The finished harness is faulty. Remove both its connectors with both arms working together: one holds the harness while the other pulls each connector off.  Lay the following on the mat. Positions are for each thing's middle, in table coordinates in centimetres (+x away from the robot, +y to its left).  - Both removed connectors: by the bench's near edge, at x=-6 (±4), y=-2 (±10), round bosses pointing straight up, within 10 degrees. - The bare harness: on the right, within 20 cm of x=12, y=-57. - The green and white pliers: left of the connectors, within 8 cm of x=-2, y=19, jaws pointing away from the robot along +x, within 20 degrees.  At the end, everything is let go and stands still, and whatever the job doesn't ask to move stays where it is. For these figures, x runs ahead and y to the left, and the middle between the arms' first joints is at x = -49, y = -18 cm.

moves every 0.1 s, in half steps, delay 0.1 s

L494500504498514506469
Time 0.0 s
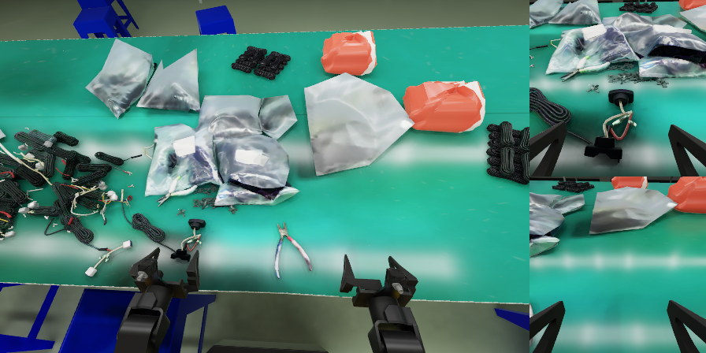C559 R551638274506536593600498495099e555635153 L435640280506537593600503492099e414635161

R500494502 L486498509497528512469
R500494502 L465498516497530518482
R500494502 L465494522497530518500
L473496521497530516500
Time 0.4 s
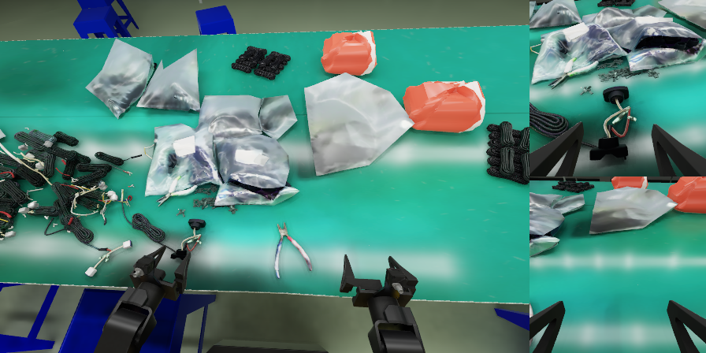C559 R551638274506536593600498495099e555635153 L433640281522541588596509472066e403631164

L473498519497532516500
L475500517497532516500
L471500519497530518500
L475500519495530516500
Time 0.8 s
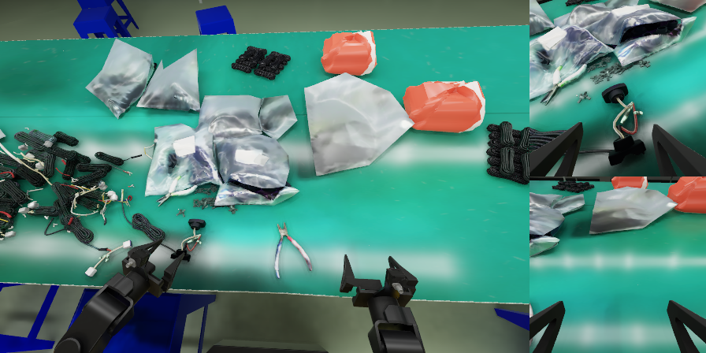C559 R551638274506536593600498495099e555635153 L430640283538547579584517449067e388624171

L475500521495532516500
L473500521497532516500
L469502521495530516500
L471504519495528514500
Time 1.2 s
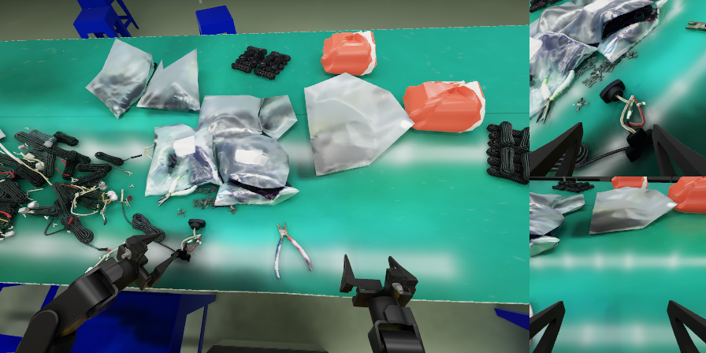C559 R551638274506536593600498495099e555635153 L427640285552555566566524429067e377614181

L471502519495530514500
L469502519495530516500
L465502524497528518500
L467502524495528516500
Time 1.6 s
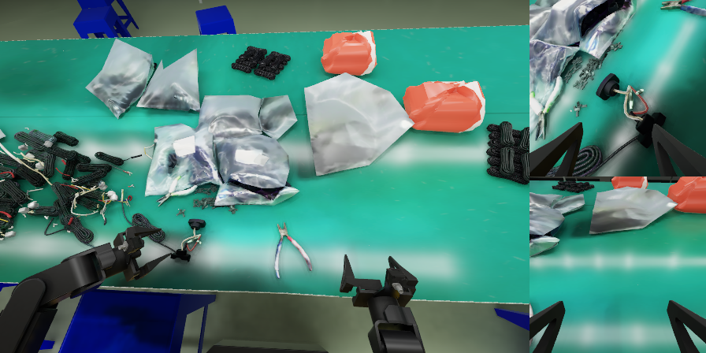C559 R551638274506536593600498495099e555635153 L424641287560563550543526414067e370605193

L469504521493528514500
L467504524495528516500
L467502522495528516500
L469500519495530514500
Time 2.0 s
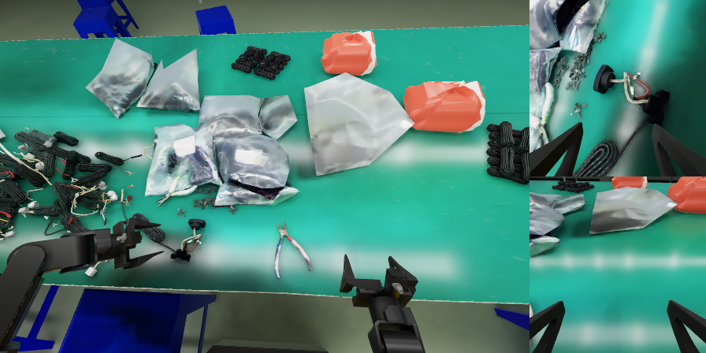C559 R551638274506536593600498495099e555635153 L420642289563571532518526405067e369595206

L469502521495530514500
L469502519495528516500
L469504517495530518500
L467506514495532516500e519420567
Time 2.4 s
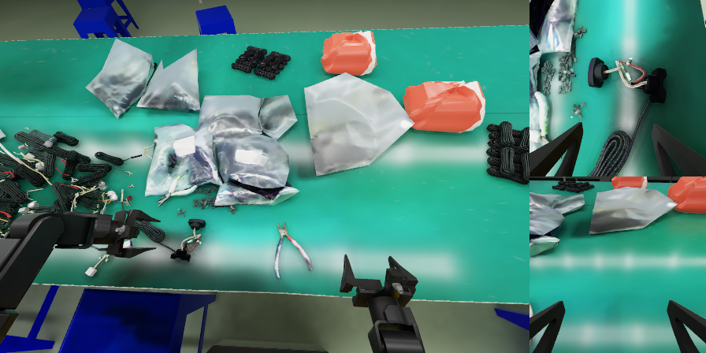C559 R551638274506536593600498495099e555635153 L416643292561578513492523403067e370582219

L467506518495530516500
L463510516493530522500
L473510515493530518500
L495508518495532514500
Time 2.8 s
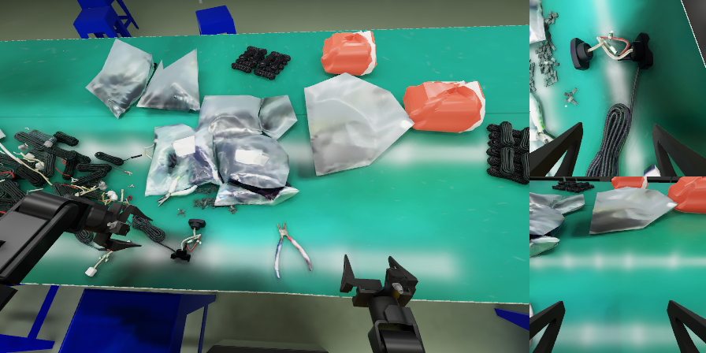C559 R551638274506536593600498495099e555635153 L407645294553585497468517407067e375569231

L497506516497526512500
L489504515496520510500
L487504513496518510500
L491502514498518510500
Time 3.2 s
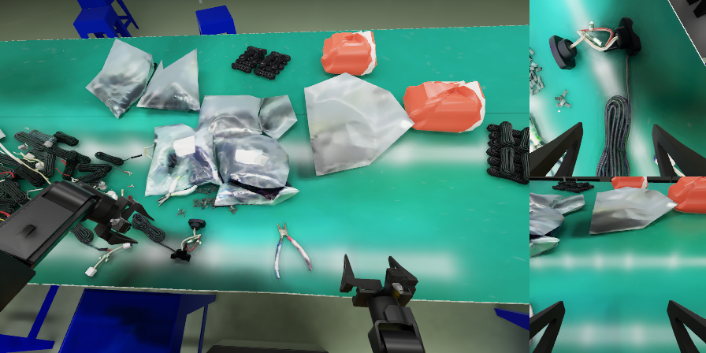C559 R551638275506536593600498495099e555635154 L405646295545588485450511414067e383565239

L497500514498520508500
L497498512498516506500
L501496512500508504500
L504496510
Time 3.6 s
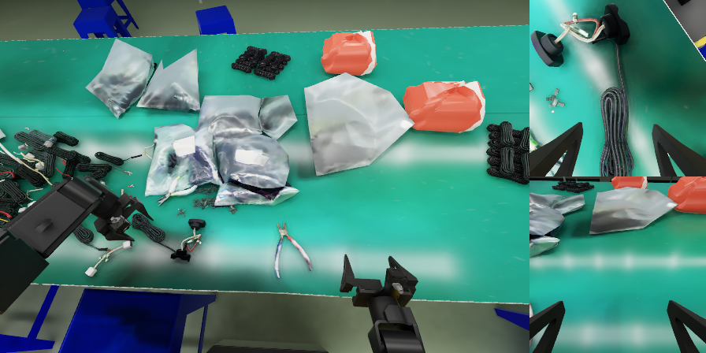C559 R551638275506536593600498495099e555635154 L403647296539590479441507420067e388564243

L506494508
L508494506
L508494506
L510494506
L510496506
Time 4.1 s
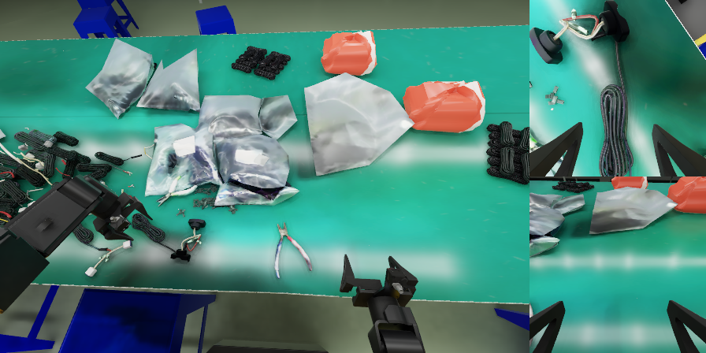C559 R551638275506536593600498495099e555635154 L403647297538590479441506420067e389563243

L508498504
hold
hold
hold
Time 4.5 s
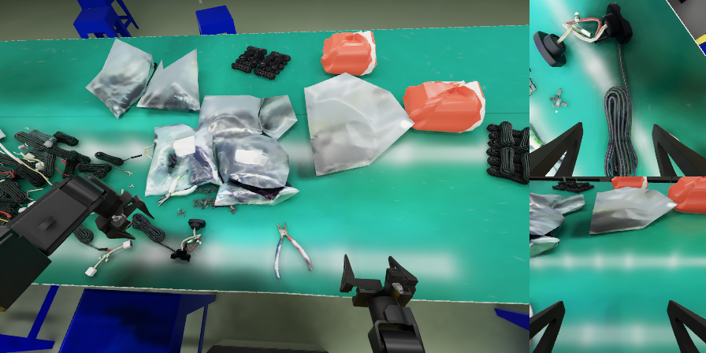C559 R551638275506536593600498495099e555635154 L404647297538590479440507420067e390563244

L502516498
L506532498
L508544494
L505548488
L501548482
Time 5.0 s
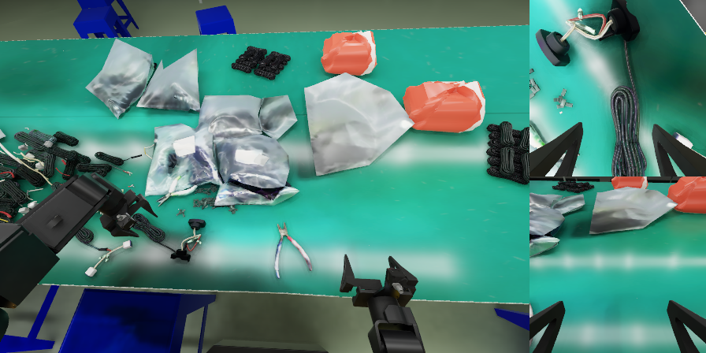C559 R551638275506536593600498495099e555635154 L405649299538590480439508422067e392565245

L497532486
L499526488496500500500
L503528488
L505532488
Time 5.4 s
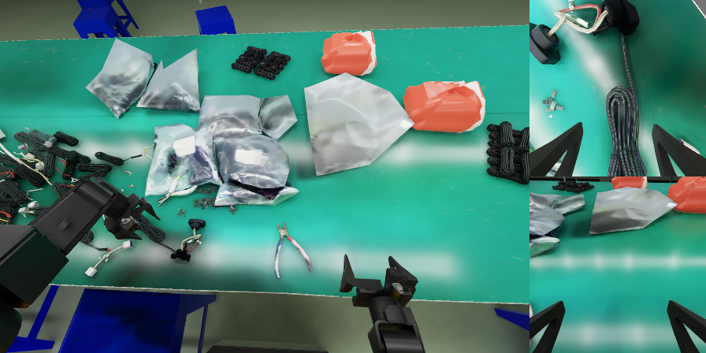C559 R551638275506536593600498495099e555635154 L405653299537591480438508422067e394567245

L503534484
L499532484
L497530486
L499524486e510508504
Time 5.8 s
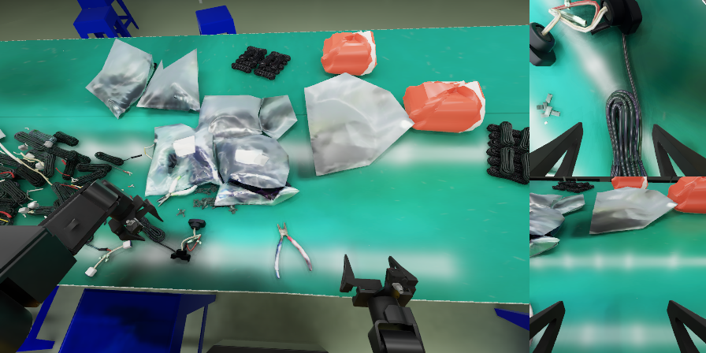C559 R551638275506536593600498495099e555635154 L406656299537590479438508422067e396569246

L499520486
L491512488
L500508494
L500508494
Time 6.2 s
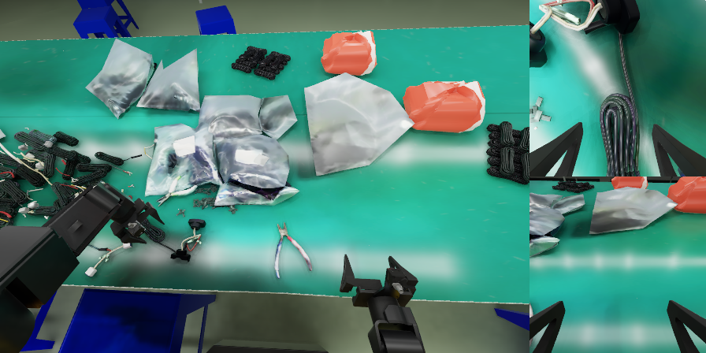C559 R551638275506536593600498495099e555635154 L406658297537590478438507421067e397570246

L500506496
L502504498
L500504496
L500504498
L500504496
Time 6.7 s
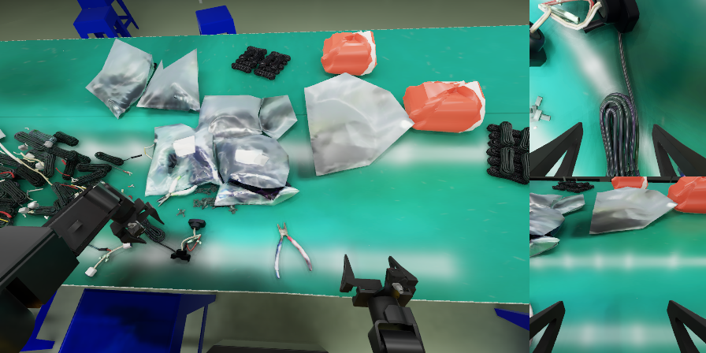C559 R551638275506536593600498495099e555635154 L406658297537590478439507421067e397570246

L500504496
L502504496
L502502498
hold
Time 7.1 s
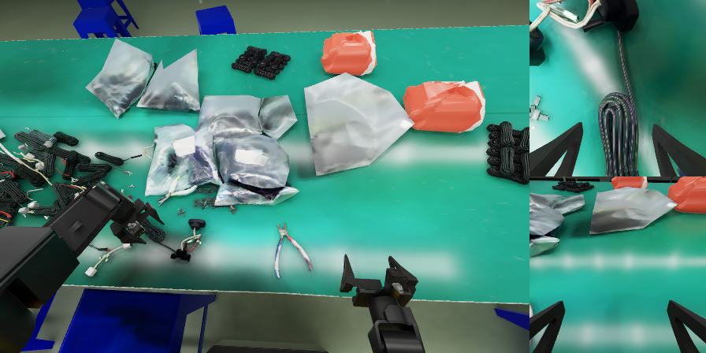C559 R551638275506536593600498495099e555635154 L406658297538590478439507421067e397570246

hold
hold
R484496509508488490460 L500504498500500500460
R469492517515478481460 L502508498500500500460
R463498520515474475471 L502508498500500500460
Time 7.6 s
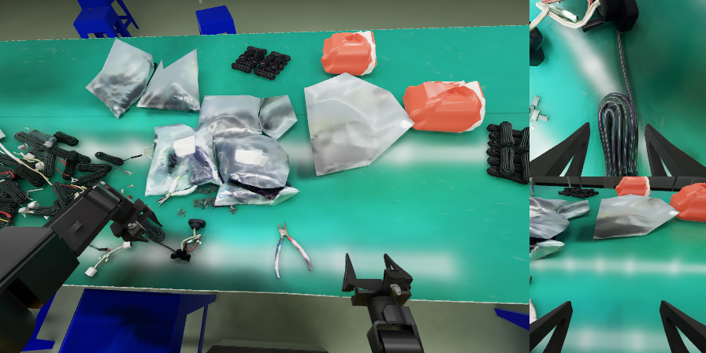C559 R548636276502531595600494500075e556635154 L406659297538590478439507421043e397570246

R463506520513474475492 L502504500500500500468
R461508520513472475500 L502480500500500500472
R463506520513472475500 L502456500500500500472
R469506519511476477500 L508428504502504496472
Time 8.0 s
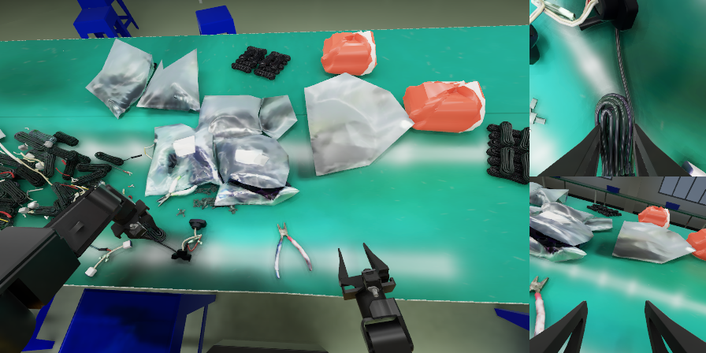C559 R540633280487518598596476517055e563633158 L407659296537590477439505421029e397569246

R473506517511478479500 L493408512
R479510513507482484500 L487414519508500500490
R480512511505486484500 L515428515506500498490
R479508513507484484500 L541436510
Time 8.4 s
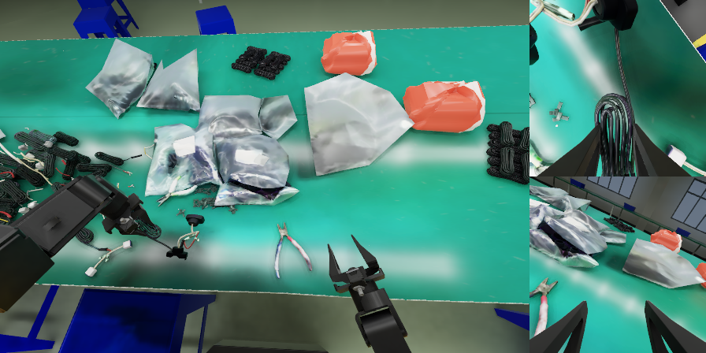C559 R534632283475511596588462527055e569631163 L409647295537590476438505421029e390562244

R475506513507482484500 L551432514506502498490
R481506515509482482500 L559442521510502496490
R479508513509482484500 L567458521508502496490e515476513
R479510513507484484500 L571472519e527484517
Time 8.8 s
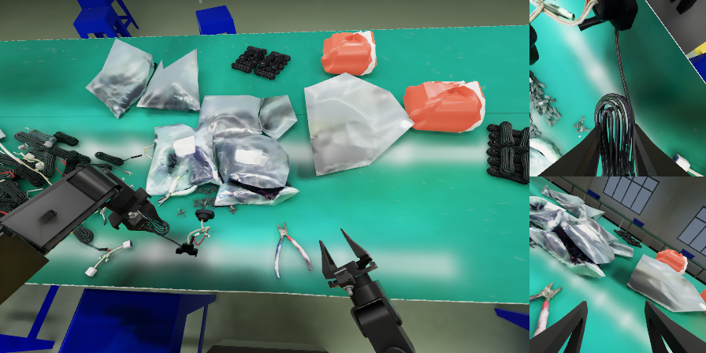C559 R529630286464506593580450534055e573629168 L418640296539589477439506421029e390558245

R488512509503490488500 L551474520506506502490
R488510509503490488500 L559476517506504498490
R482510509507486486500 L563474519506500498490
R479506513507482484500 L581474520506502496490
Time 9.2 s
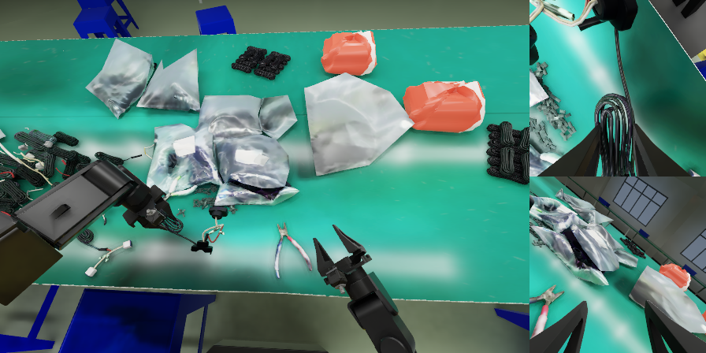C559 R525630288456503590572441537055e575628173 L428638297537590478439506421029e394558247

R488510511503488488500 L567478515504504496490
R492510510505490488500 L561478513504502496490
R482512509507486486500 L561480515
R479510513507484484500 L581478516506502494490
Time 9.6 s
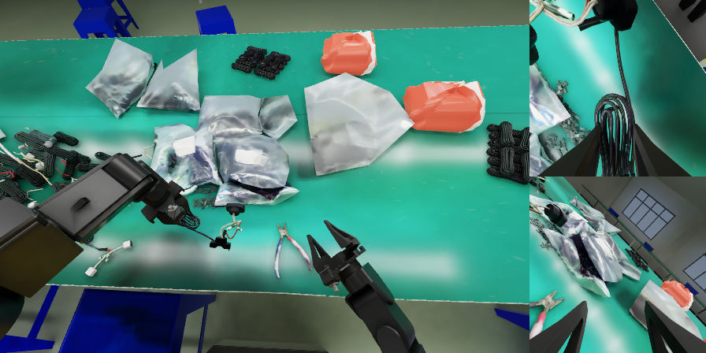C559 R520629290447502585562433540055e577626178 L440637299537590479439507421029e400559250

R491508512503490488500 L563482513504502494490
R485510515507486484500 L522486509
R471512517513478477500 L494492508
R463510526513474475500 L490492508
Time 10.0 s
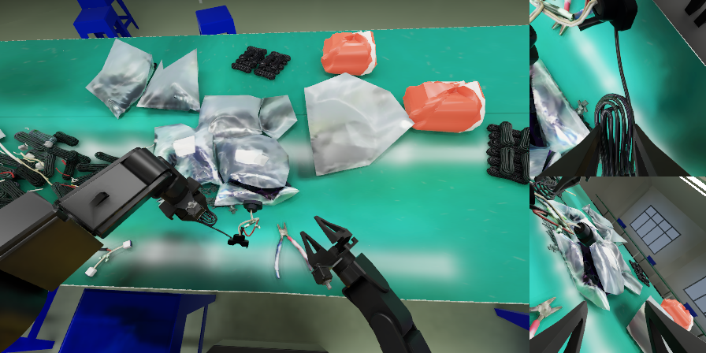C559 R515628292438501578550424541055e579623185 L450635300539590479437509423029e405559251

R463508530515476475500 L492490508
R461516530515476473500 L492490508e498486502
R457522530513476475500 L492490508
R457522532511478477500 L484494509504500506490
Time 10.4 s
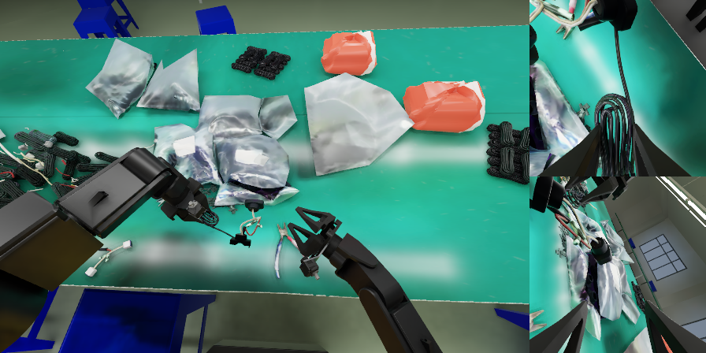C559 R506628297424504565527411537055e579618198 L451635300541589479438510422029e405559251

R459520530509482482500 L494488510
R461520524507484486500 L498490506
R479520513502492492500 L496494504
R484518511500494494500
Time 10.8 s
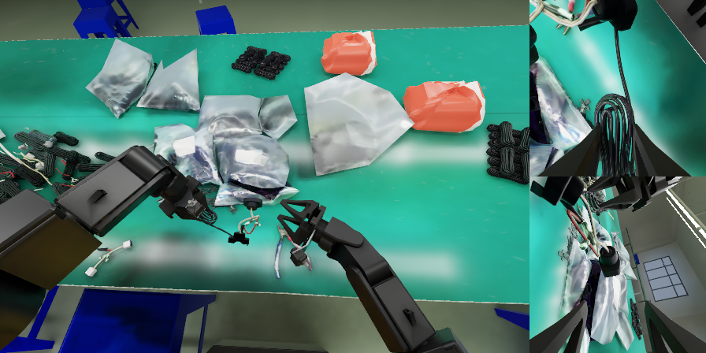C559 R499629303417508555512406531055e576613209 L451634301539590481438510422029e405558252

R482516509502492492500
R479512513504492492500
R478508511504494494500
R484514507502494494500
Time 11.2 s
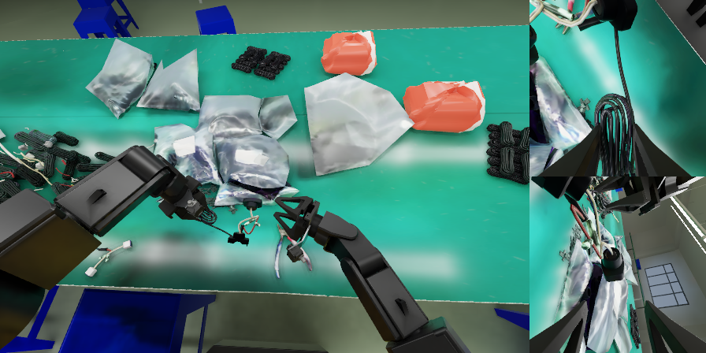C559 R496630305415510551506404529055e574611213 L450634301539590480438510422029e405558252

R484516505502494494500
R484512509502494494500
R484510507502494496500 Le504490504
R490508504 Le504490504
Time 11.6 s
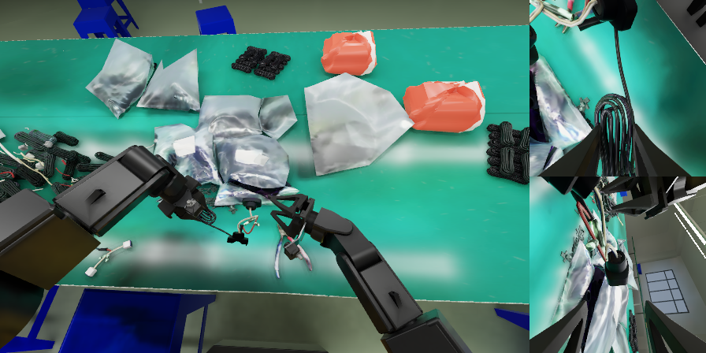C559 R494631306413512547502404527055e573610216 L450634301540590480438510422029e405558252

R494510500 L494500502
R496512498
R496510498 L502504498
R496510498 L502504498
R496510498
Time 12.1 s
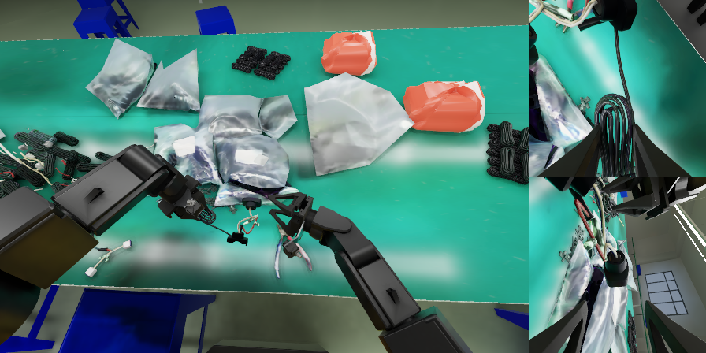C559 R493631306413512547501403526055e572610217 L450634301539590481438510422029e405557252

R496508498
R498504498
hold
hold
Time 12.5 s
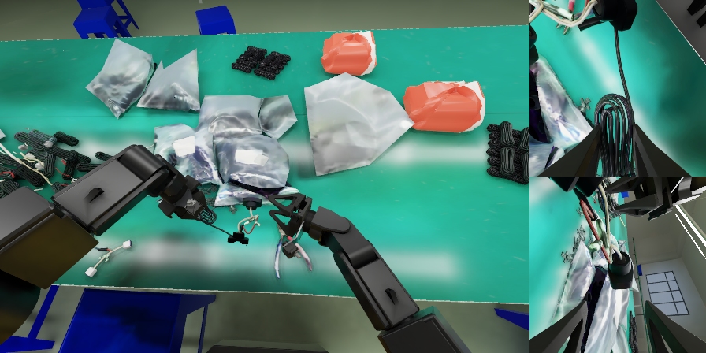C559 R493632306413512547501404527055e571610217 L450634301539590481438510422029e405557252

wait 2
R482498507504496496500
R465494516508494492500
R471490515504496496500
R472488511
R480500507
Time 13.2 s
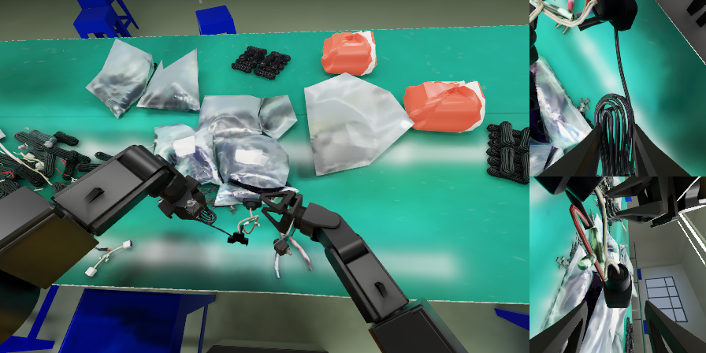C559 R487631308411514544497403524055e568609220 L450634301539590481438510422029e405557252

R474502505
R480496505502498500500
R486494507
R492496508
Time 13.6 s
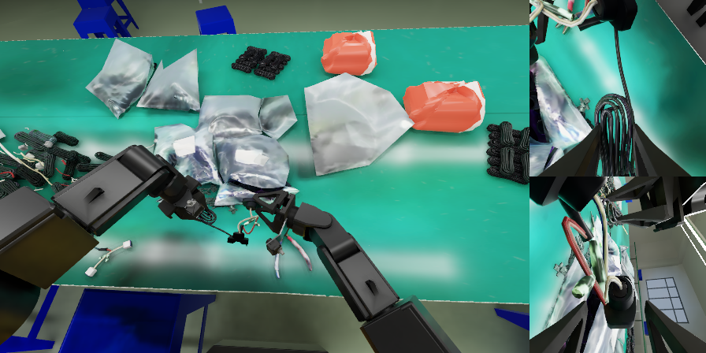C559 R483632308411514544496403524055e565609222 L450634301539590481438510422029e405557252

R486498505
R484498503
R484496505
R488494505
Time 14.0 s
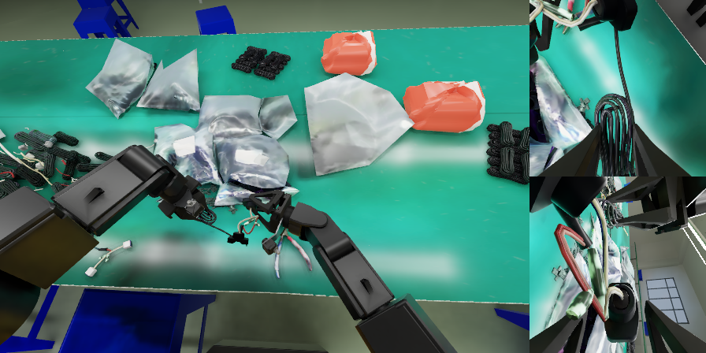C559 R481632308411514544496403524055e563609222 L450634301539590481438510422029e405557252

R494494506
R498494504
R500496504
R500496504
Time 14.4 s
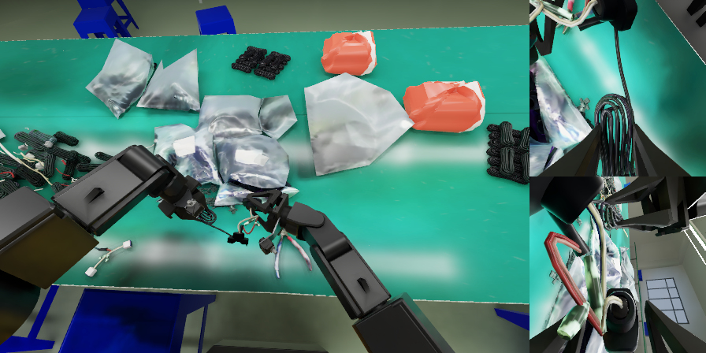C559 R479632309411514544496403524055e562609223 L450634301539590481438510422029e405557252

R500496504
R500496504
R500496502
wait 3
R502496498500500500460
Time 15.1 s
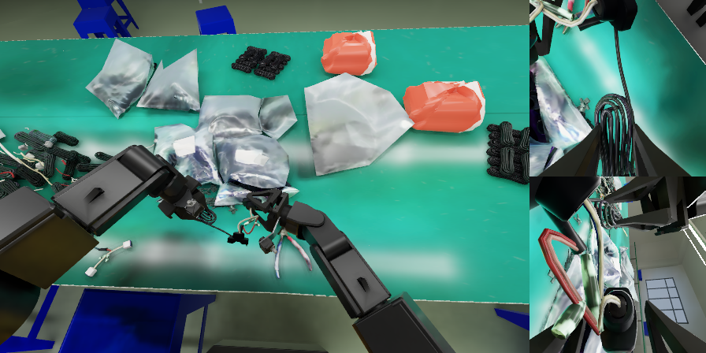C559 R479632309411514544496403524055e562609223 L450634301539590481438510422029e405557252

R506494496500500500460
R506494496500500500460
R504496494500500502471
R506496500502498502471
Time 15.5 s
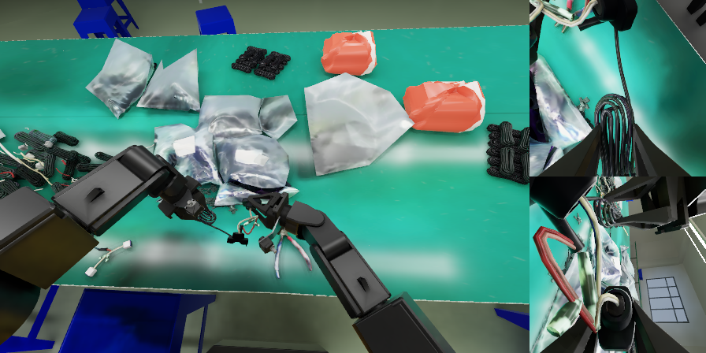C559 R479632309412515544496403524030e562609223 L450634301539590481438510422029e405557252

R506496506502498502471
R509502516
R511504524
R511504522
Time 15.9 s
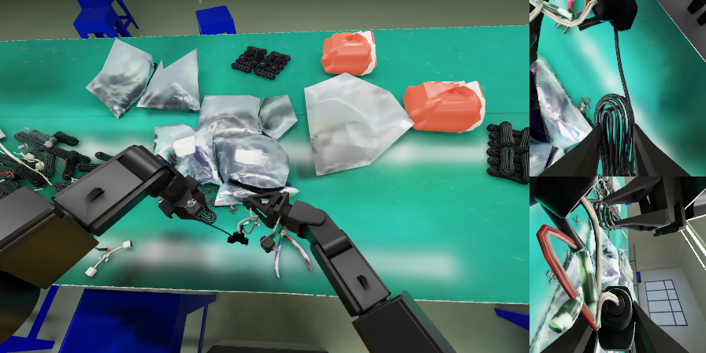C559 R479631310410513542496403523029e562608224 L450634301539590481438511422029e405557252

R513504521498502498490
R515504521 L504498498
R517506527 L504498498
R519506529500504498490 L504500496
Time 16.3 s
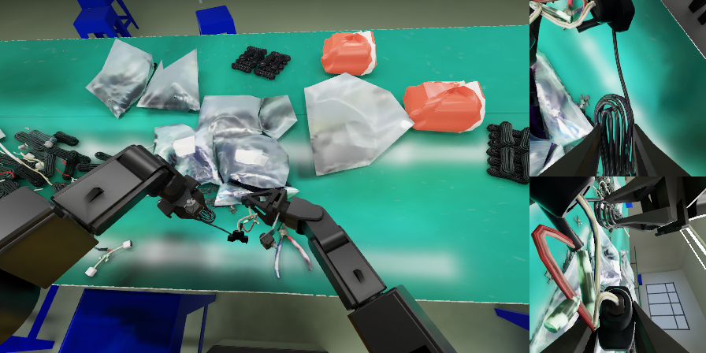C559 R478632311409514540496403523029e560606226 L449634302539590482439510422029e405557252

R521506531 L504498496
R524506533 L506498496
R517506519 L504500498
R504504506
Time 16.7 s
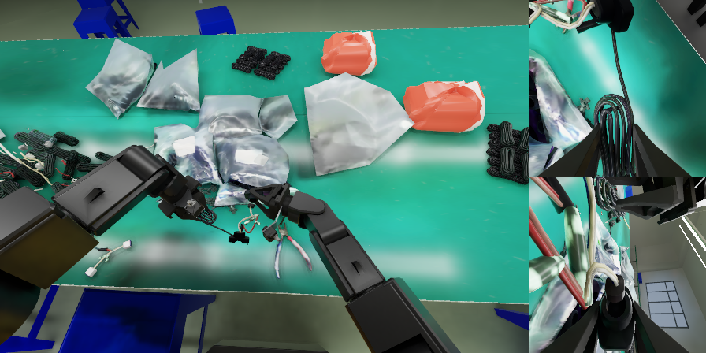C559 R481633316410515542494403523029e558604229 L450634301539590481438510422029e405557252

hold
hold
R504498502
hold
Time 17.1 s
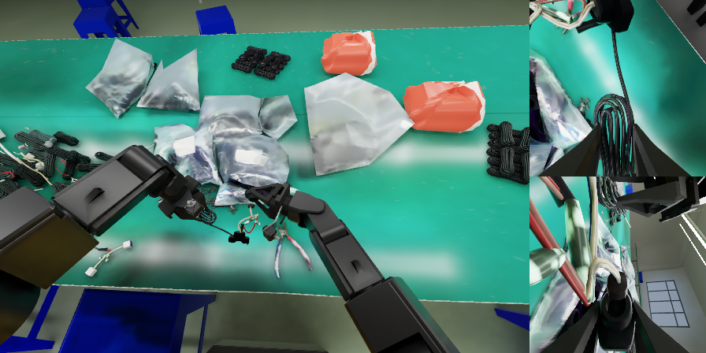C559 R481633316410515542495403523029e558604229 L450634301539590481438510422029e405557252

hold
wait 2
R524500499494502504490
R548498498488506507490
R566498489480512511490
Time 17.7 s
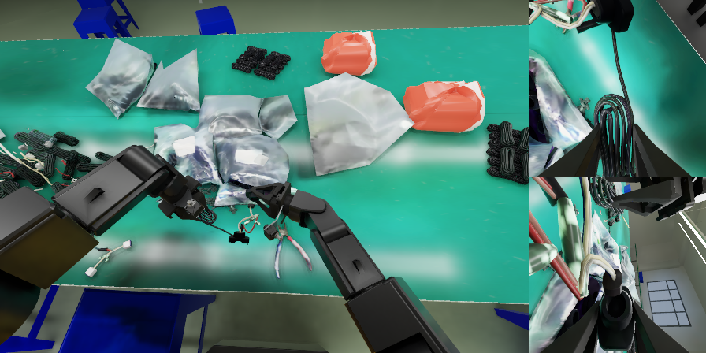C559 R482633316410514542497404526029e559605228 L450634301539590481438510422029e405557252

R573500475477516513490
R542502456477514515490
R512498445477512517490
R491496440475512517490
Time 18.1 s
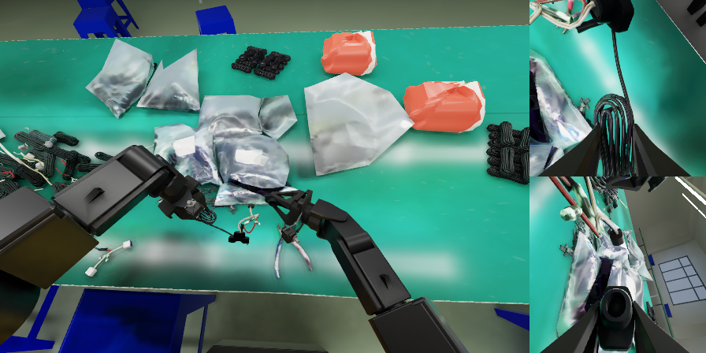C559 R494636313415516550508410543029e567608221 L450634301539590481438510422029e405557252

R487496437477512517490
R491496436477514517490
R493500436475514517490
R491498436477514517490
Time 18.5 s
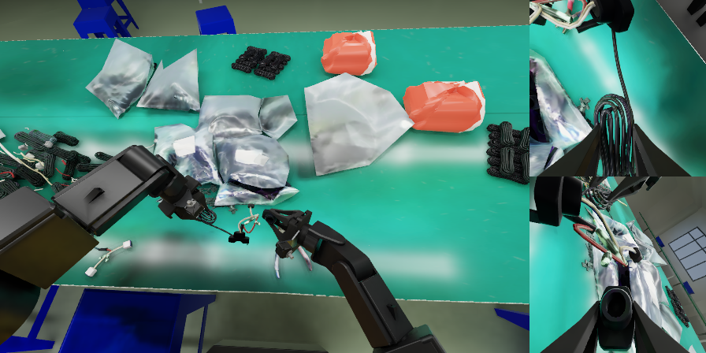C559 R492639301420519557526425561029e569618207 L450634301539590481438510422029e405557252

R489498438477514517490
R481498439477514519490
R471498441475514519490
R459498442475514521490
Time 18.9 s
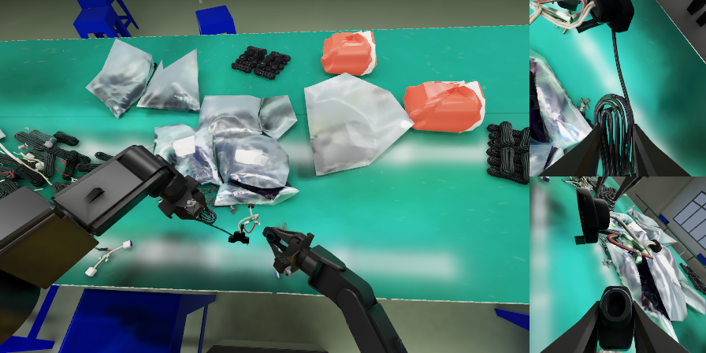C559 R492643290426524563542443571029e567626194 L450634301539590481438510422029e405557252

R458498446477514519490
R446502450475514519490
R436504455475514519490
R426502467479512519490
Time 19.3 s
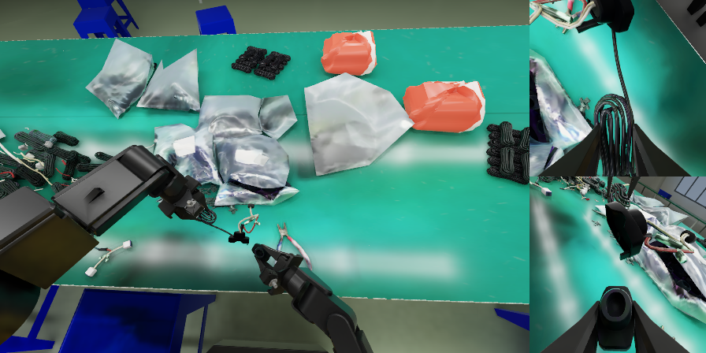C559 R484647280431530566556464575029e557632183 L450634301539590481438510422029e405557252

R425502475481510517490
R431504483483510515490
R431510485485510513490
R429522485482508511490
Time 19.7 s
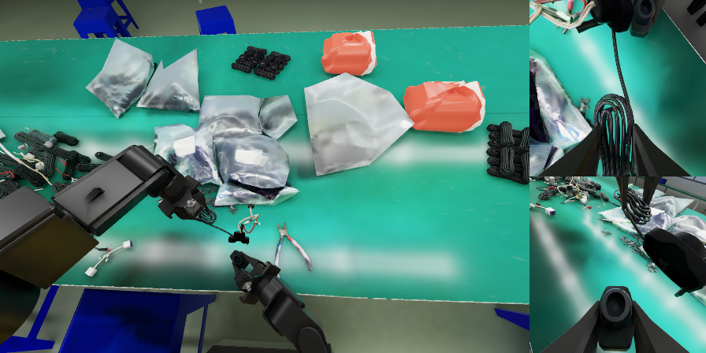C559 R471647277433531568564478573029e544636179 L450634301539590481438510422029e405557252

R423528483480508509490e452500504
R425526485480508509490e458498510
R427524479484500507490
R439516487486502507490
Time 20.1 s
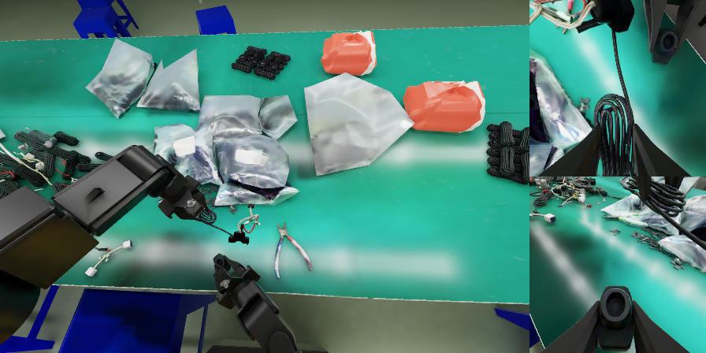C559 R458652275437535569572492569029e533636178 L450634301539590481438510422029e405557252

R461508490492500504490
R472514493496500502490e507496522
R478520497496502500490e515496529
R476526495498494496490
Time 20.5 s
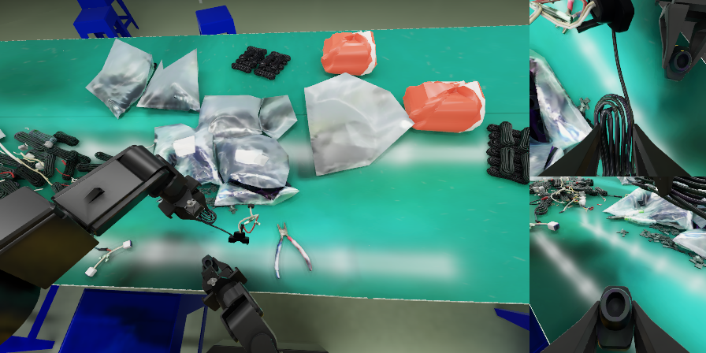C559 R450653274438536569574500567029e528636179 L450634301539590481438510422029e405557252

R488520501496498500490
R492512500
R492508500e517496523
R490506504e519494531
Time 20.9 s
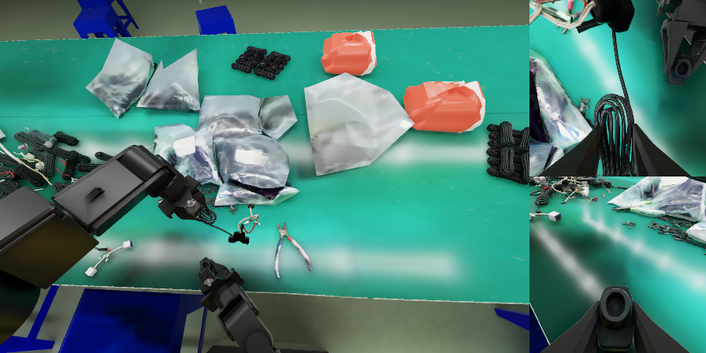C559 R448657274438538568575502567029e529635182 L450634301539590481438510422029e405557252

R494514502504494494490
R502524504
R502522502
R502512502e515496517
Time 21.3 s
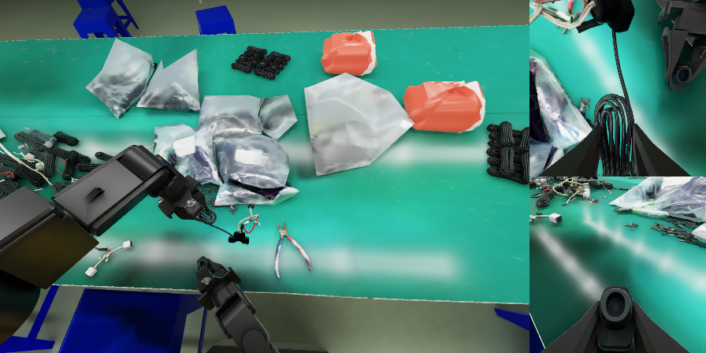C559 R446659275437538568574501568029e530634186 L450634301539590481438510422029e405557252

Re515496515
hold
R504504500
R504504498
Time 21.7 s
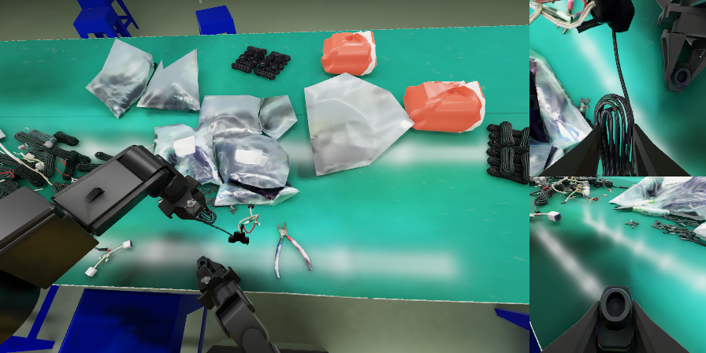C559 R446659275437538568574501568029e531634188 L450634301539590481438510422029e405557252

R504502498
hold
hold
R498496500
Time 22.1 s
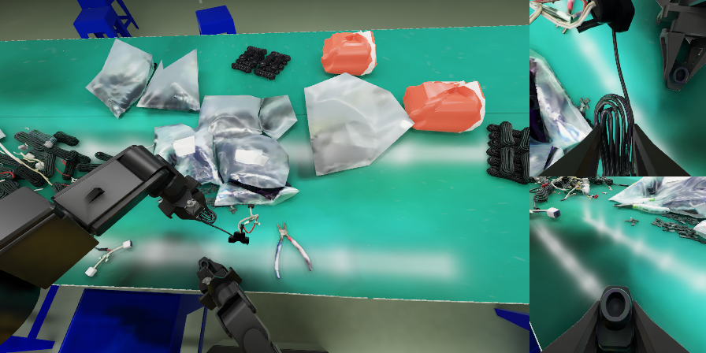C559 R446660275437538568573500568029e532634188 L450634301539590481438510422029e405557252

R498496502
hold
hold
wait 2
R500500498500500500540
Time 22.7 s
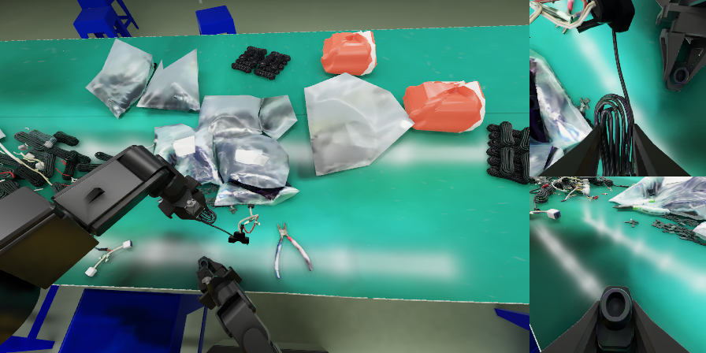C559 R446659275437538568573500568029e532634188 L450634301539590481438510422029e405557252

R500500498500500500540
R500500498500500500540
R500502498500500500521
R500502498500500500507
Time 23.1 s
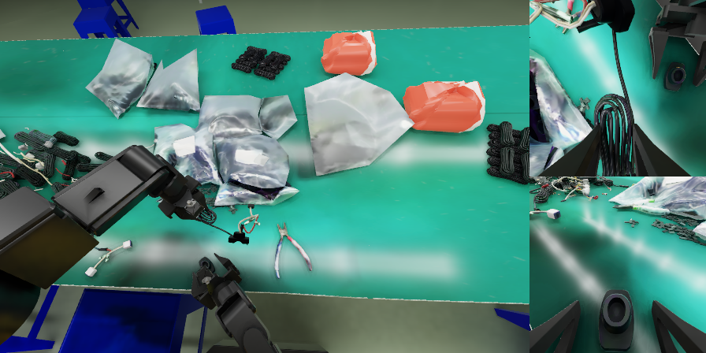C559 R446659275437538568573500568071e532634188 L450634301539590481438510422029e405557252

hold
hold
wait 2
R506480494
R513460487
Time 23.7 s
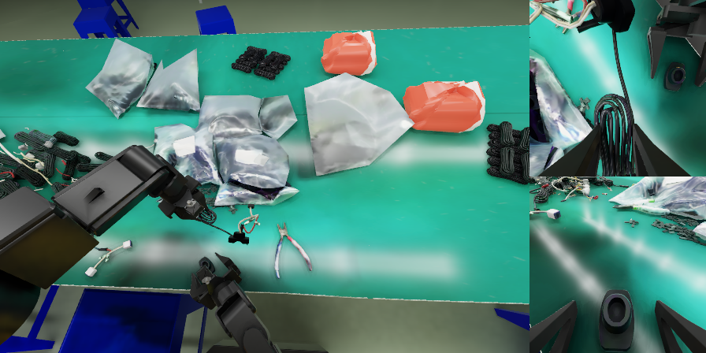C559 R447659275437539568573500568075e532634188 L450634301539590481438510422029e405557252

R533442486496504502500
R549440486488508501500
R542452494492508502500e534502494
R550456502492510502500e536498502
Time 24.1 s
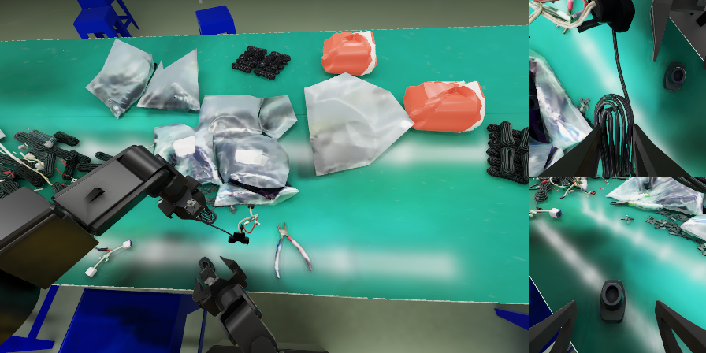C559 R453652272440545566575504566075e536635184 L450634301539590481438510422029e405557252

R560470497484510493500
R554458502486512499500
R556452503486512501500
R568464499480512497500e528498501
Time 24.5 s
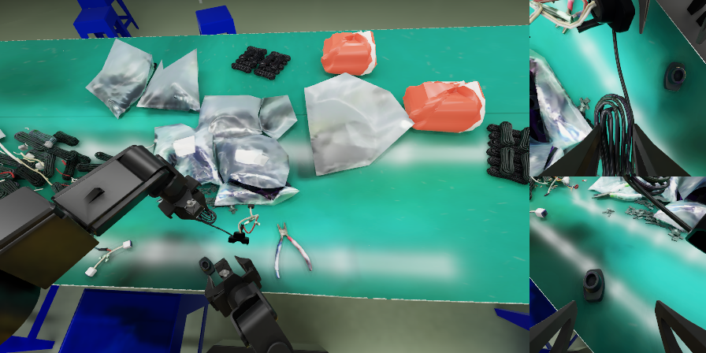C559 R463648271447556563580509560075e541635184 L450634301539590481438510422029e405557252

R564468501486512497500e530496503
R562464505488512497500 L502502500
R564458503482514497500 L504504500498500500490
R561454511488514499500 L504504500e510492504
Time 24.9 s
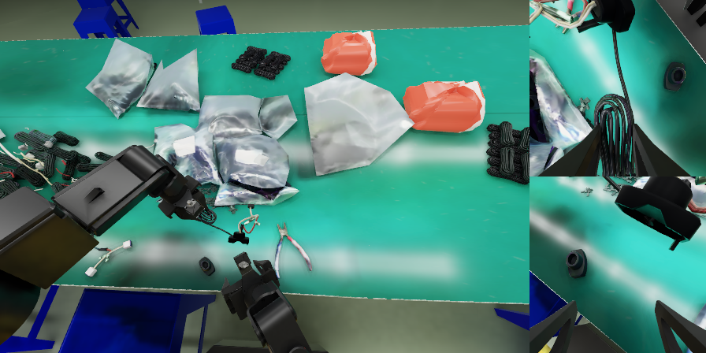C559 R475646268455570556585515551075e545634184 L450634301539590481438510422029e405557252

R557454513486514499500 L500506500
R558460509476516495500 L502506502
R545454520476518495500e504482554 L510502504498500502490
R527454525478518495500e499478568 L512504503
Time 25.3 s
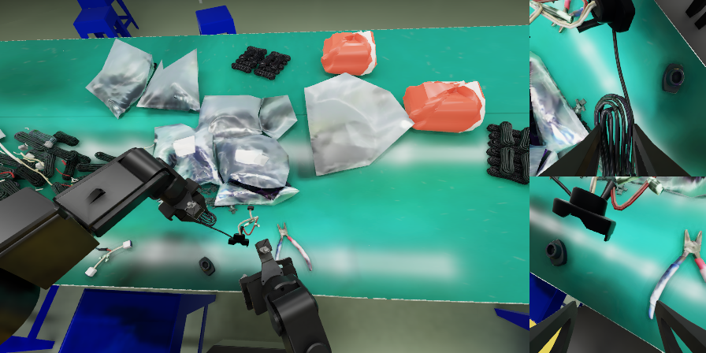C559 R486642268463580547590518540075e547634186 L450636300540589479439509421029e405557252

R509462528478514493500 L514508501
R497476524474514491500 L512510499498502502490
R479482525470516493500e603352696 L514512499
R508484542479508473500e579334687 L516514499
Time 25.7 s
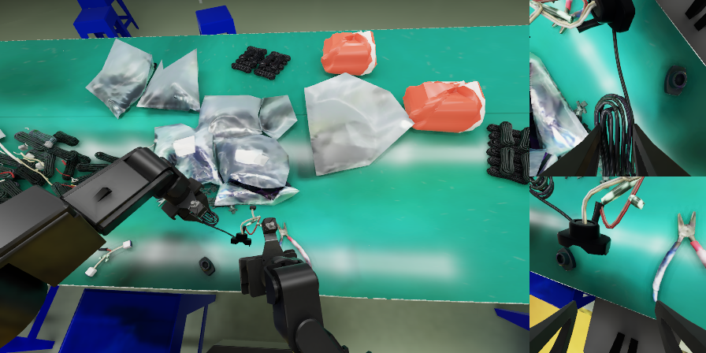C559 R487635270465588531593529521075e550626204 L451636300540589479439508421029e408557253

R498486544475512479500 L516514497498502502490
R471496527469512485500 L514516495494502502490
R467498526471512487500 L510518496
R475488533481512489500 L506514496
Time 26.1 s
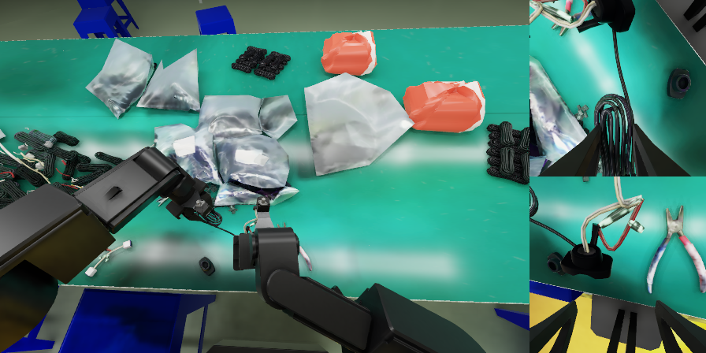C559 R485632276480597512598519507075e557596235 L454638301538589477438506422029e411557254

R481488529484512493500 L502510496
R487498515490506494500 L502508496
R489498515494504494500 L500510496
R486496511490506496500e479460523 L502510496
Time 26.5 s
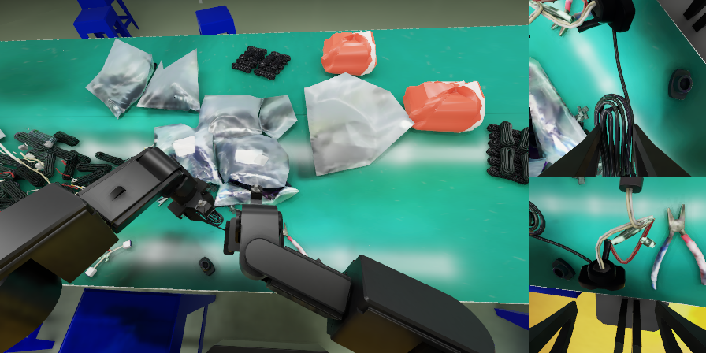C559 R482630280485599502599515499075e551585243 L454638301538589477438506422029e412557254

R485492515490506496500e473452525 L502508496
R487486521494504494500 L504504496
R485492515490506496500
R484498511490506498500
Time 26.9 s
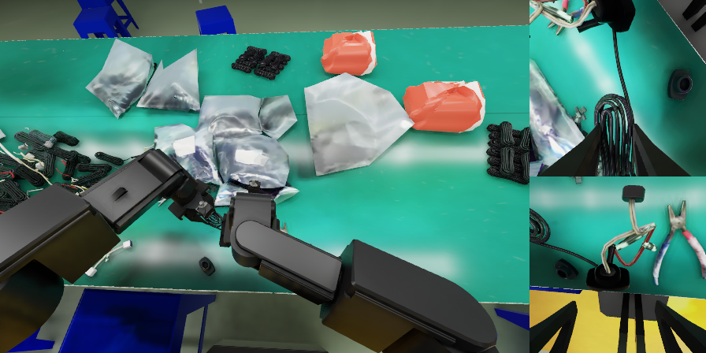C559 R481629282487599495599512494075e548579246 L454639300538590476438505422029e413558254

R488498509e482474511
R494496506e492476508
R500492510
R498496506
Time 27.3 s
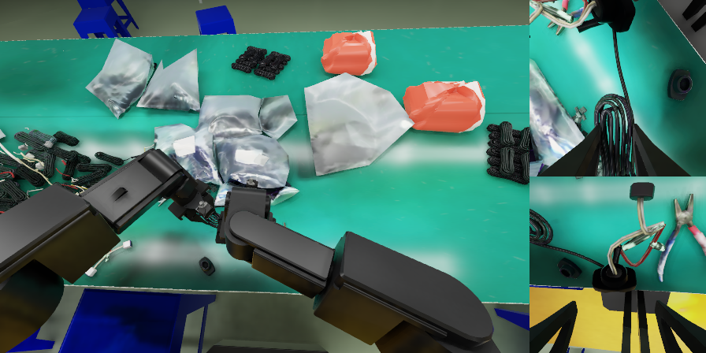C559 R479629282487599491599512492075e545575248 L454639300538590476438505422029e413558254

hold
hold
hold
R496498500
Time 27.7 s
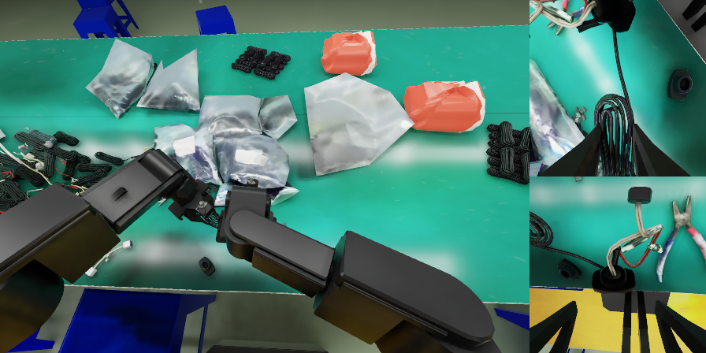C559 R479629283488599492599512492075e545575248 L454639300538590476438505422029e413558254

R496498500
R496498500
hold
hold
hold
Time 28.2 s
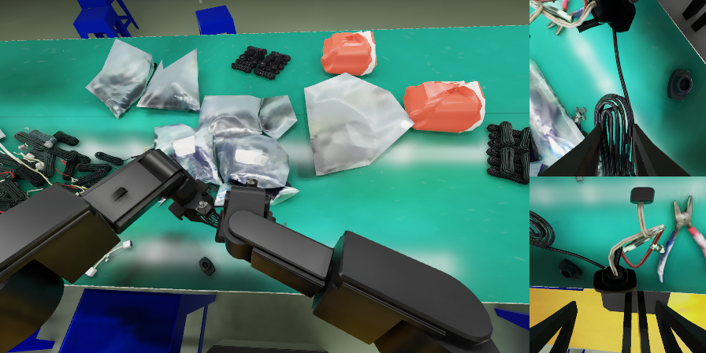C559 R479629283488599492599512492075e544575248 L454639300538589476438505422029e413558254

hold
R498516502
R496530504502500500500
R496536502
R498532492e494496502
R498524496e496486504
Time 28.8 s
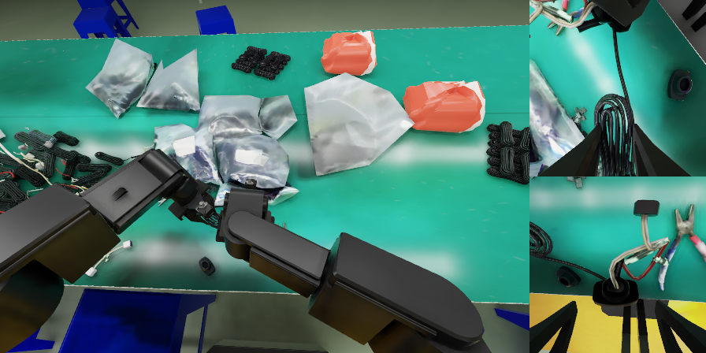C559 R478633284487599493599512492075e543577248 L454639300538589476438505422029e413558254

R508514508504500494500
R504516506
R498518498
R496520496
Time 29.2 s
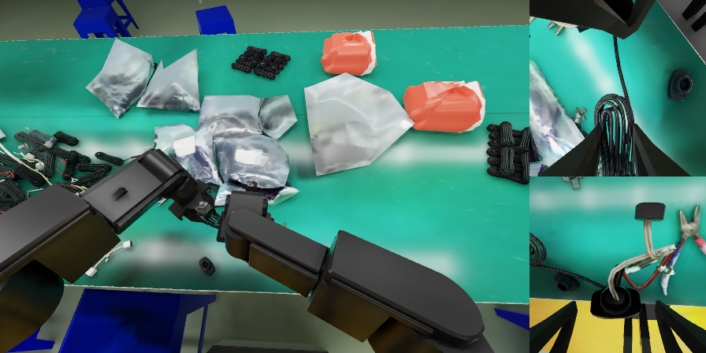C559 R478636285488599494599511491075e542575248 L454639300538589476438505422029e413558254

R498524494500500500500e498498500
R500526492e498498500
R506514496
R504504500
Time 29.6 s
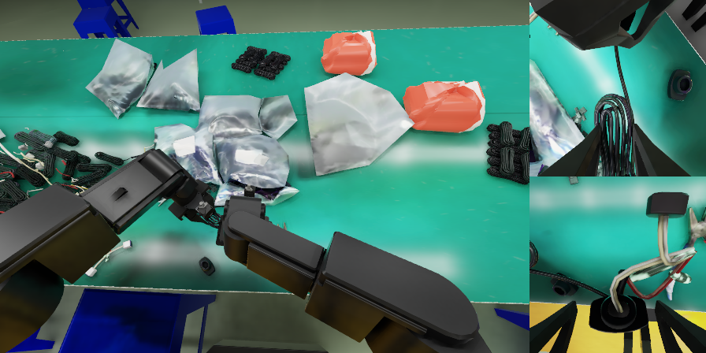C559 R477639284488599494599511492075e541575248 L454639300538589476438505422029e413558254

hold
hold
R504504498500500500460
R504504498500500500460
R504504498498500500460
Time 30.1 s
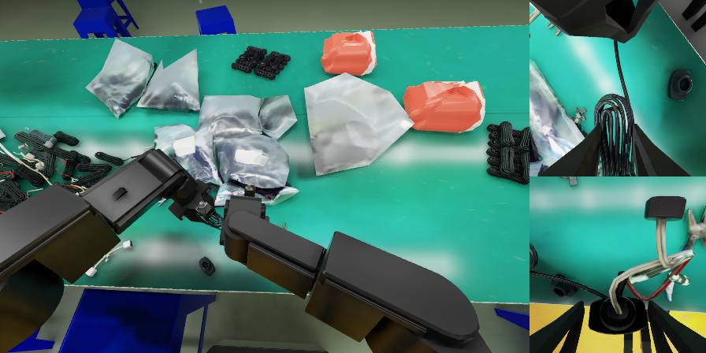C559 R477639284488599495599511492055e541575248 L454639300537590476438505422029e413558254

R502504496498500502460
R502506492498500500460
R501508488496500500460
R501512480494500500490
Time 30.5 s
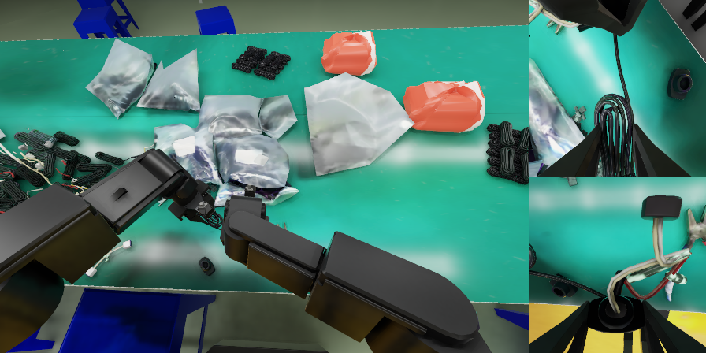C559 R477639284488599494599511492050e541575248 L454639300537590476438505422029e413558254

R503516474492502500490
R501516476494500502490
R499516472492500502490e506502498 L498498504
R499518468490500502490e506502500 L498496506
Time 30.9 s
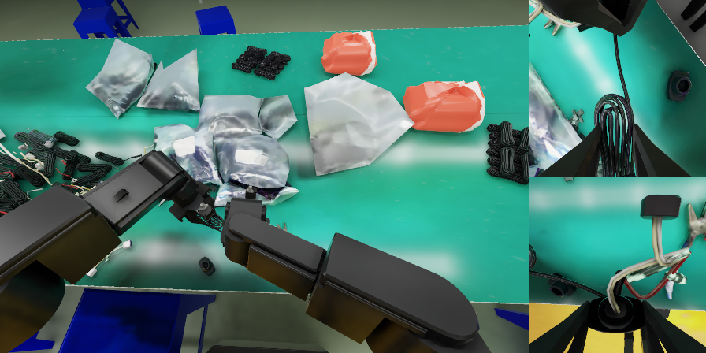C559 R477640283488599493599512490050e542576248 L454640299537589475438504422029e413558254

R501514472492498498490 L498496506
R499514470492498500490 L496492508
R496516466490498500490 L496492508
R496518462490498500490 L496492508
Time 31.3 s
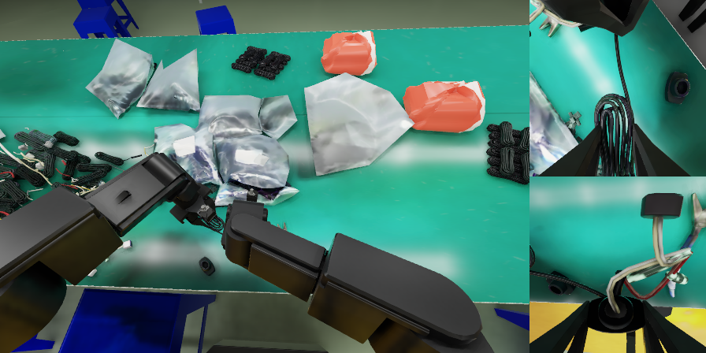C559 R477641282487599492599512489050e542576248 L454641298537589474437503422029e413559254

R494520462490498500490 L496492508
R494520464490496500490 L494494508
R494520464490496500490 L494494508
R497516472492496500490 L494494508
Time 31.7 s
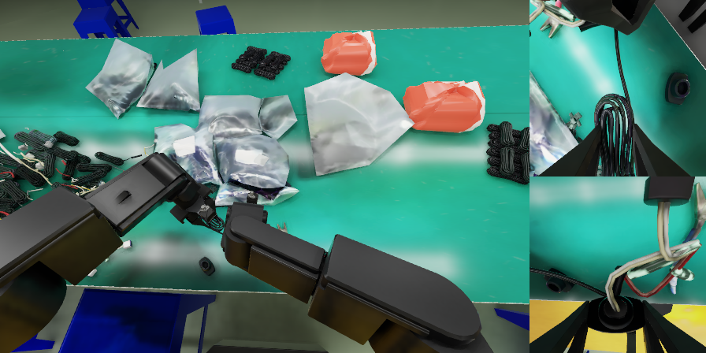C559 R477642279488599489599511488050e542576248 L454641299537589474437504422029e413559254

R497504488 L498498502
R498500492 L500502496
R498502494 L498504496
R498500494 L502504496
R500500496 L502504496
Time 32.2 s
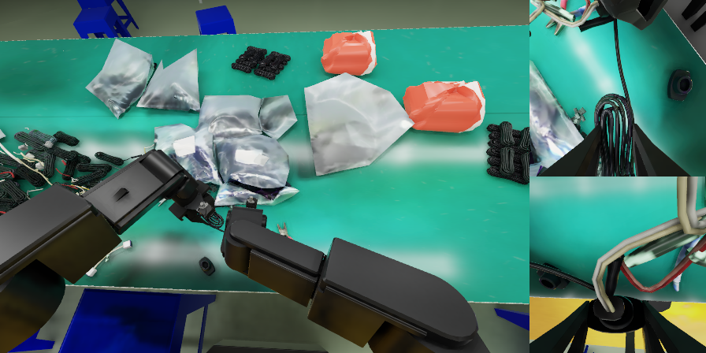C559 R477643277488598487599511489050e542577248 L454639300537590476438505422029e413558254

L500504496
L500504496
L500504496
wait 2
R500506494516496501490
R497510488532490503490
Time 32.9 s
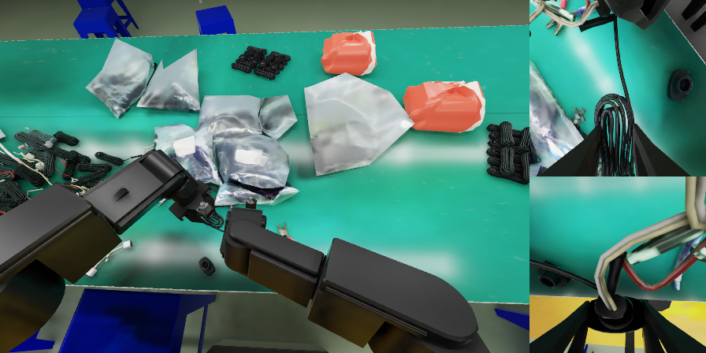C559 R477644277488599489599511490050e543578247 L454639300537590476438505422029e413558254

R493514470534486504490
R487510469534486506490
R485504475534484506490
R487506477534486504490
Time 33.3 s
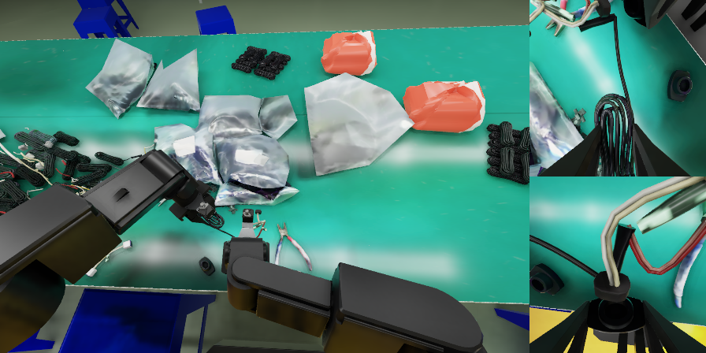C559 R477647274487598514599513501050e548586243 L454639300537590476438505422029e413558254

R487508481534486504490
R485514477534486504490
R487516483534486502490
R485518483532486503490
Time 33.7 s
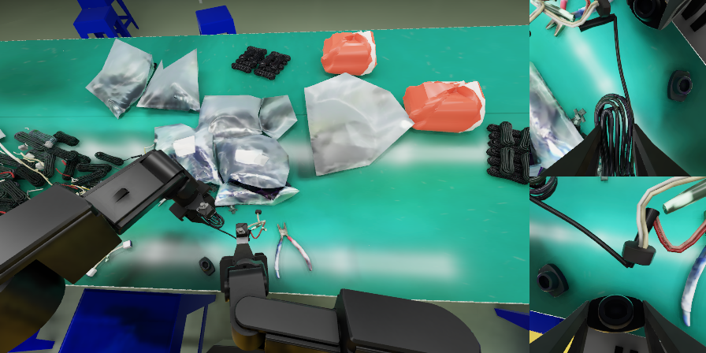C559 R475647273483591537598514512050e551592239 L454639300537590476438505422029e413558254

R484516491534488502490e501546468
R481520489534488502490e498548466
R481526487532488501490
R484520495534488500490
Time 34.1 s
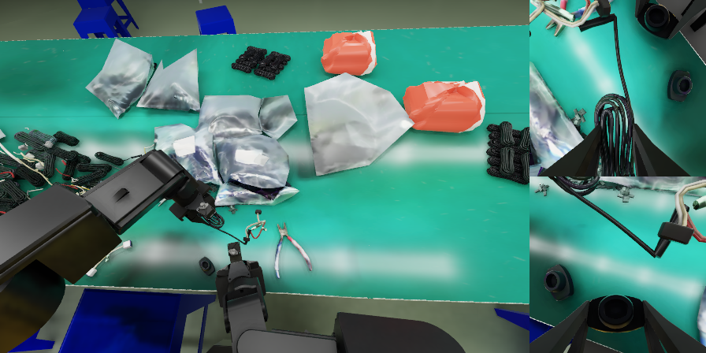C559 R471650272476576561596510526050e551602233 L454639300537590476438505422029e413558254

R484520501534490500490
R490526500534492498490
R496538504526494497490
R498540506516496497490
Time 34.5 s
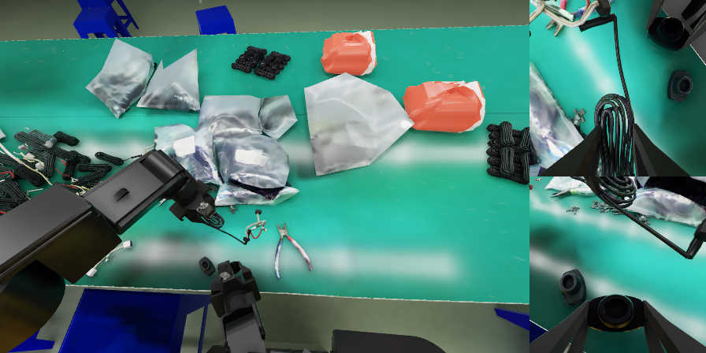C559 R466650271468558575593505536050e550607228 L454639300537589476438505422029e413558254

R501532514514500495490
R501524512510500496490
R500522508e493516486
R496518508e491514486
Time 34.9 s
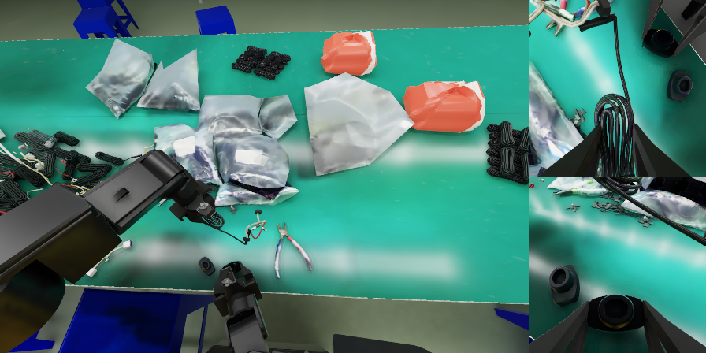C559 R466656272466550579592500540050e550611225 L454639300537589476438505422029e413558254

R498522510
R497516516
R495510514
R494510508
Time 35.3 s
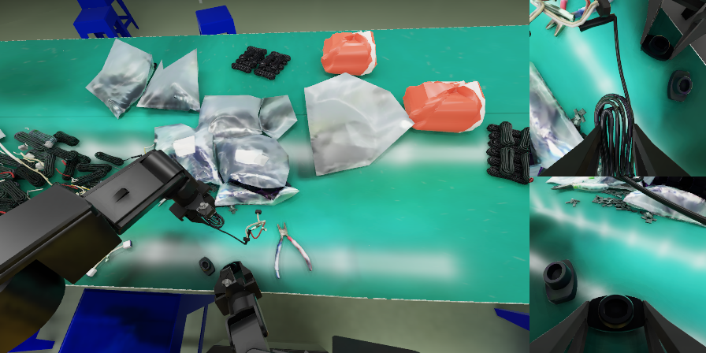C559 R465659273466550579592499540050e550612223 L454639300537589476438505422029e413558254

R496506506
R496502506
R496502506
R496502506
R496502504
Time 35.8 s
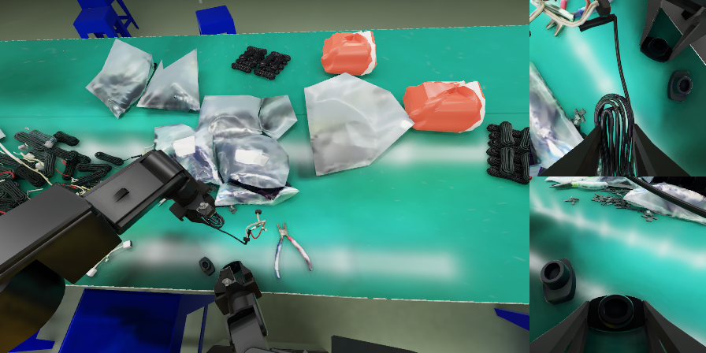C559 R465660273466550579592499540050e549613223 L454639300537589476438505422029e413558254

R496502502
hold
hold
hold
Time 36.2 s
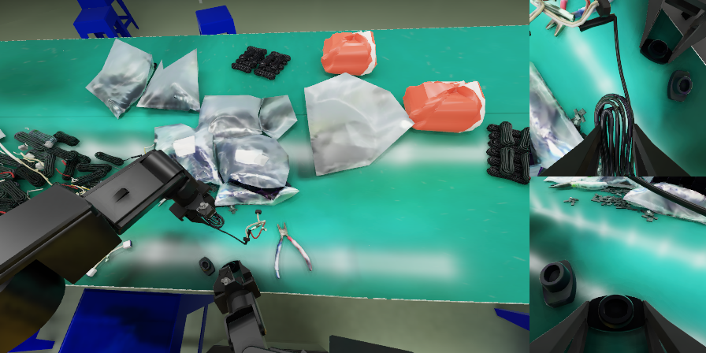C559 R465660274466550580592499539050e548613223 L454639300537589476438505422029e413558254

hold
hold
R500500500500500500515
R500500500500500500515
R500500500500500500514
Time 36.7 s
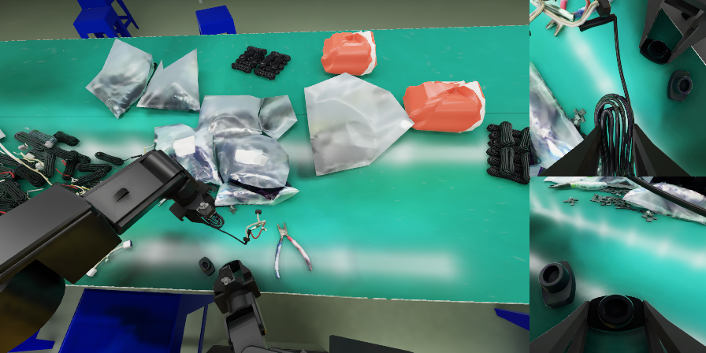C559 R465660274466550580592499539055e548613223 L454639300537589476438505422029e413558254

hold
hold
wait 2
R504480492
R507460486
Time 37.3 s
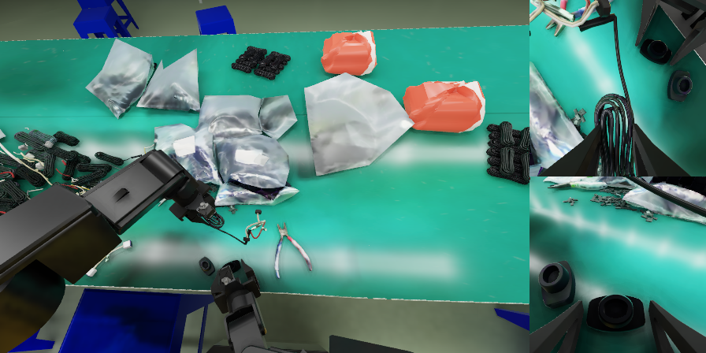C559 R465660274466550580592499539063e548613223 L454639300537589476438505422029e413558254

R511436483498508502500
R519420487496516502500
R518418493492520502500
R512424495490522502500
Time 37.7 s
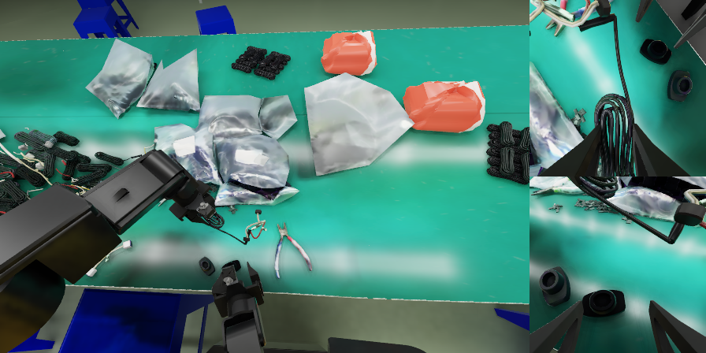C559 R471652271479557580597500525064e548610226 L454639300537589476438505422029e413558254

R504426500492522502500e470468535
R502430500490522504500e466462538
R507442512488526503500
R507438528492526500500
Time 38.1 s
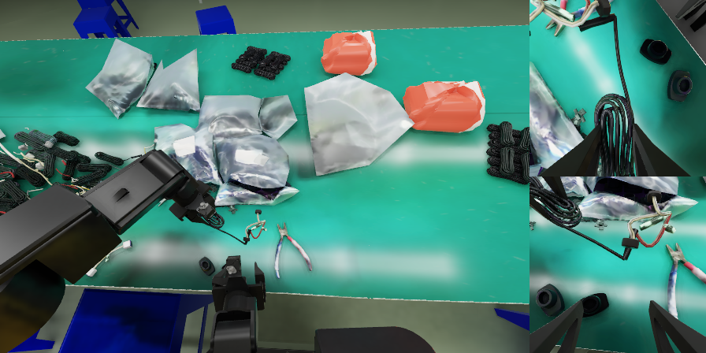C559 R475639272495563577600501505064e543605232 L454639300537589476438505422029e413558254

R509484530486524499500
R516502533494518496500
R511494530496512496500e492502500
R503484526498510500500
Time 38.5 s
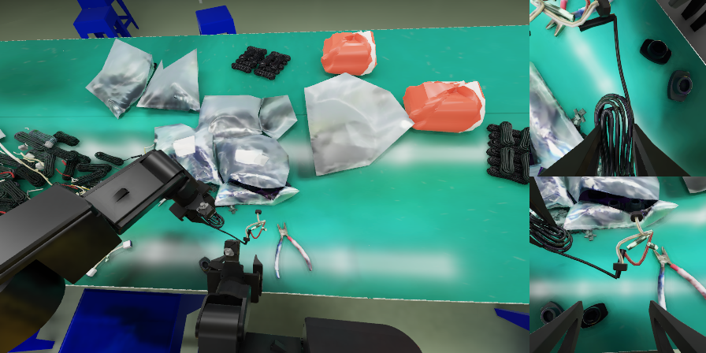C559 R476634276506569572600500492064e538605232 L454639300537589476438505422029e413558254

R503492520498510502500
R505494518498506498500
R505490518498506498500e491516486
R503482524502508498500e489522480
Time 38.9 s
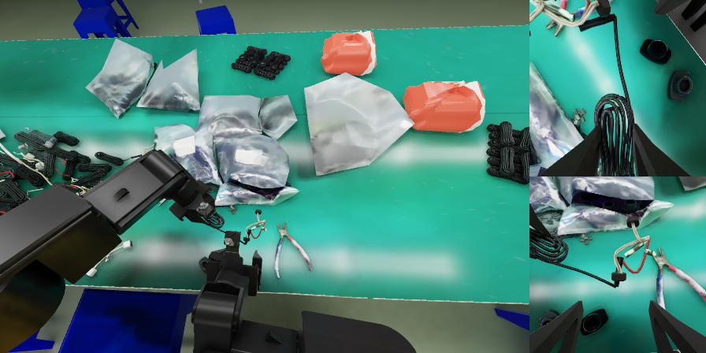C559 R476632279510570571599499487064e536605232 L454639300537589476438505422029e413558254

R502502508494508504500
R502506502
R504500502e502508494
R504498504e502508494
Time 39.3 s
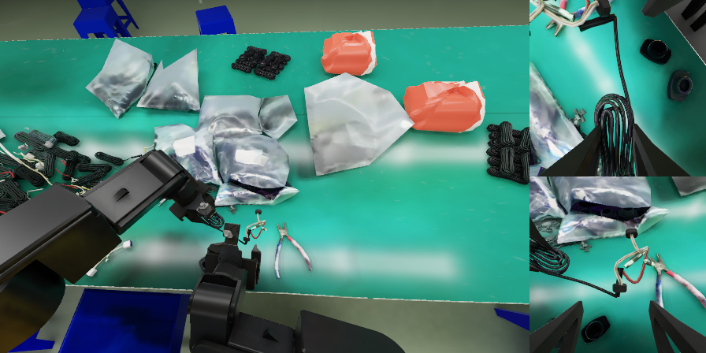C559 R476632281511571569599500484064e535607230 L454639300537589476438505422029e413558254

hold
hold
hold
hold
R503508512502500500478
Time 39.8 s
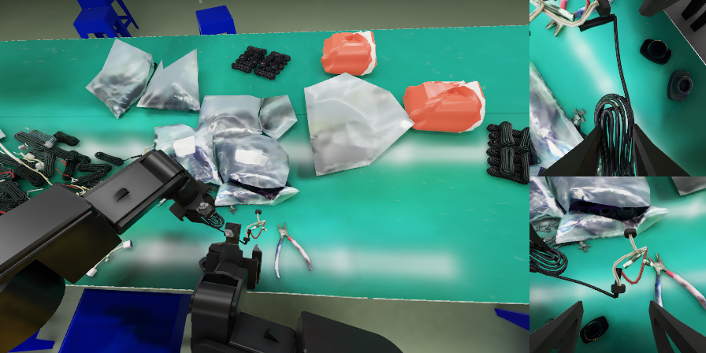C559 R477632281512572569599500484064e535608229 L454639300537589476438505422029e413558254

R505516520502500500478
R507522516498502500489e497532468
R504518506e495532468
R504520502494502502500
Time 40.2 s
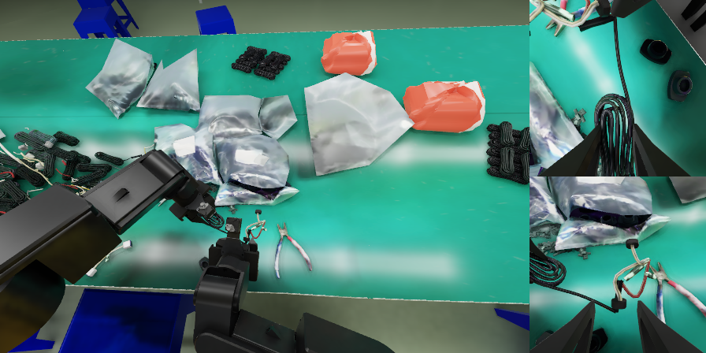C559 R477633285511570571599499485041e535611227 L454639300537589476438505422029e413558254

R504512510
R507514512
R504516508e495516482
R504518506e495518480
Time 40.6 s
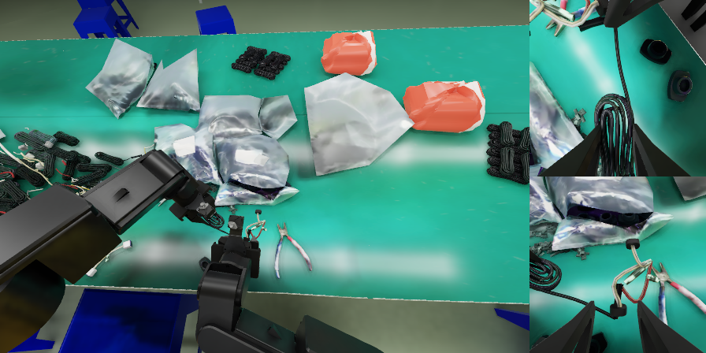C559 R478635287511570570599499485041e534613225 L454639300537589476438505422029e413558254

R504518504
R504512504
R502506502
R500506498
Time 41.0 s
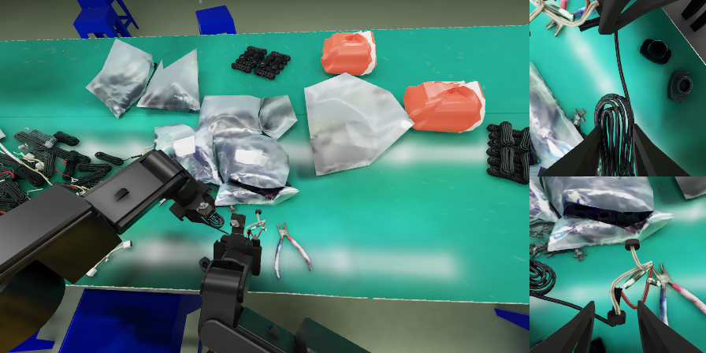C559 R478637288511570570599499485041e534615223 L454639300537589476438505422029e413558254

R500504498
R500504498
R500504498
R500504498
R500504498
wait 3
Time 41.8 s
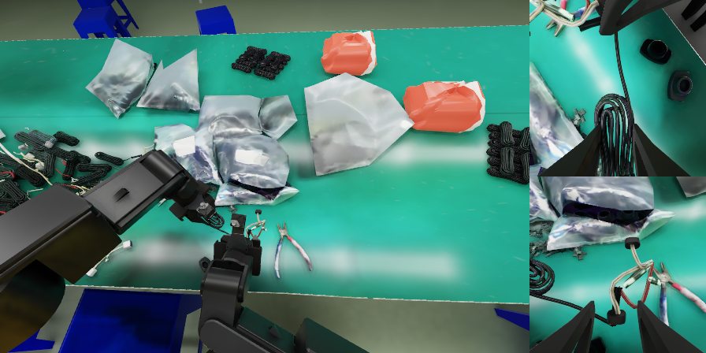C559 R478637288511571570599499485041e534615222 L454639300537589476438505422029e413558254

hold
R500504498500500500460
R500506498500500500460
R500506498500500500474
R500504498500500500484
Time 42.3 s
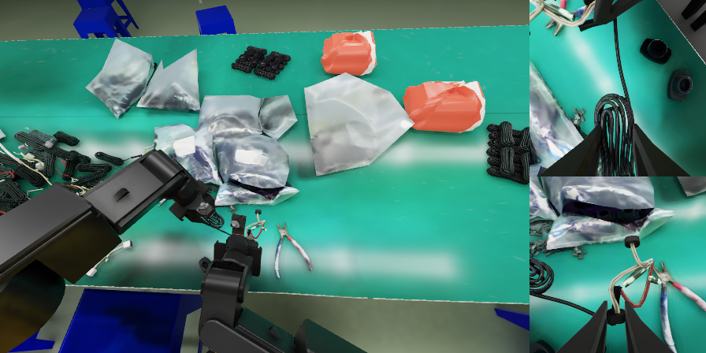C559 R478638288511571570599500485016e534615222 L454639300537590476437505422029e413558254

R500504498500500500484
R500502498500500500484
hold
L500500502500498500524
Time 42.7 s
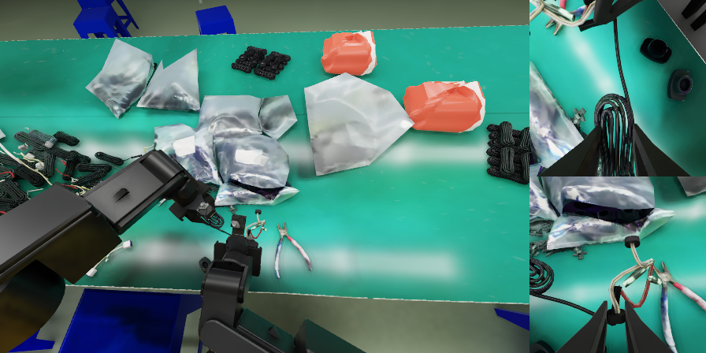C559 R478638288511571570599500485016e533615222 L454640300537590476437505422029e413558254

L500500500500498500524
L500498500500500498522
L500500500500500500505
R500496502
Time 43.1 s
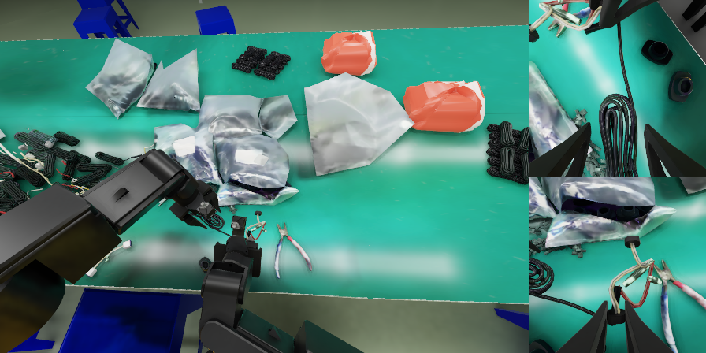C559 R478639287511571570599500485016e533616221 L455639300538589476438505422051e413558254

R500496502
R500496502
L496488500
L496476502
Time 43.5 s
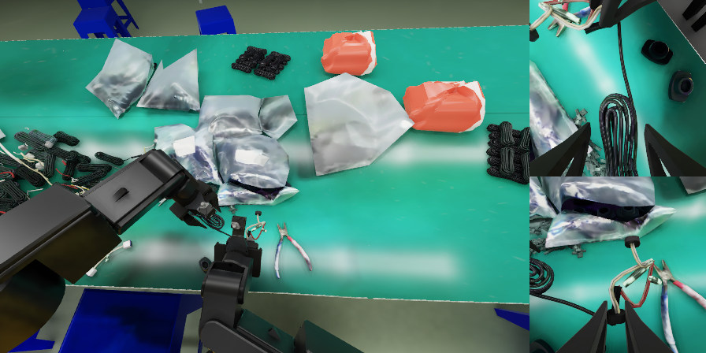C559 R478639287511571570599500485016e533616221 L455639300538589476438505422051e413558254

L494464504
L487450513
R524498503500498500490 L477444519506494502500
R546500504500496500490 L473446521508490504500
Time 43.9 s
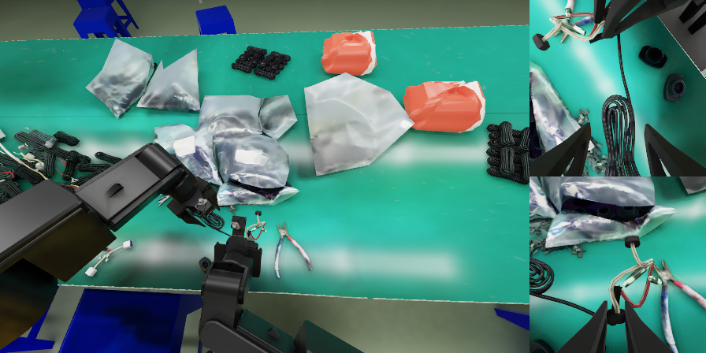C559 R478639287511571569599499485016e535616221 L454634300537590475438504422051e411555254

R574498507500496500490 L473460521508486502500
R584496506500496502490 L475468523510484502500
R562492503 L483478519508486500500
R558494499500496502490 L485488513506488500500
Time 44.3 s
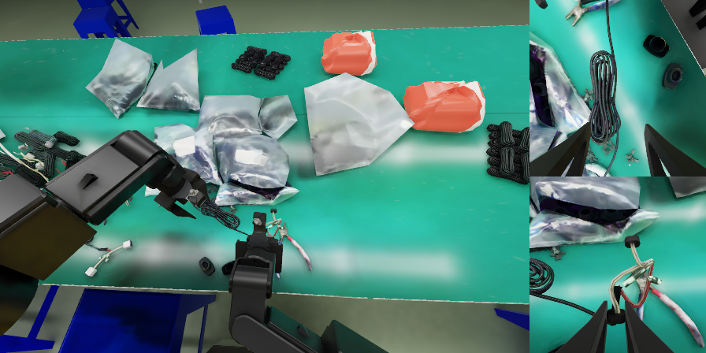C559 R489639289509572569599498488016e545616220 L450628303535592483444506417051e407553253

R562494501500492502490 L483494513506488502500e482494495
R582492502502496502490 L480500509506486500500e480496493
R560496501 L470502509504490506500
R548492502502498502490 L474498507502490502500
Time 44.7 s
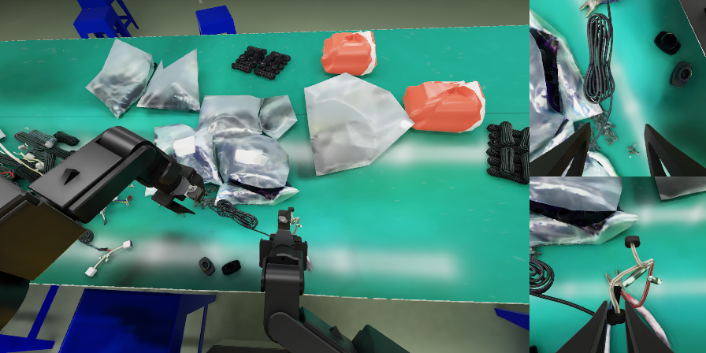C559 R504640290507572569600498491016e559616217 L448626306536593491452510413051e403552252

R550492500500492504490 L477498513506488506500
R584492502502496502490e570498461 L481494515506486502500
R568496503e547500470 L482504505502490500500
R552496500500500502490 L482510501500488500500
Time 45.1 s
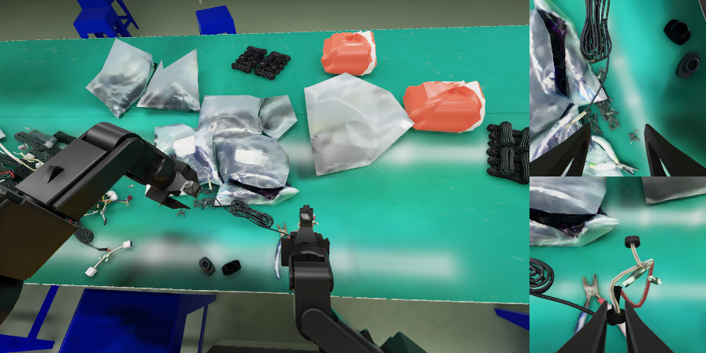C559 R515639291505572569600499495016e569615212 L445624309533594497457513411051e401553251

R550492500500492502490 L476508505504486502500e482500493
R584490504 L472504511506484502500e480496491
R568494503 L458508508502490510500
R552494500502498500490 L478498507502490500500
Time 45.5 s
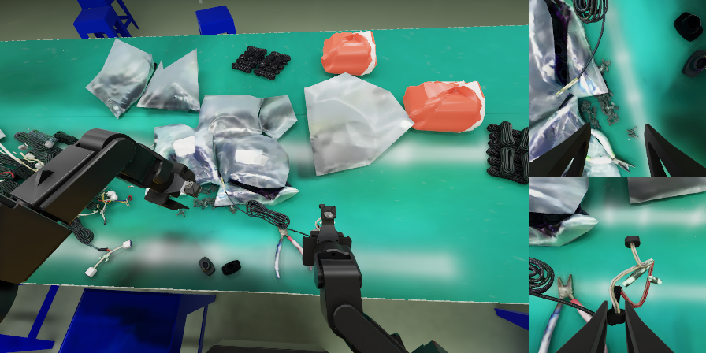C559 R526640291503573568600499497016e578613208 L443626310532595502464514408051e398554249

R550494500502492502490 L477500513506488504500
R586492502502498500490 L475496515506484502500
R568492503 L478506505502488502500e488496495
R556492501502500498490e531492471 L480512503502490502500e490494496
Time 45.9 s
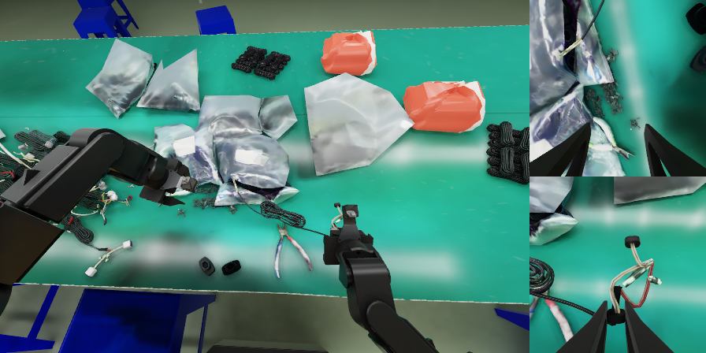C559 R537640292500573568600500501016e587610203 L441624312530595509471518406051e396554248

R556496501502494500490e535490466 L464510508502488510500
R584500502500498500490 L469498513506484504500
R572498503 L478500509504490502500
R566498505500502498490 L480502507504490500500
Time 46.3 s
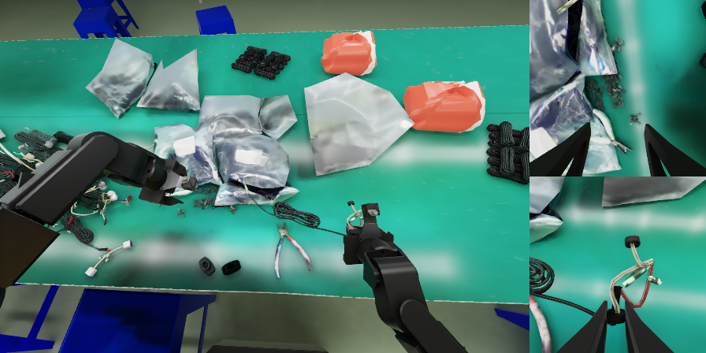C559 R547638292496572569600500505016e593607198 L437625314526596514477520405051e395554248

R564504503500496500490 L478510509504488504500
R596504502 L478512507504486502500e486504493
R580506502498506496490 L482510503502490502500
R566504503498502498490 L472514501502492508500
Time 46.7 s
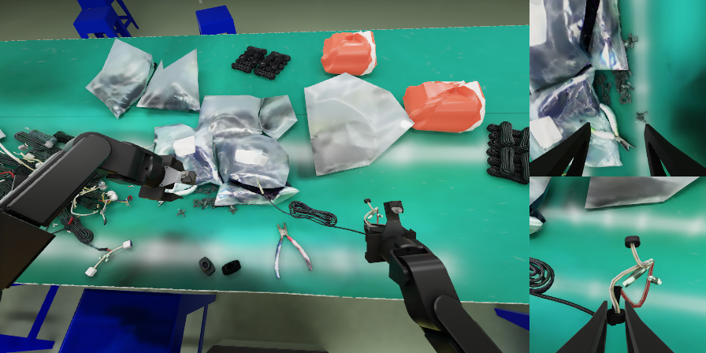C559 R558638293495572569600500508016e600603194 L436625317525595520485524404051e393555247

R564504503500496500490 L474512507504488506500
R596502504500500496490 L478514505504488502500
R582504500498504496490 L482518497500492502500
R572504501 L484516499502492502500
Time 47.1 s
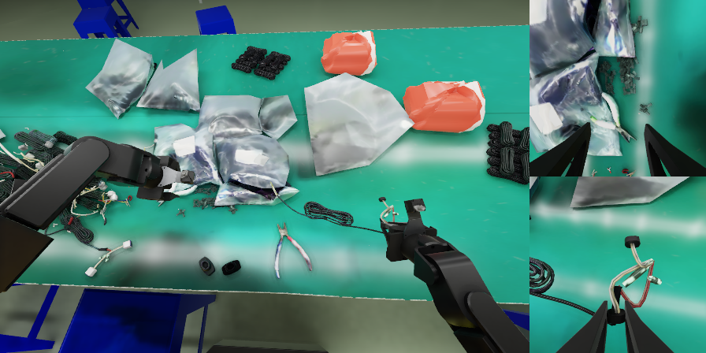C559 R569638294492572569599500511016e605598191 L432627319519595524490526404051e392556246

R566502503500496500490 L482514509504488502500
R594502504 L480518505504486502500
R584500502498506496490e515484485 L482516503502490502500
R574498505498504498490e512486489 L482520501502490502500
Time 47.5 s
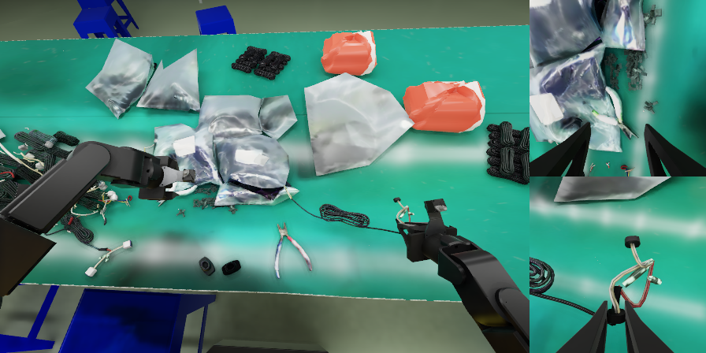C559 R580639294490572568599501514016e609594188 L431628321515595529496530405051e391558246

R568498507502498500490 L478522509504486504500
R590506504498500498490 L480528505502486502500
R582496504498506496490 L484522501500492500500
R578494508502506498490 L486526503502490500500
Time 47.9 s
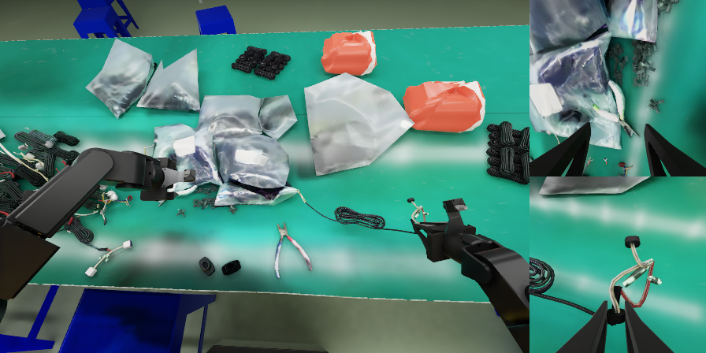C559 R591641294487573567598501518016e611591187 L428631323511594533502533406051e391560245

R570504507502498500490 L482532511506486504500
R596514506498502498490 L482544505502486504500
R580506502498506496490 L486534501500492504500
R566524499498506498490 L486536507502490504500
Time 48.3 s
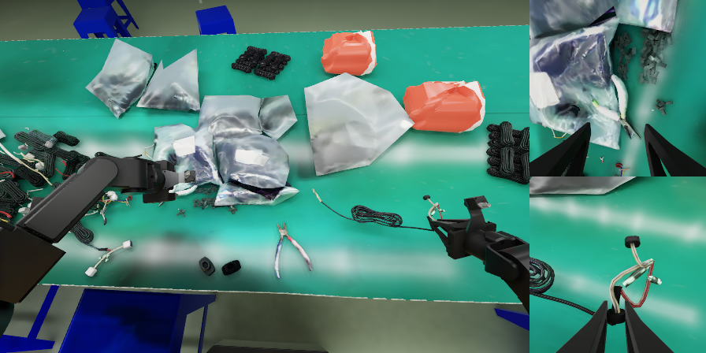C559 R602642296486572568598501520016e612588188 L425636325506593537509536407051e391563244

R550542498 L495544512506486504500
R560550499496506498490 L496554506502486504500
R542546498498506498490 L500556502500490504500
R522538501 L496544510502490504500
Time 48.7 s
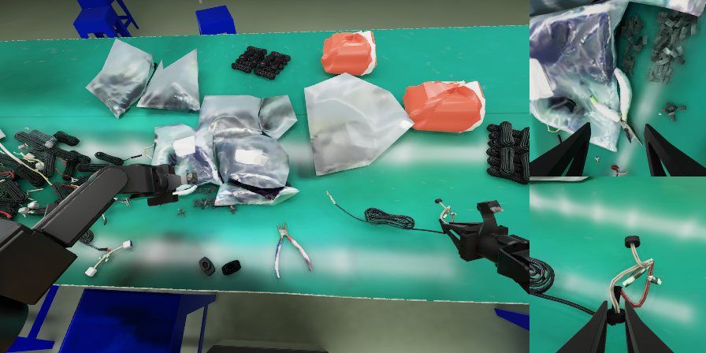C559 R612648296487572568598500519016e612587191 L422643327500591541516541410051e393567245

R514532499 L496538506502490502500
R514524501 L498538502500492502500
R512514503 L500534498500494504500
R506514504 L502522498
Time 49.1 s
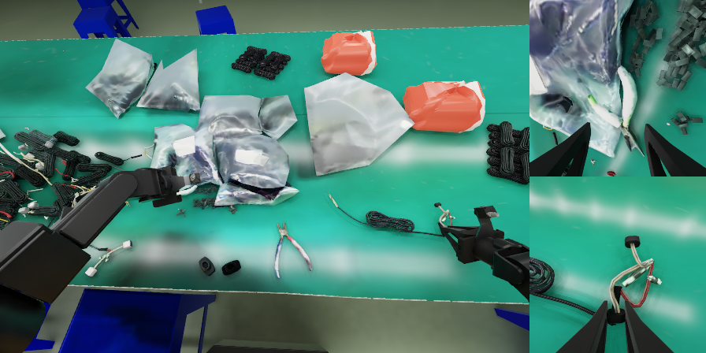C559 R615654295487572568598500519016e610588193 L421648330496590544521544413051e396570245

R502514504 L506514494
R502516502 L506512496
R502516502 L506512496
R504514502 L506510496
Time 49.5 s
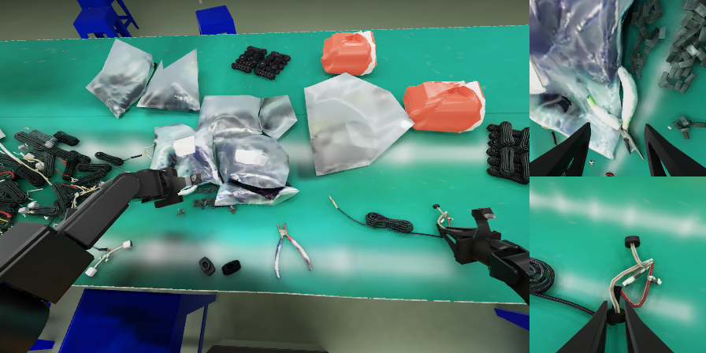C559 R615656295487572568598500519016e610588194 L421649330495590544522544413051e397571246

R502510502 L506510496
R502510500 L506510496
R500508498 L502506498
R500510498
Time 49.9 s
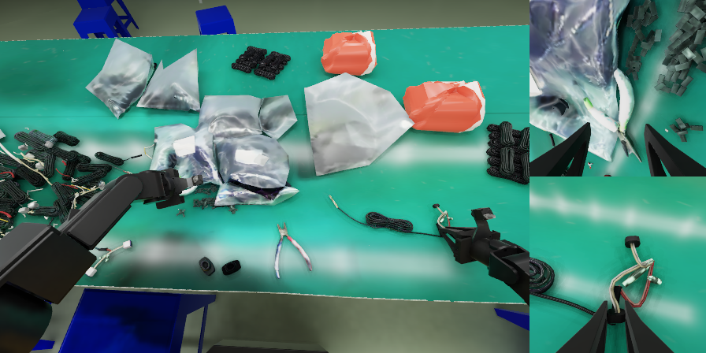C559 R615657296487571569598500519016e609589195 L421650329495590544522544413051e397571246

R500508498
R500508498
R500508498
R500508498
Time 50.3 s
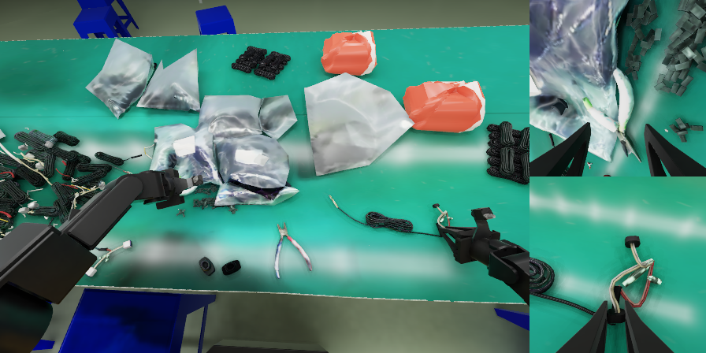C559 R615657296487571569598500519016e609589195 L421650329495590544522544413051e398571246

R500508498
R500506498
R500504498
R500504498
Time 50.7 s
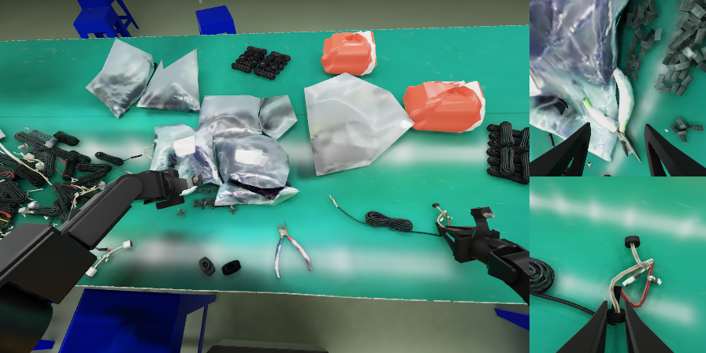C559 R615657296487571569598500519016e609589196 L421650329495590544522544413051e398571246

R500504498
R500504498
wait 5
R500502498498498500530 L502508500500502500472
R500502498498498500530 L504514500500502500472
R503480488500500502525 L506518498500502500484
R505446484504500502506 L506524496
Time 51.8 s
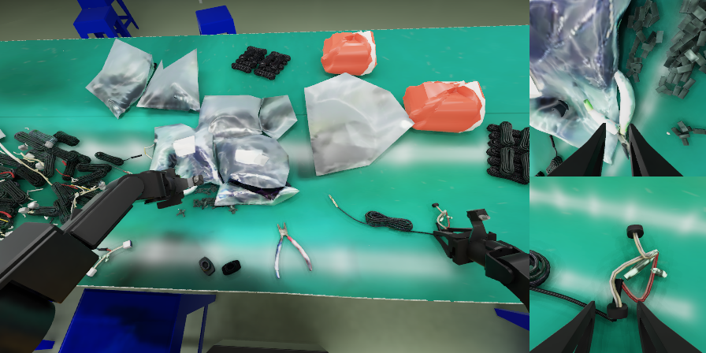C559 R615660295487574566598500519042e609588195 L422651330496589545521544413022e399572246

R507424474506498500500 L502526494
R511402477510498500500 L502524496500500502500
R500414492510494500500 L502516496
R494422494508494500500 L500514496
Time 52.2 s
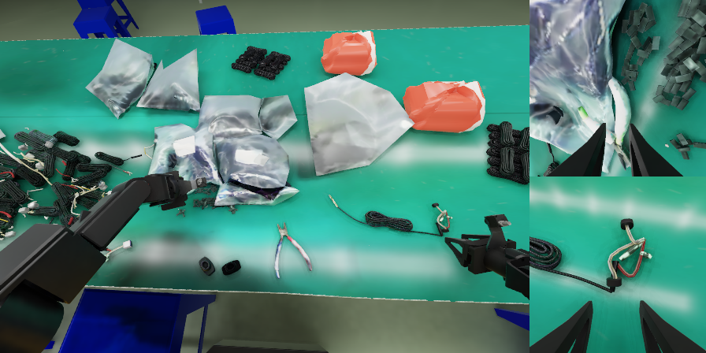C559 R618652288488574566599501517045e614586187 L423654330496589545521545413022e401573246

R494426494506496502500 L498512500
R498428492508494500500 L496512502
R506430498508498498500 L496508502
R500440496506498500500 L496506500
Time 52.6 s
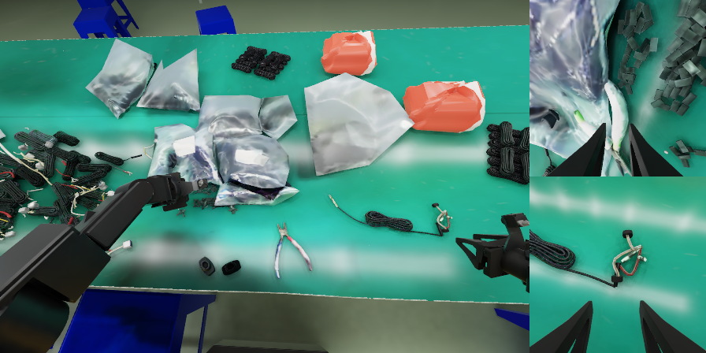C559 R618643286488574566598501518045e617582182 L423656330496589545521545413022e402574247

R492452500506496500500 L496502500
R496464502506496500500 L496506504
R496470506506496500500 L496510508
R500472504 L494508510
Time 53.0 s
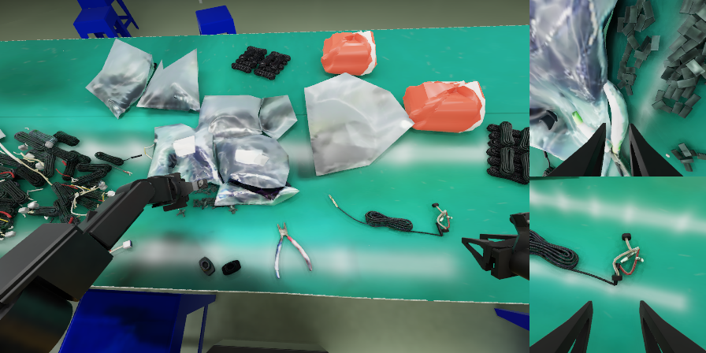C559 R617640285488574566598501518045e618580180 L423657331496589545521545413022e404574247

R500472506506498500500 L493504512
R500472506506498500500 L490502510
R500478504 L490500510
R498488502 L492496510
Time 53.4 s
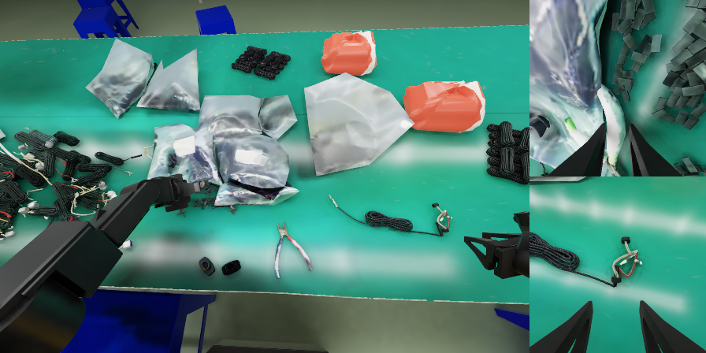C559 R618638285487573567598500518045e619579179 L423660332496590544521544413022e408575249

R498494502 L494500508
R500500500 L500500500500500500500
L500500500500500500500
L510498502502504494500
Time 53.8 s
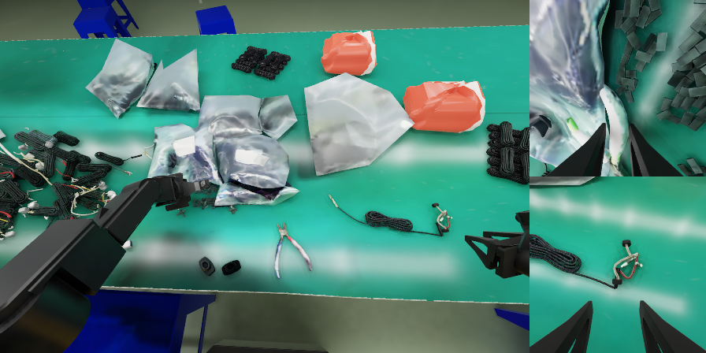C559 R617637285487572568598500519045e619579179 L423660332495590544520544413022e409575249

hold
L492500500
L494500500
L492500500500500502478
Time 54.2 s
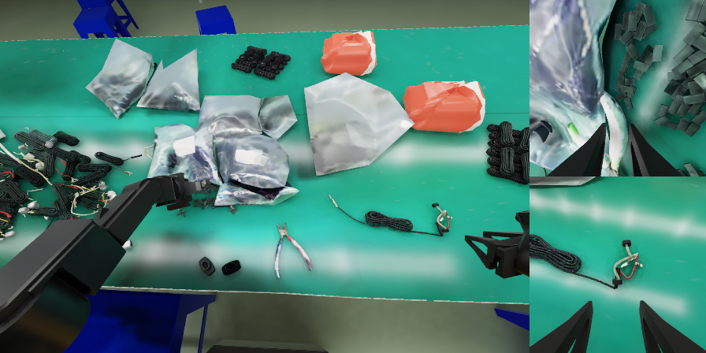C559 R617637285487572568598500519045e619579179 L424660332498589545520544413022e409574249

L494502500500500500478
L490480490500512500483
L487458483500524502484
L487448477500538500484
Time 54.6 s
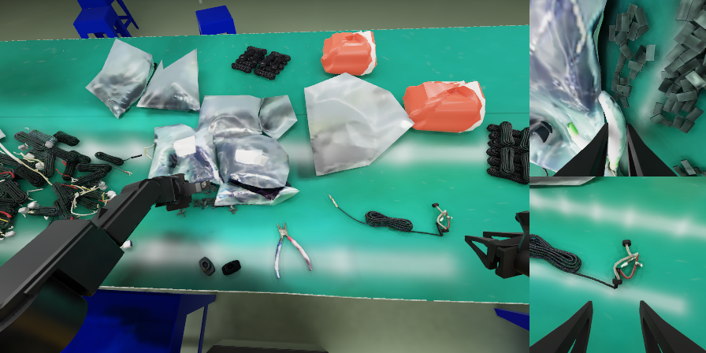C559 R617637285487572568598500519045e619579179 L424659331500590544515543411017e407574249

L483448481502540500490
L481454485504540500490
L483464483504540500490
L477478475502538502490
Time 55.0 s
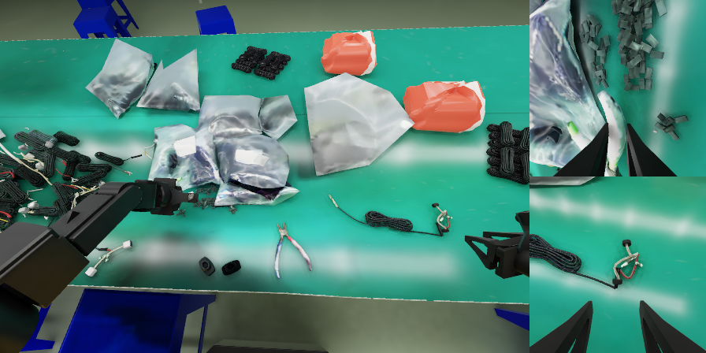C559 R617637285487572568598500519045e619579179 L422654325513590541489542410017e396569245

L477480473502538502490
L475478475502538502490
L477476477502538502490
L477476475502538502490
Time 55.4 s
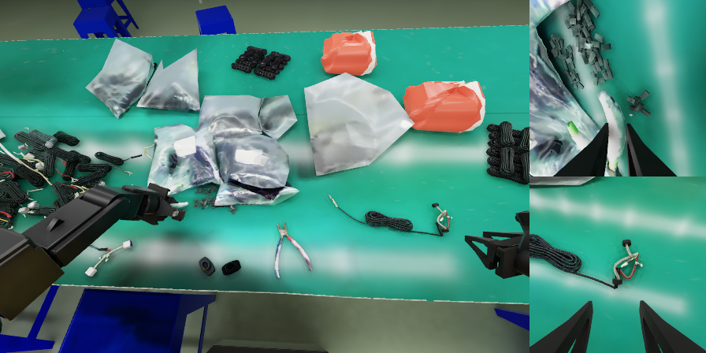C559 R617637285487572568598500519045e619579179 L419654318523591535463541417017e389564243

L477478475502538500490
L475480473500536500490
L471482473500536502490
L473482473502536502490
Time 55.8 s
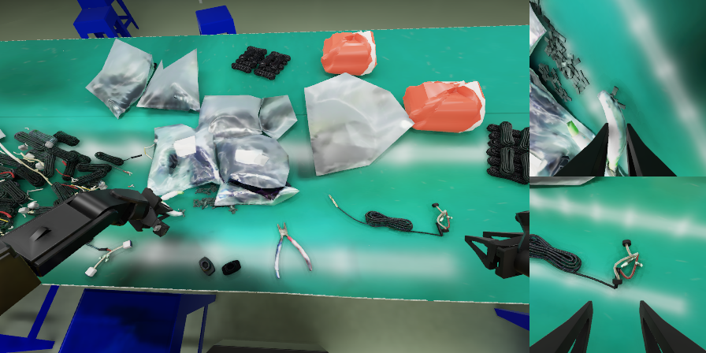C559 R617637285487572568598500519045e619579179 L416653311532591526440541431017e385560241

L473482473502536502490
L473484469502536502490
L473484471502536502490
L473484469500536500490
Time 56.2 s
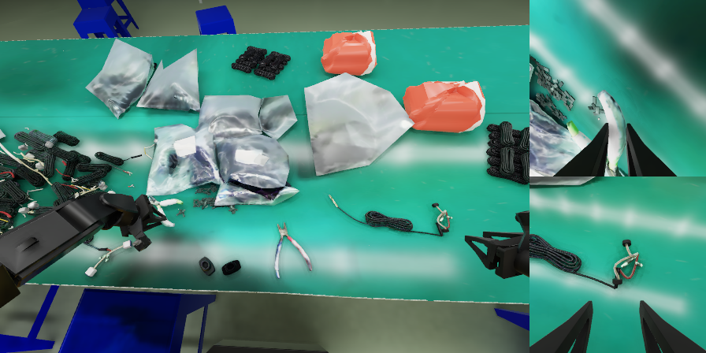C559 R617637285487572568598500519045e619579179 L413653304537591516423540451017e382558239

L471484471502536502490e475490481
L469486471502536502490e473492481
L472488467500532498490
L472494467502534502490
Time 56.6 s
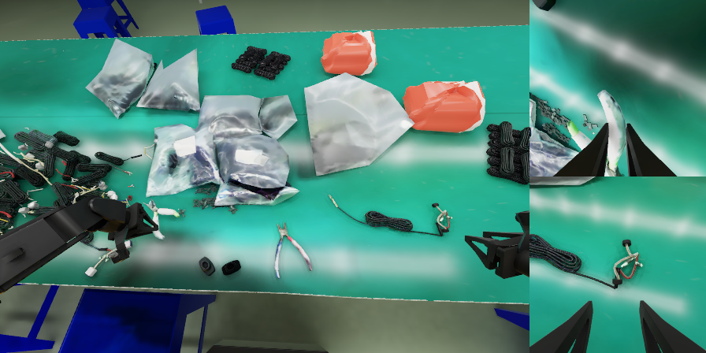C559 R617637285487572568598500519045e619579179 L409652298539592506412539473016e379556237

L470498461500536502490
L468498459498536502490
L466496465500534502490
L465494468502534502490
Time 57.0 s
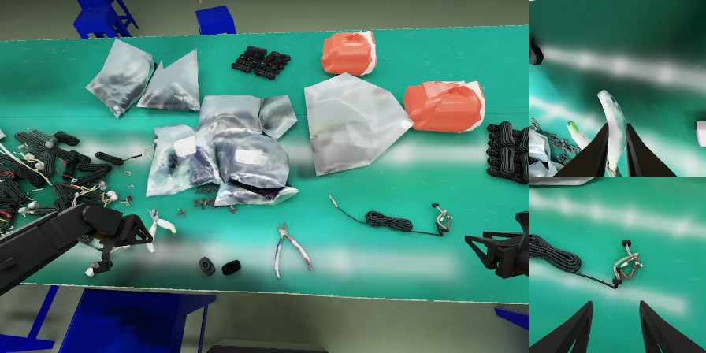C559 R617637285487572568598500519045e619579179 L407652290539592494408539500016e377556235

L459494468502532504490
L459496468500532504490
L463496474502532502490e483504483
L472494491502516502490e485506485
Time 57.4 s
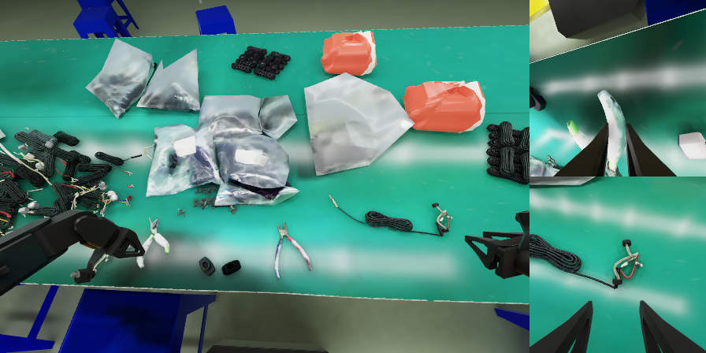C559 R617637285487572568598500519045e619579179 L402653281534592482412538530016e375556234

L482504497502510498490
L484516493502520500490
L486520495500518502490
L494518500500514502490
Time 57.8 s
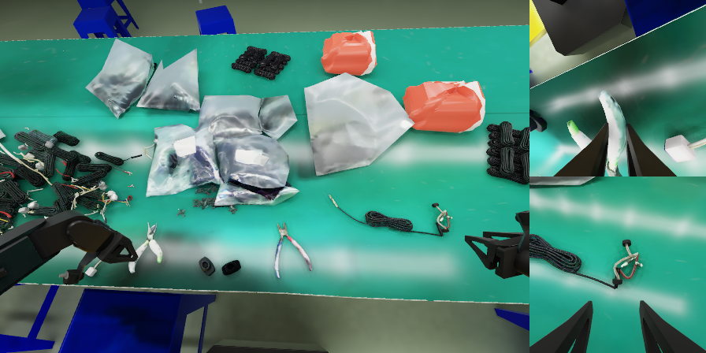C559 R617637285487572568598500519045e619579179 L398654278531593478417537542016e374558233

L504516504500512500490
L504516504500510500490
L498518502500508502490
L498518502500508502490
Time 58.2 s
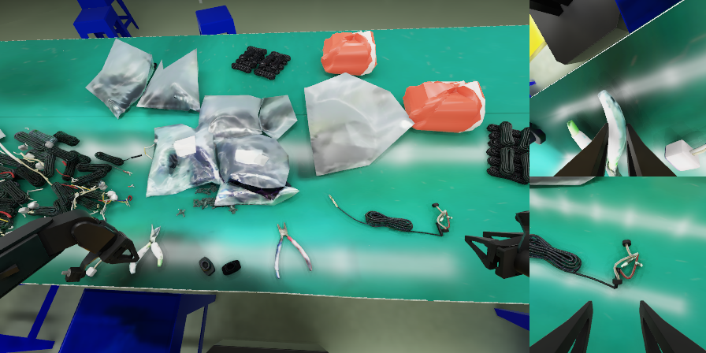C559 R617637285487572568598500519045e619579179 L398657279529593476422537550016e377560235

L500514502500508502490
L500508500
hold
hold
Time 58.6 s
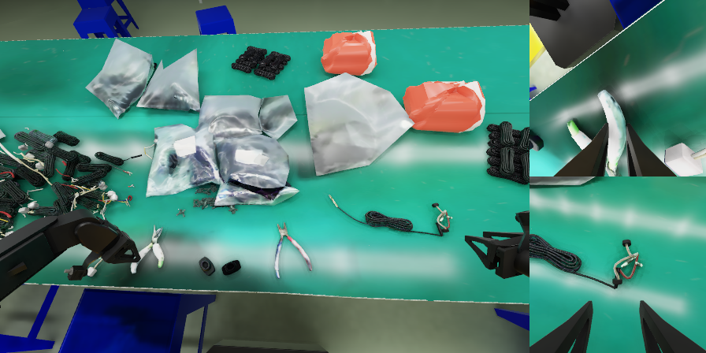C559 R617637285487572568598500519045e619579179 L398659279527593475423537553016e379562236

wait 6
L502502498498500500515
L500502498498500500515
L502502500500498500513
L502498504
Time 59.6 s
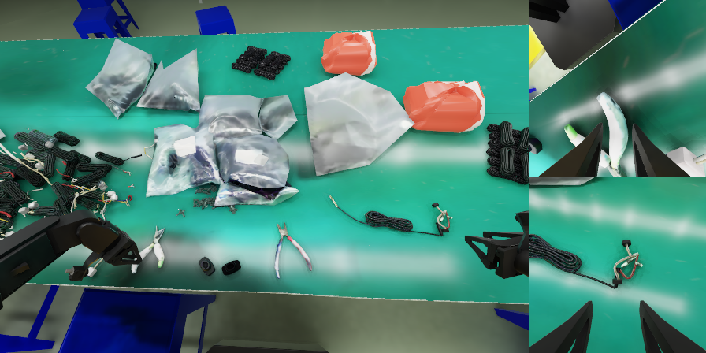C559 R617637285487572568598500519045e619579179 L398660279526593474423536553029e379562236

L502494502
L502494502
L502496502
L498480506
L494464508
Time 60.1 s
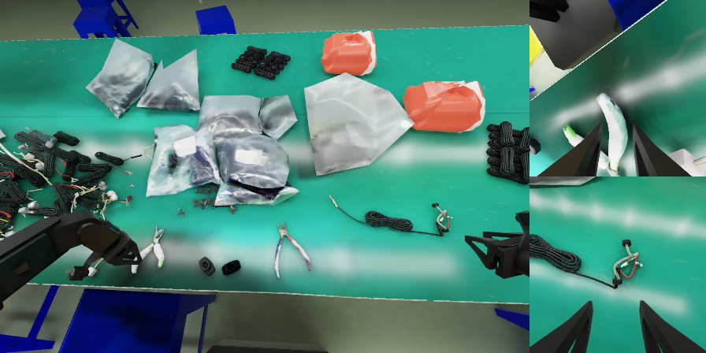C559 R617637285487572568598500519045e619579179 L398660278526593474423537553029e379562236

L493448514
L483432521
L477422523
L479420519
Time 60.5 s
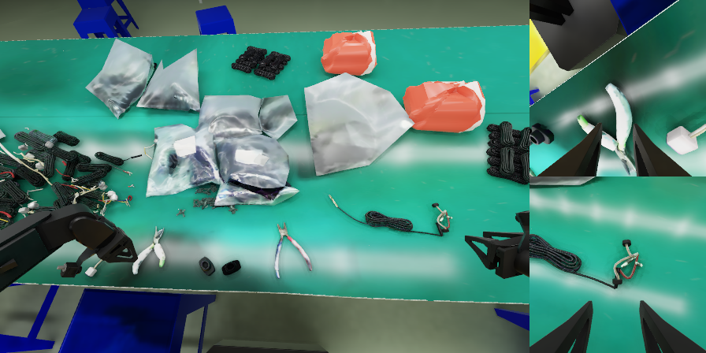C559 R617637285487572568598500519045e619579179 L398653279526592473424537553029e377558236

L487446517
L493472512
L496490504
L496490504
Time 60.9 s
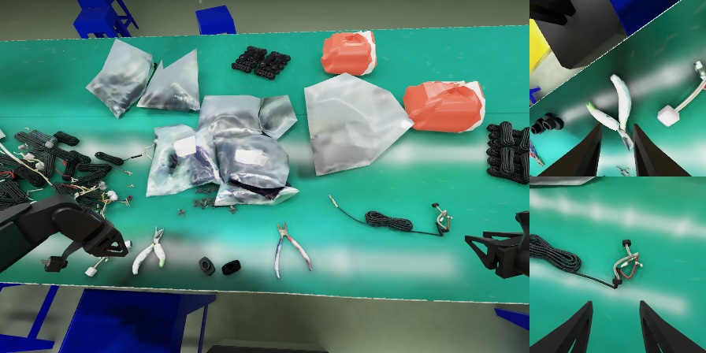C559 R617637285487572568598500519045e619579179 L396644281526593473424537553029e375553234

L494490504
L494490504
L494490506
L498492506
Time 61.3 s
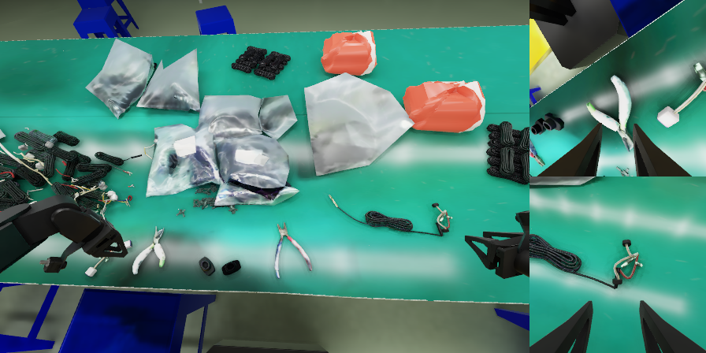C559 R617637285487572568598500519045e619579179 L396644280526593473424537553029e374553234

L500494506
hold
hold
hold
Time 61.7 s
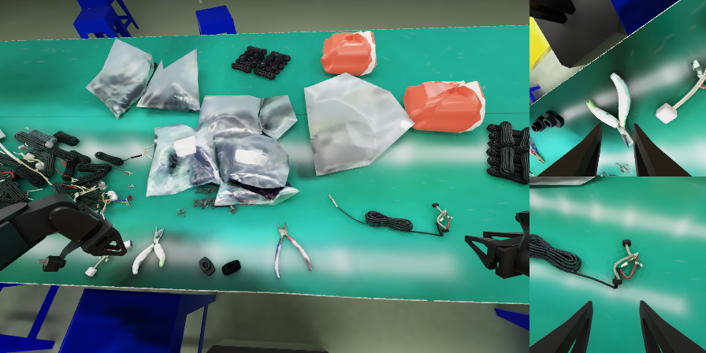C559 R617637285487572568598500519045e619579179 L396643281527593474423537553029e374552234

hold
hold
hold
hold
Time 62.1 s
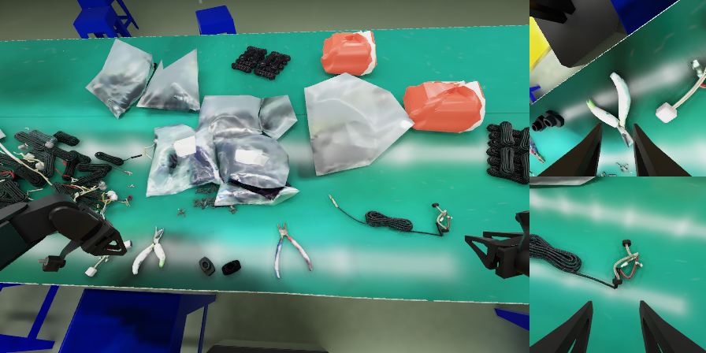C559 R617637285487572568598500519045e619579179 L396643281527593474423537553029e374552234

hold
hold
hold
hold
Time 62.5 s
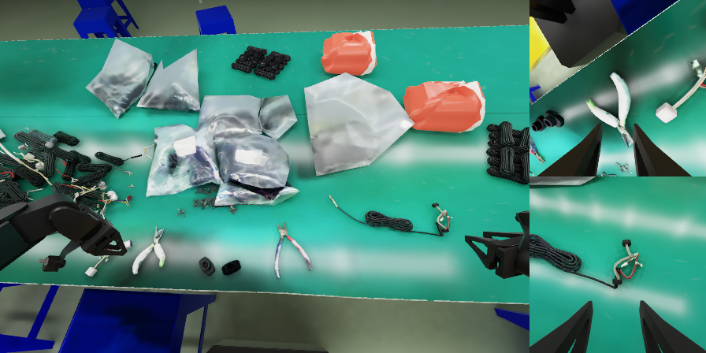C559 R617637285487572568598500519045e619579179 L396643281527593474423537553029e374552234

hold
hold
hold
hold
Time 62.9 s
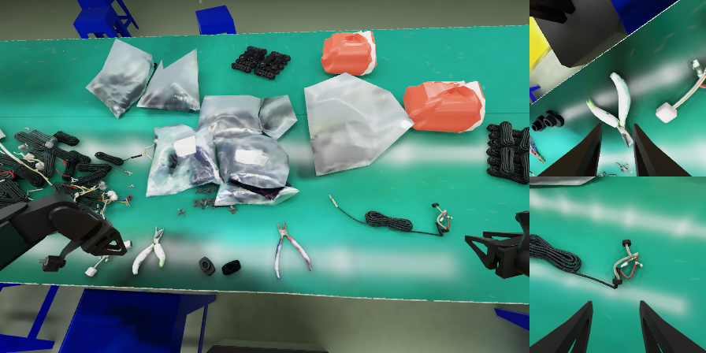C559 R617637285487572568598500519045e619579179 L396643281527593474423537553029e374552234

done
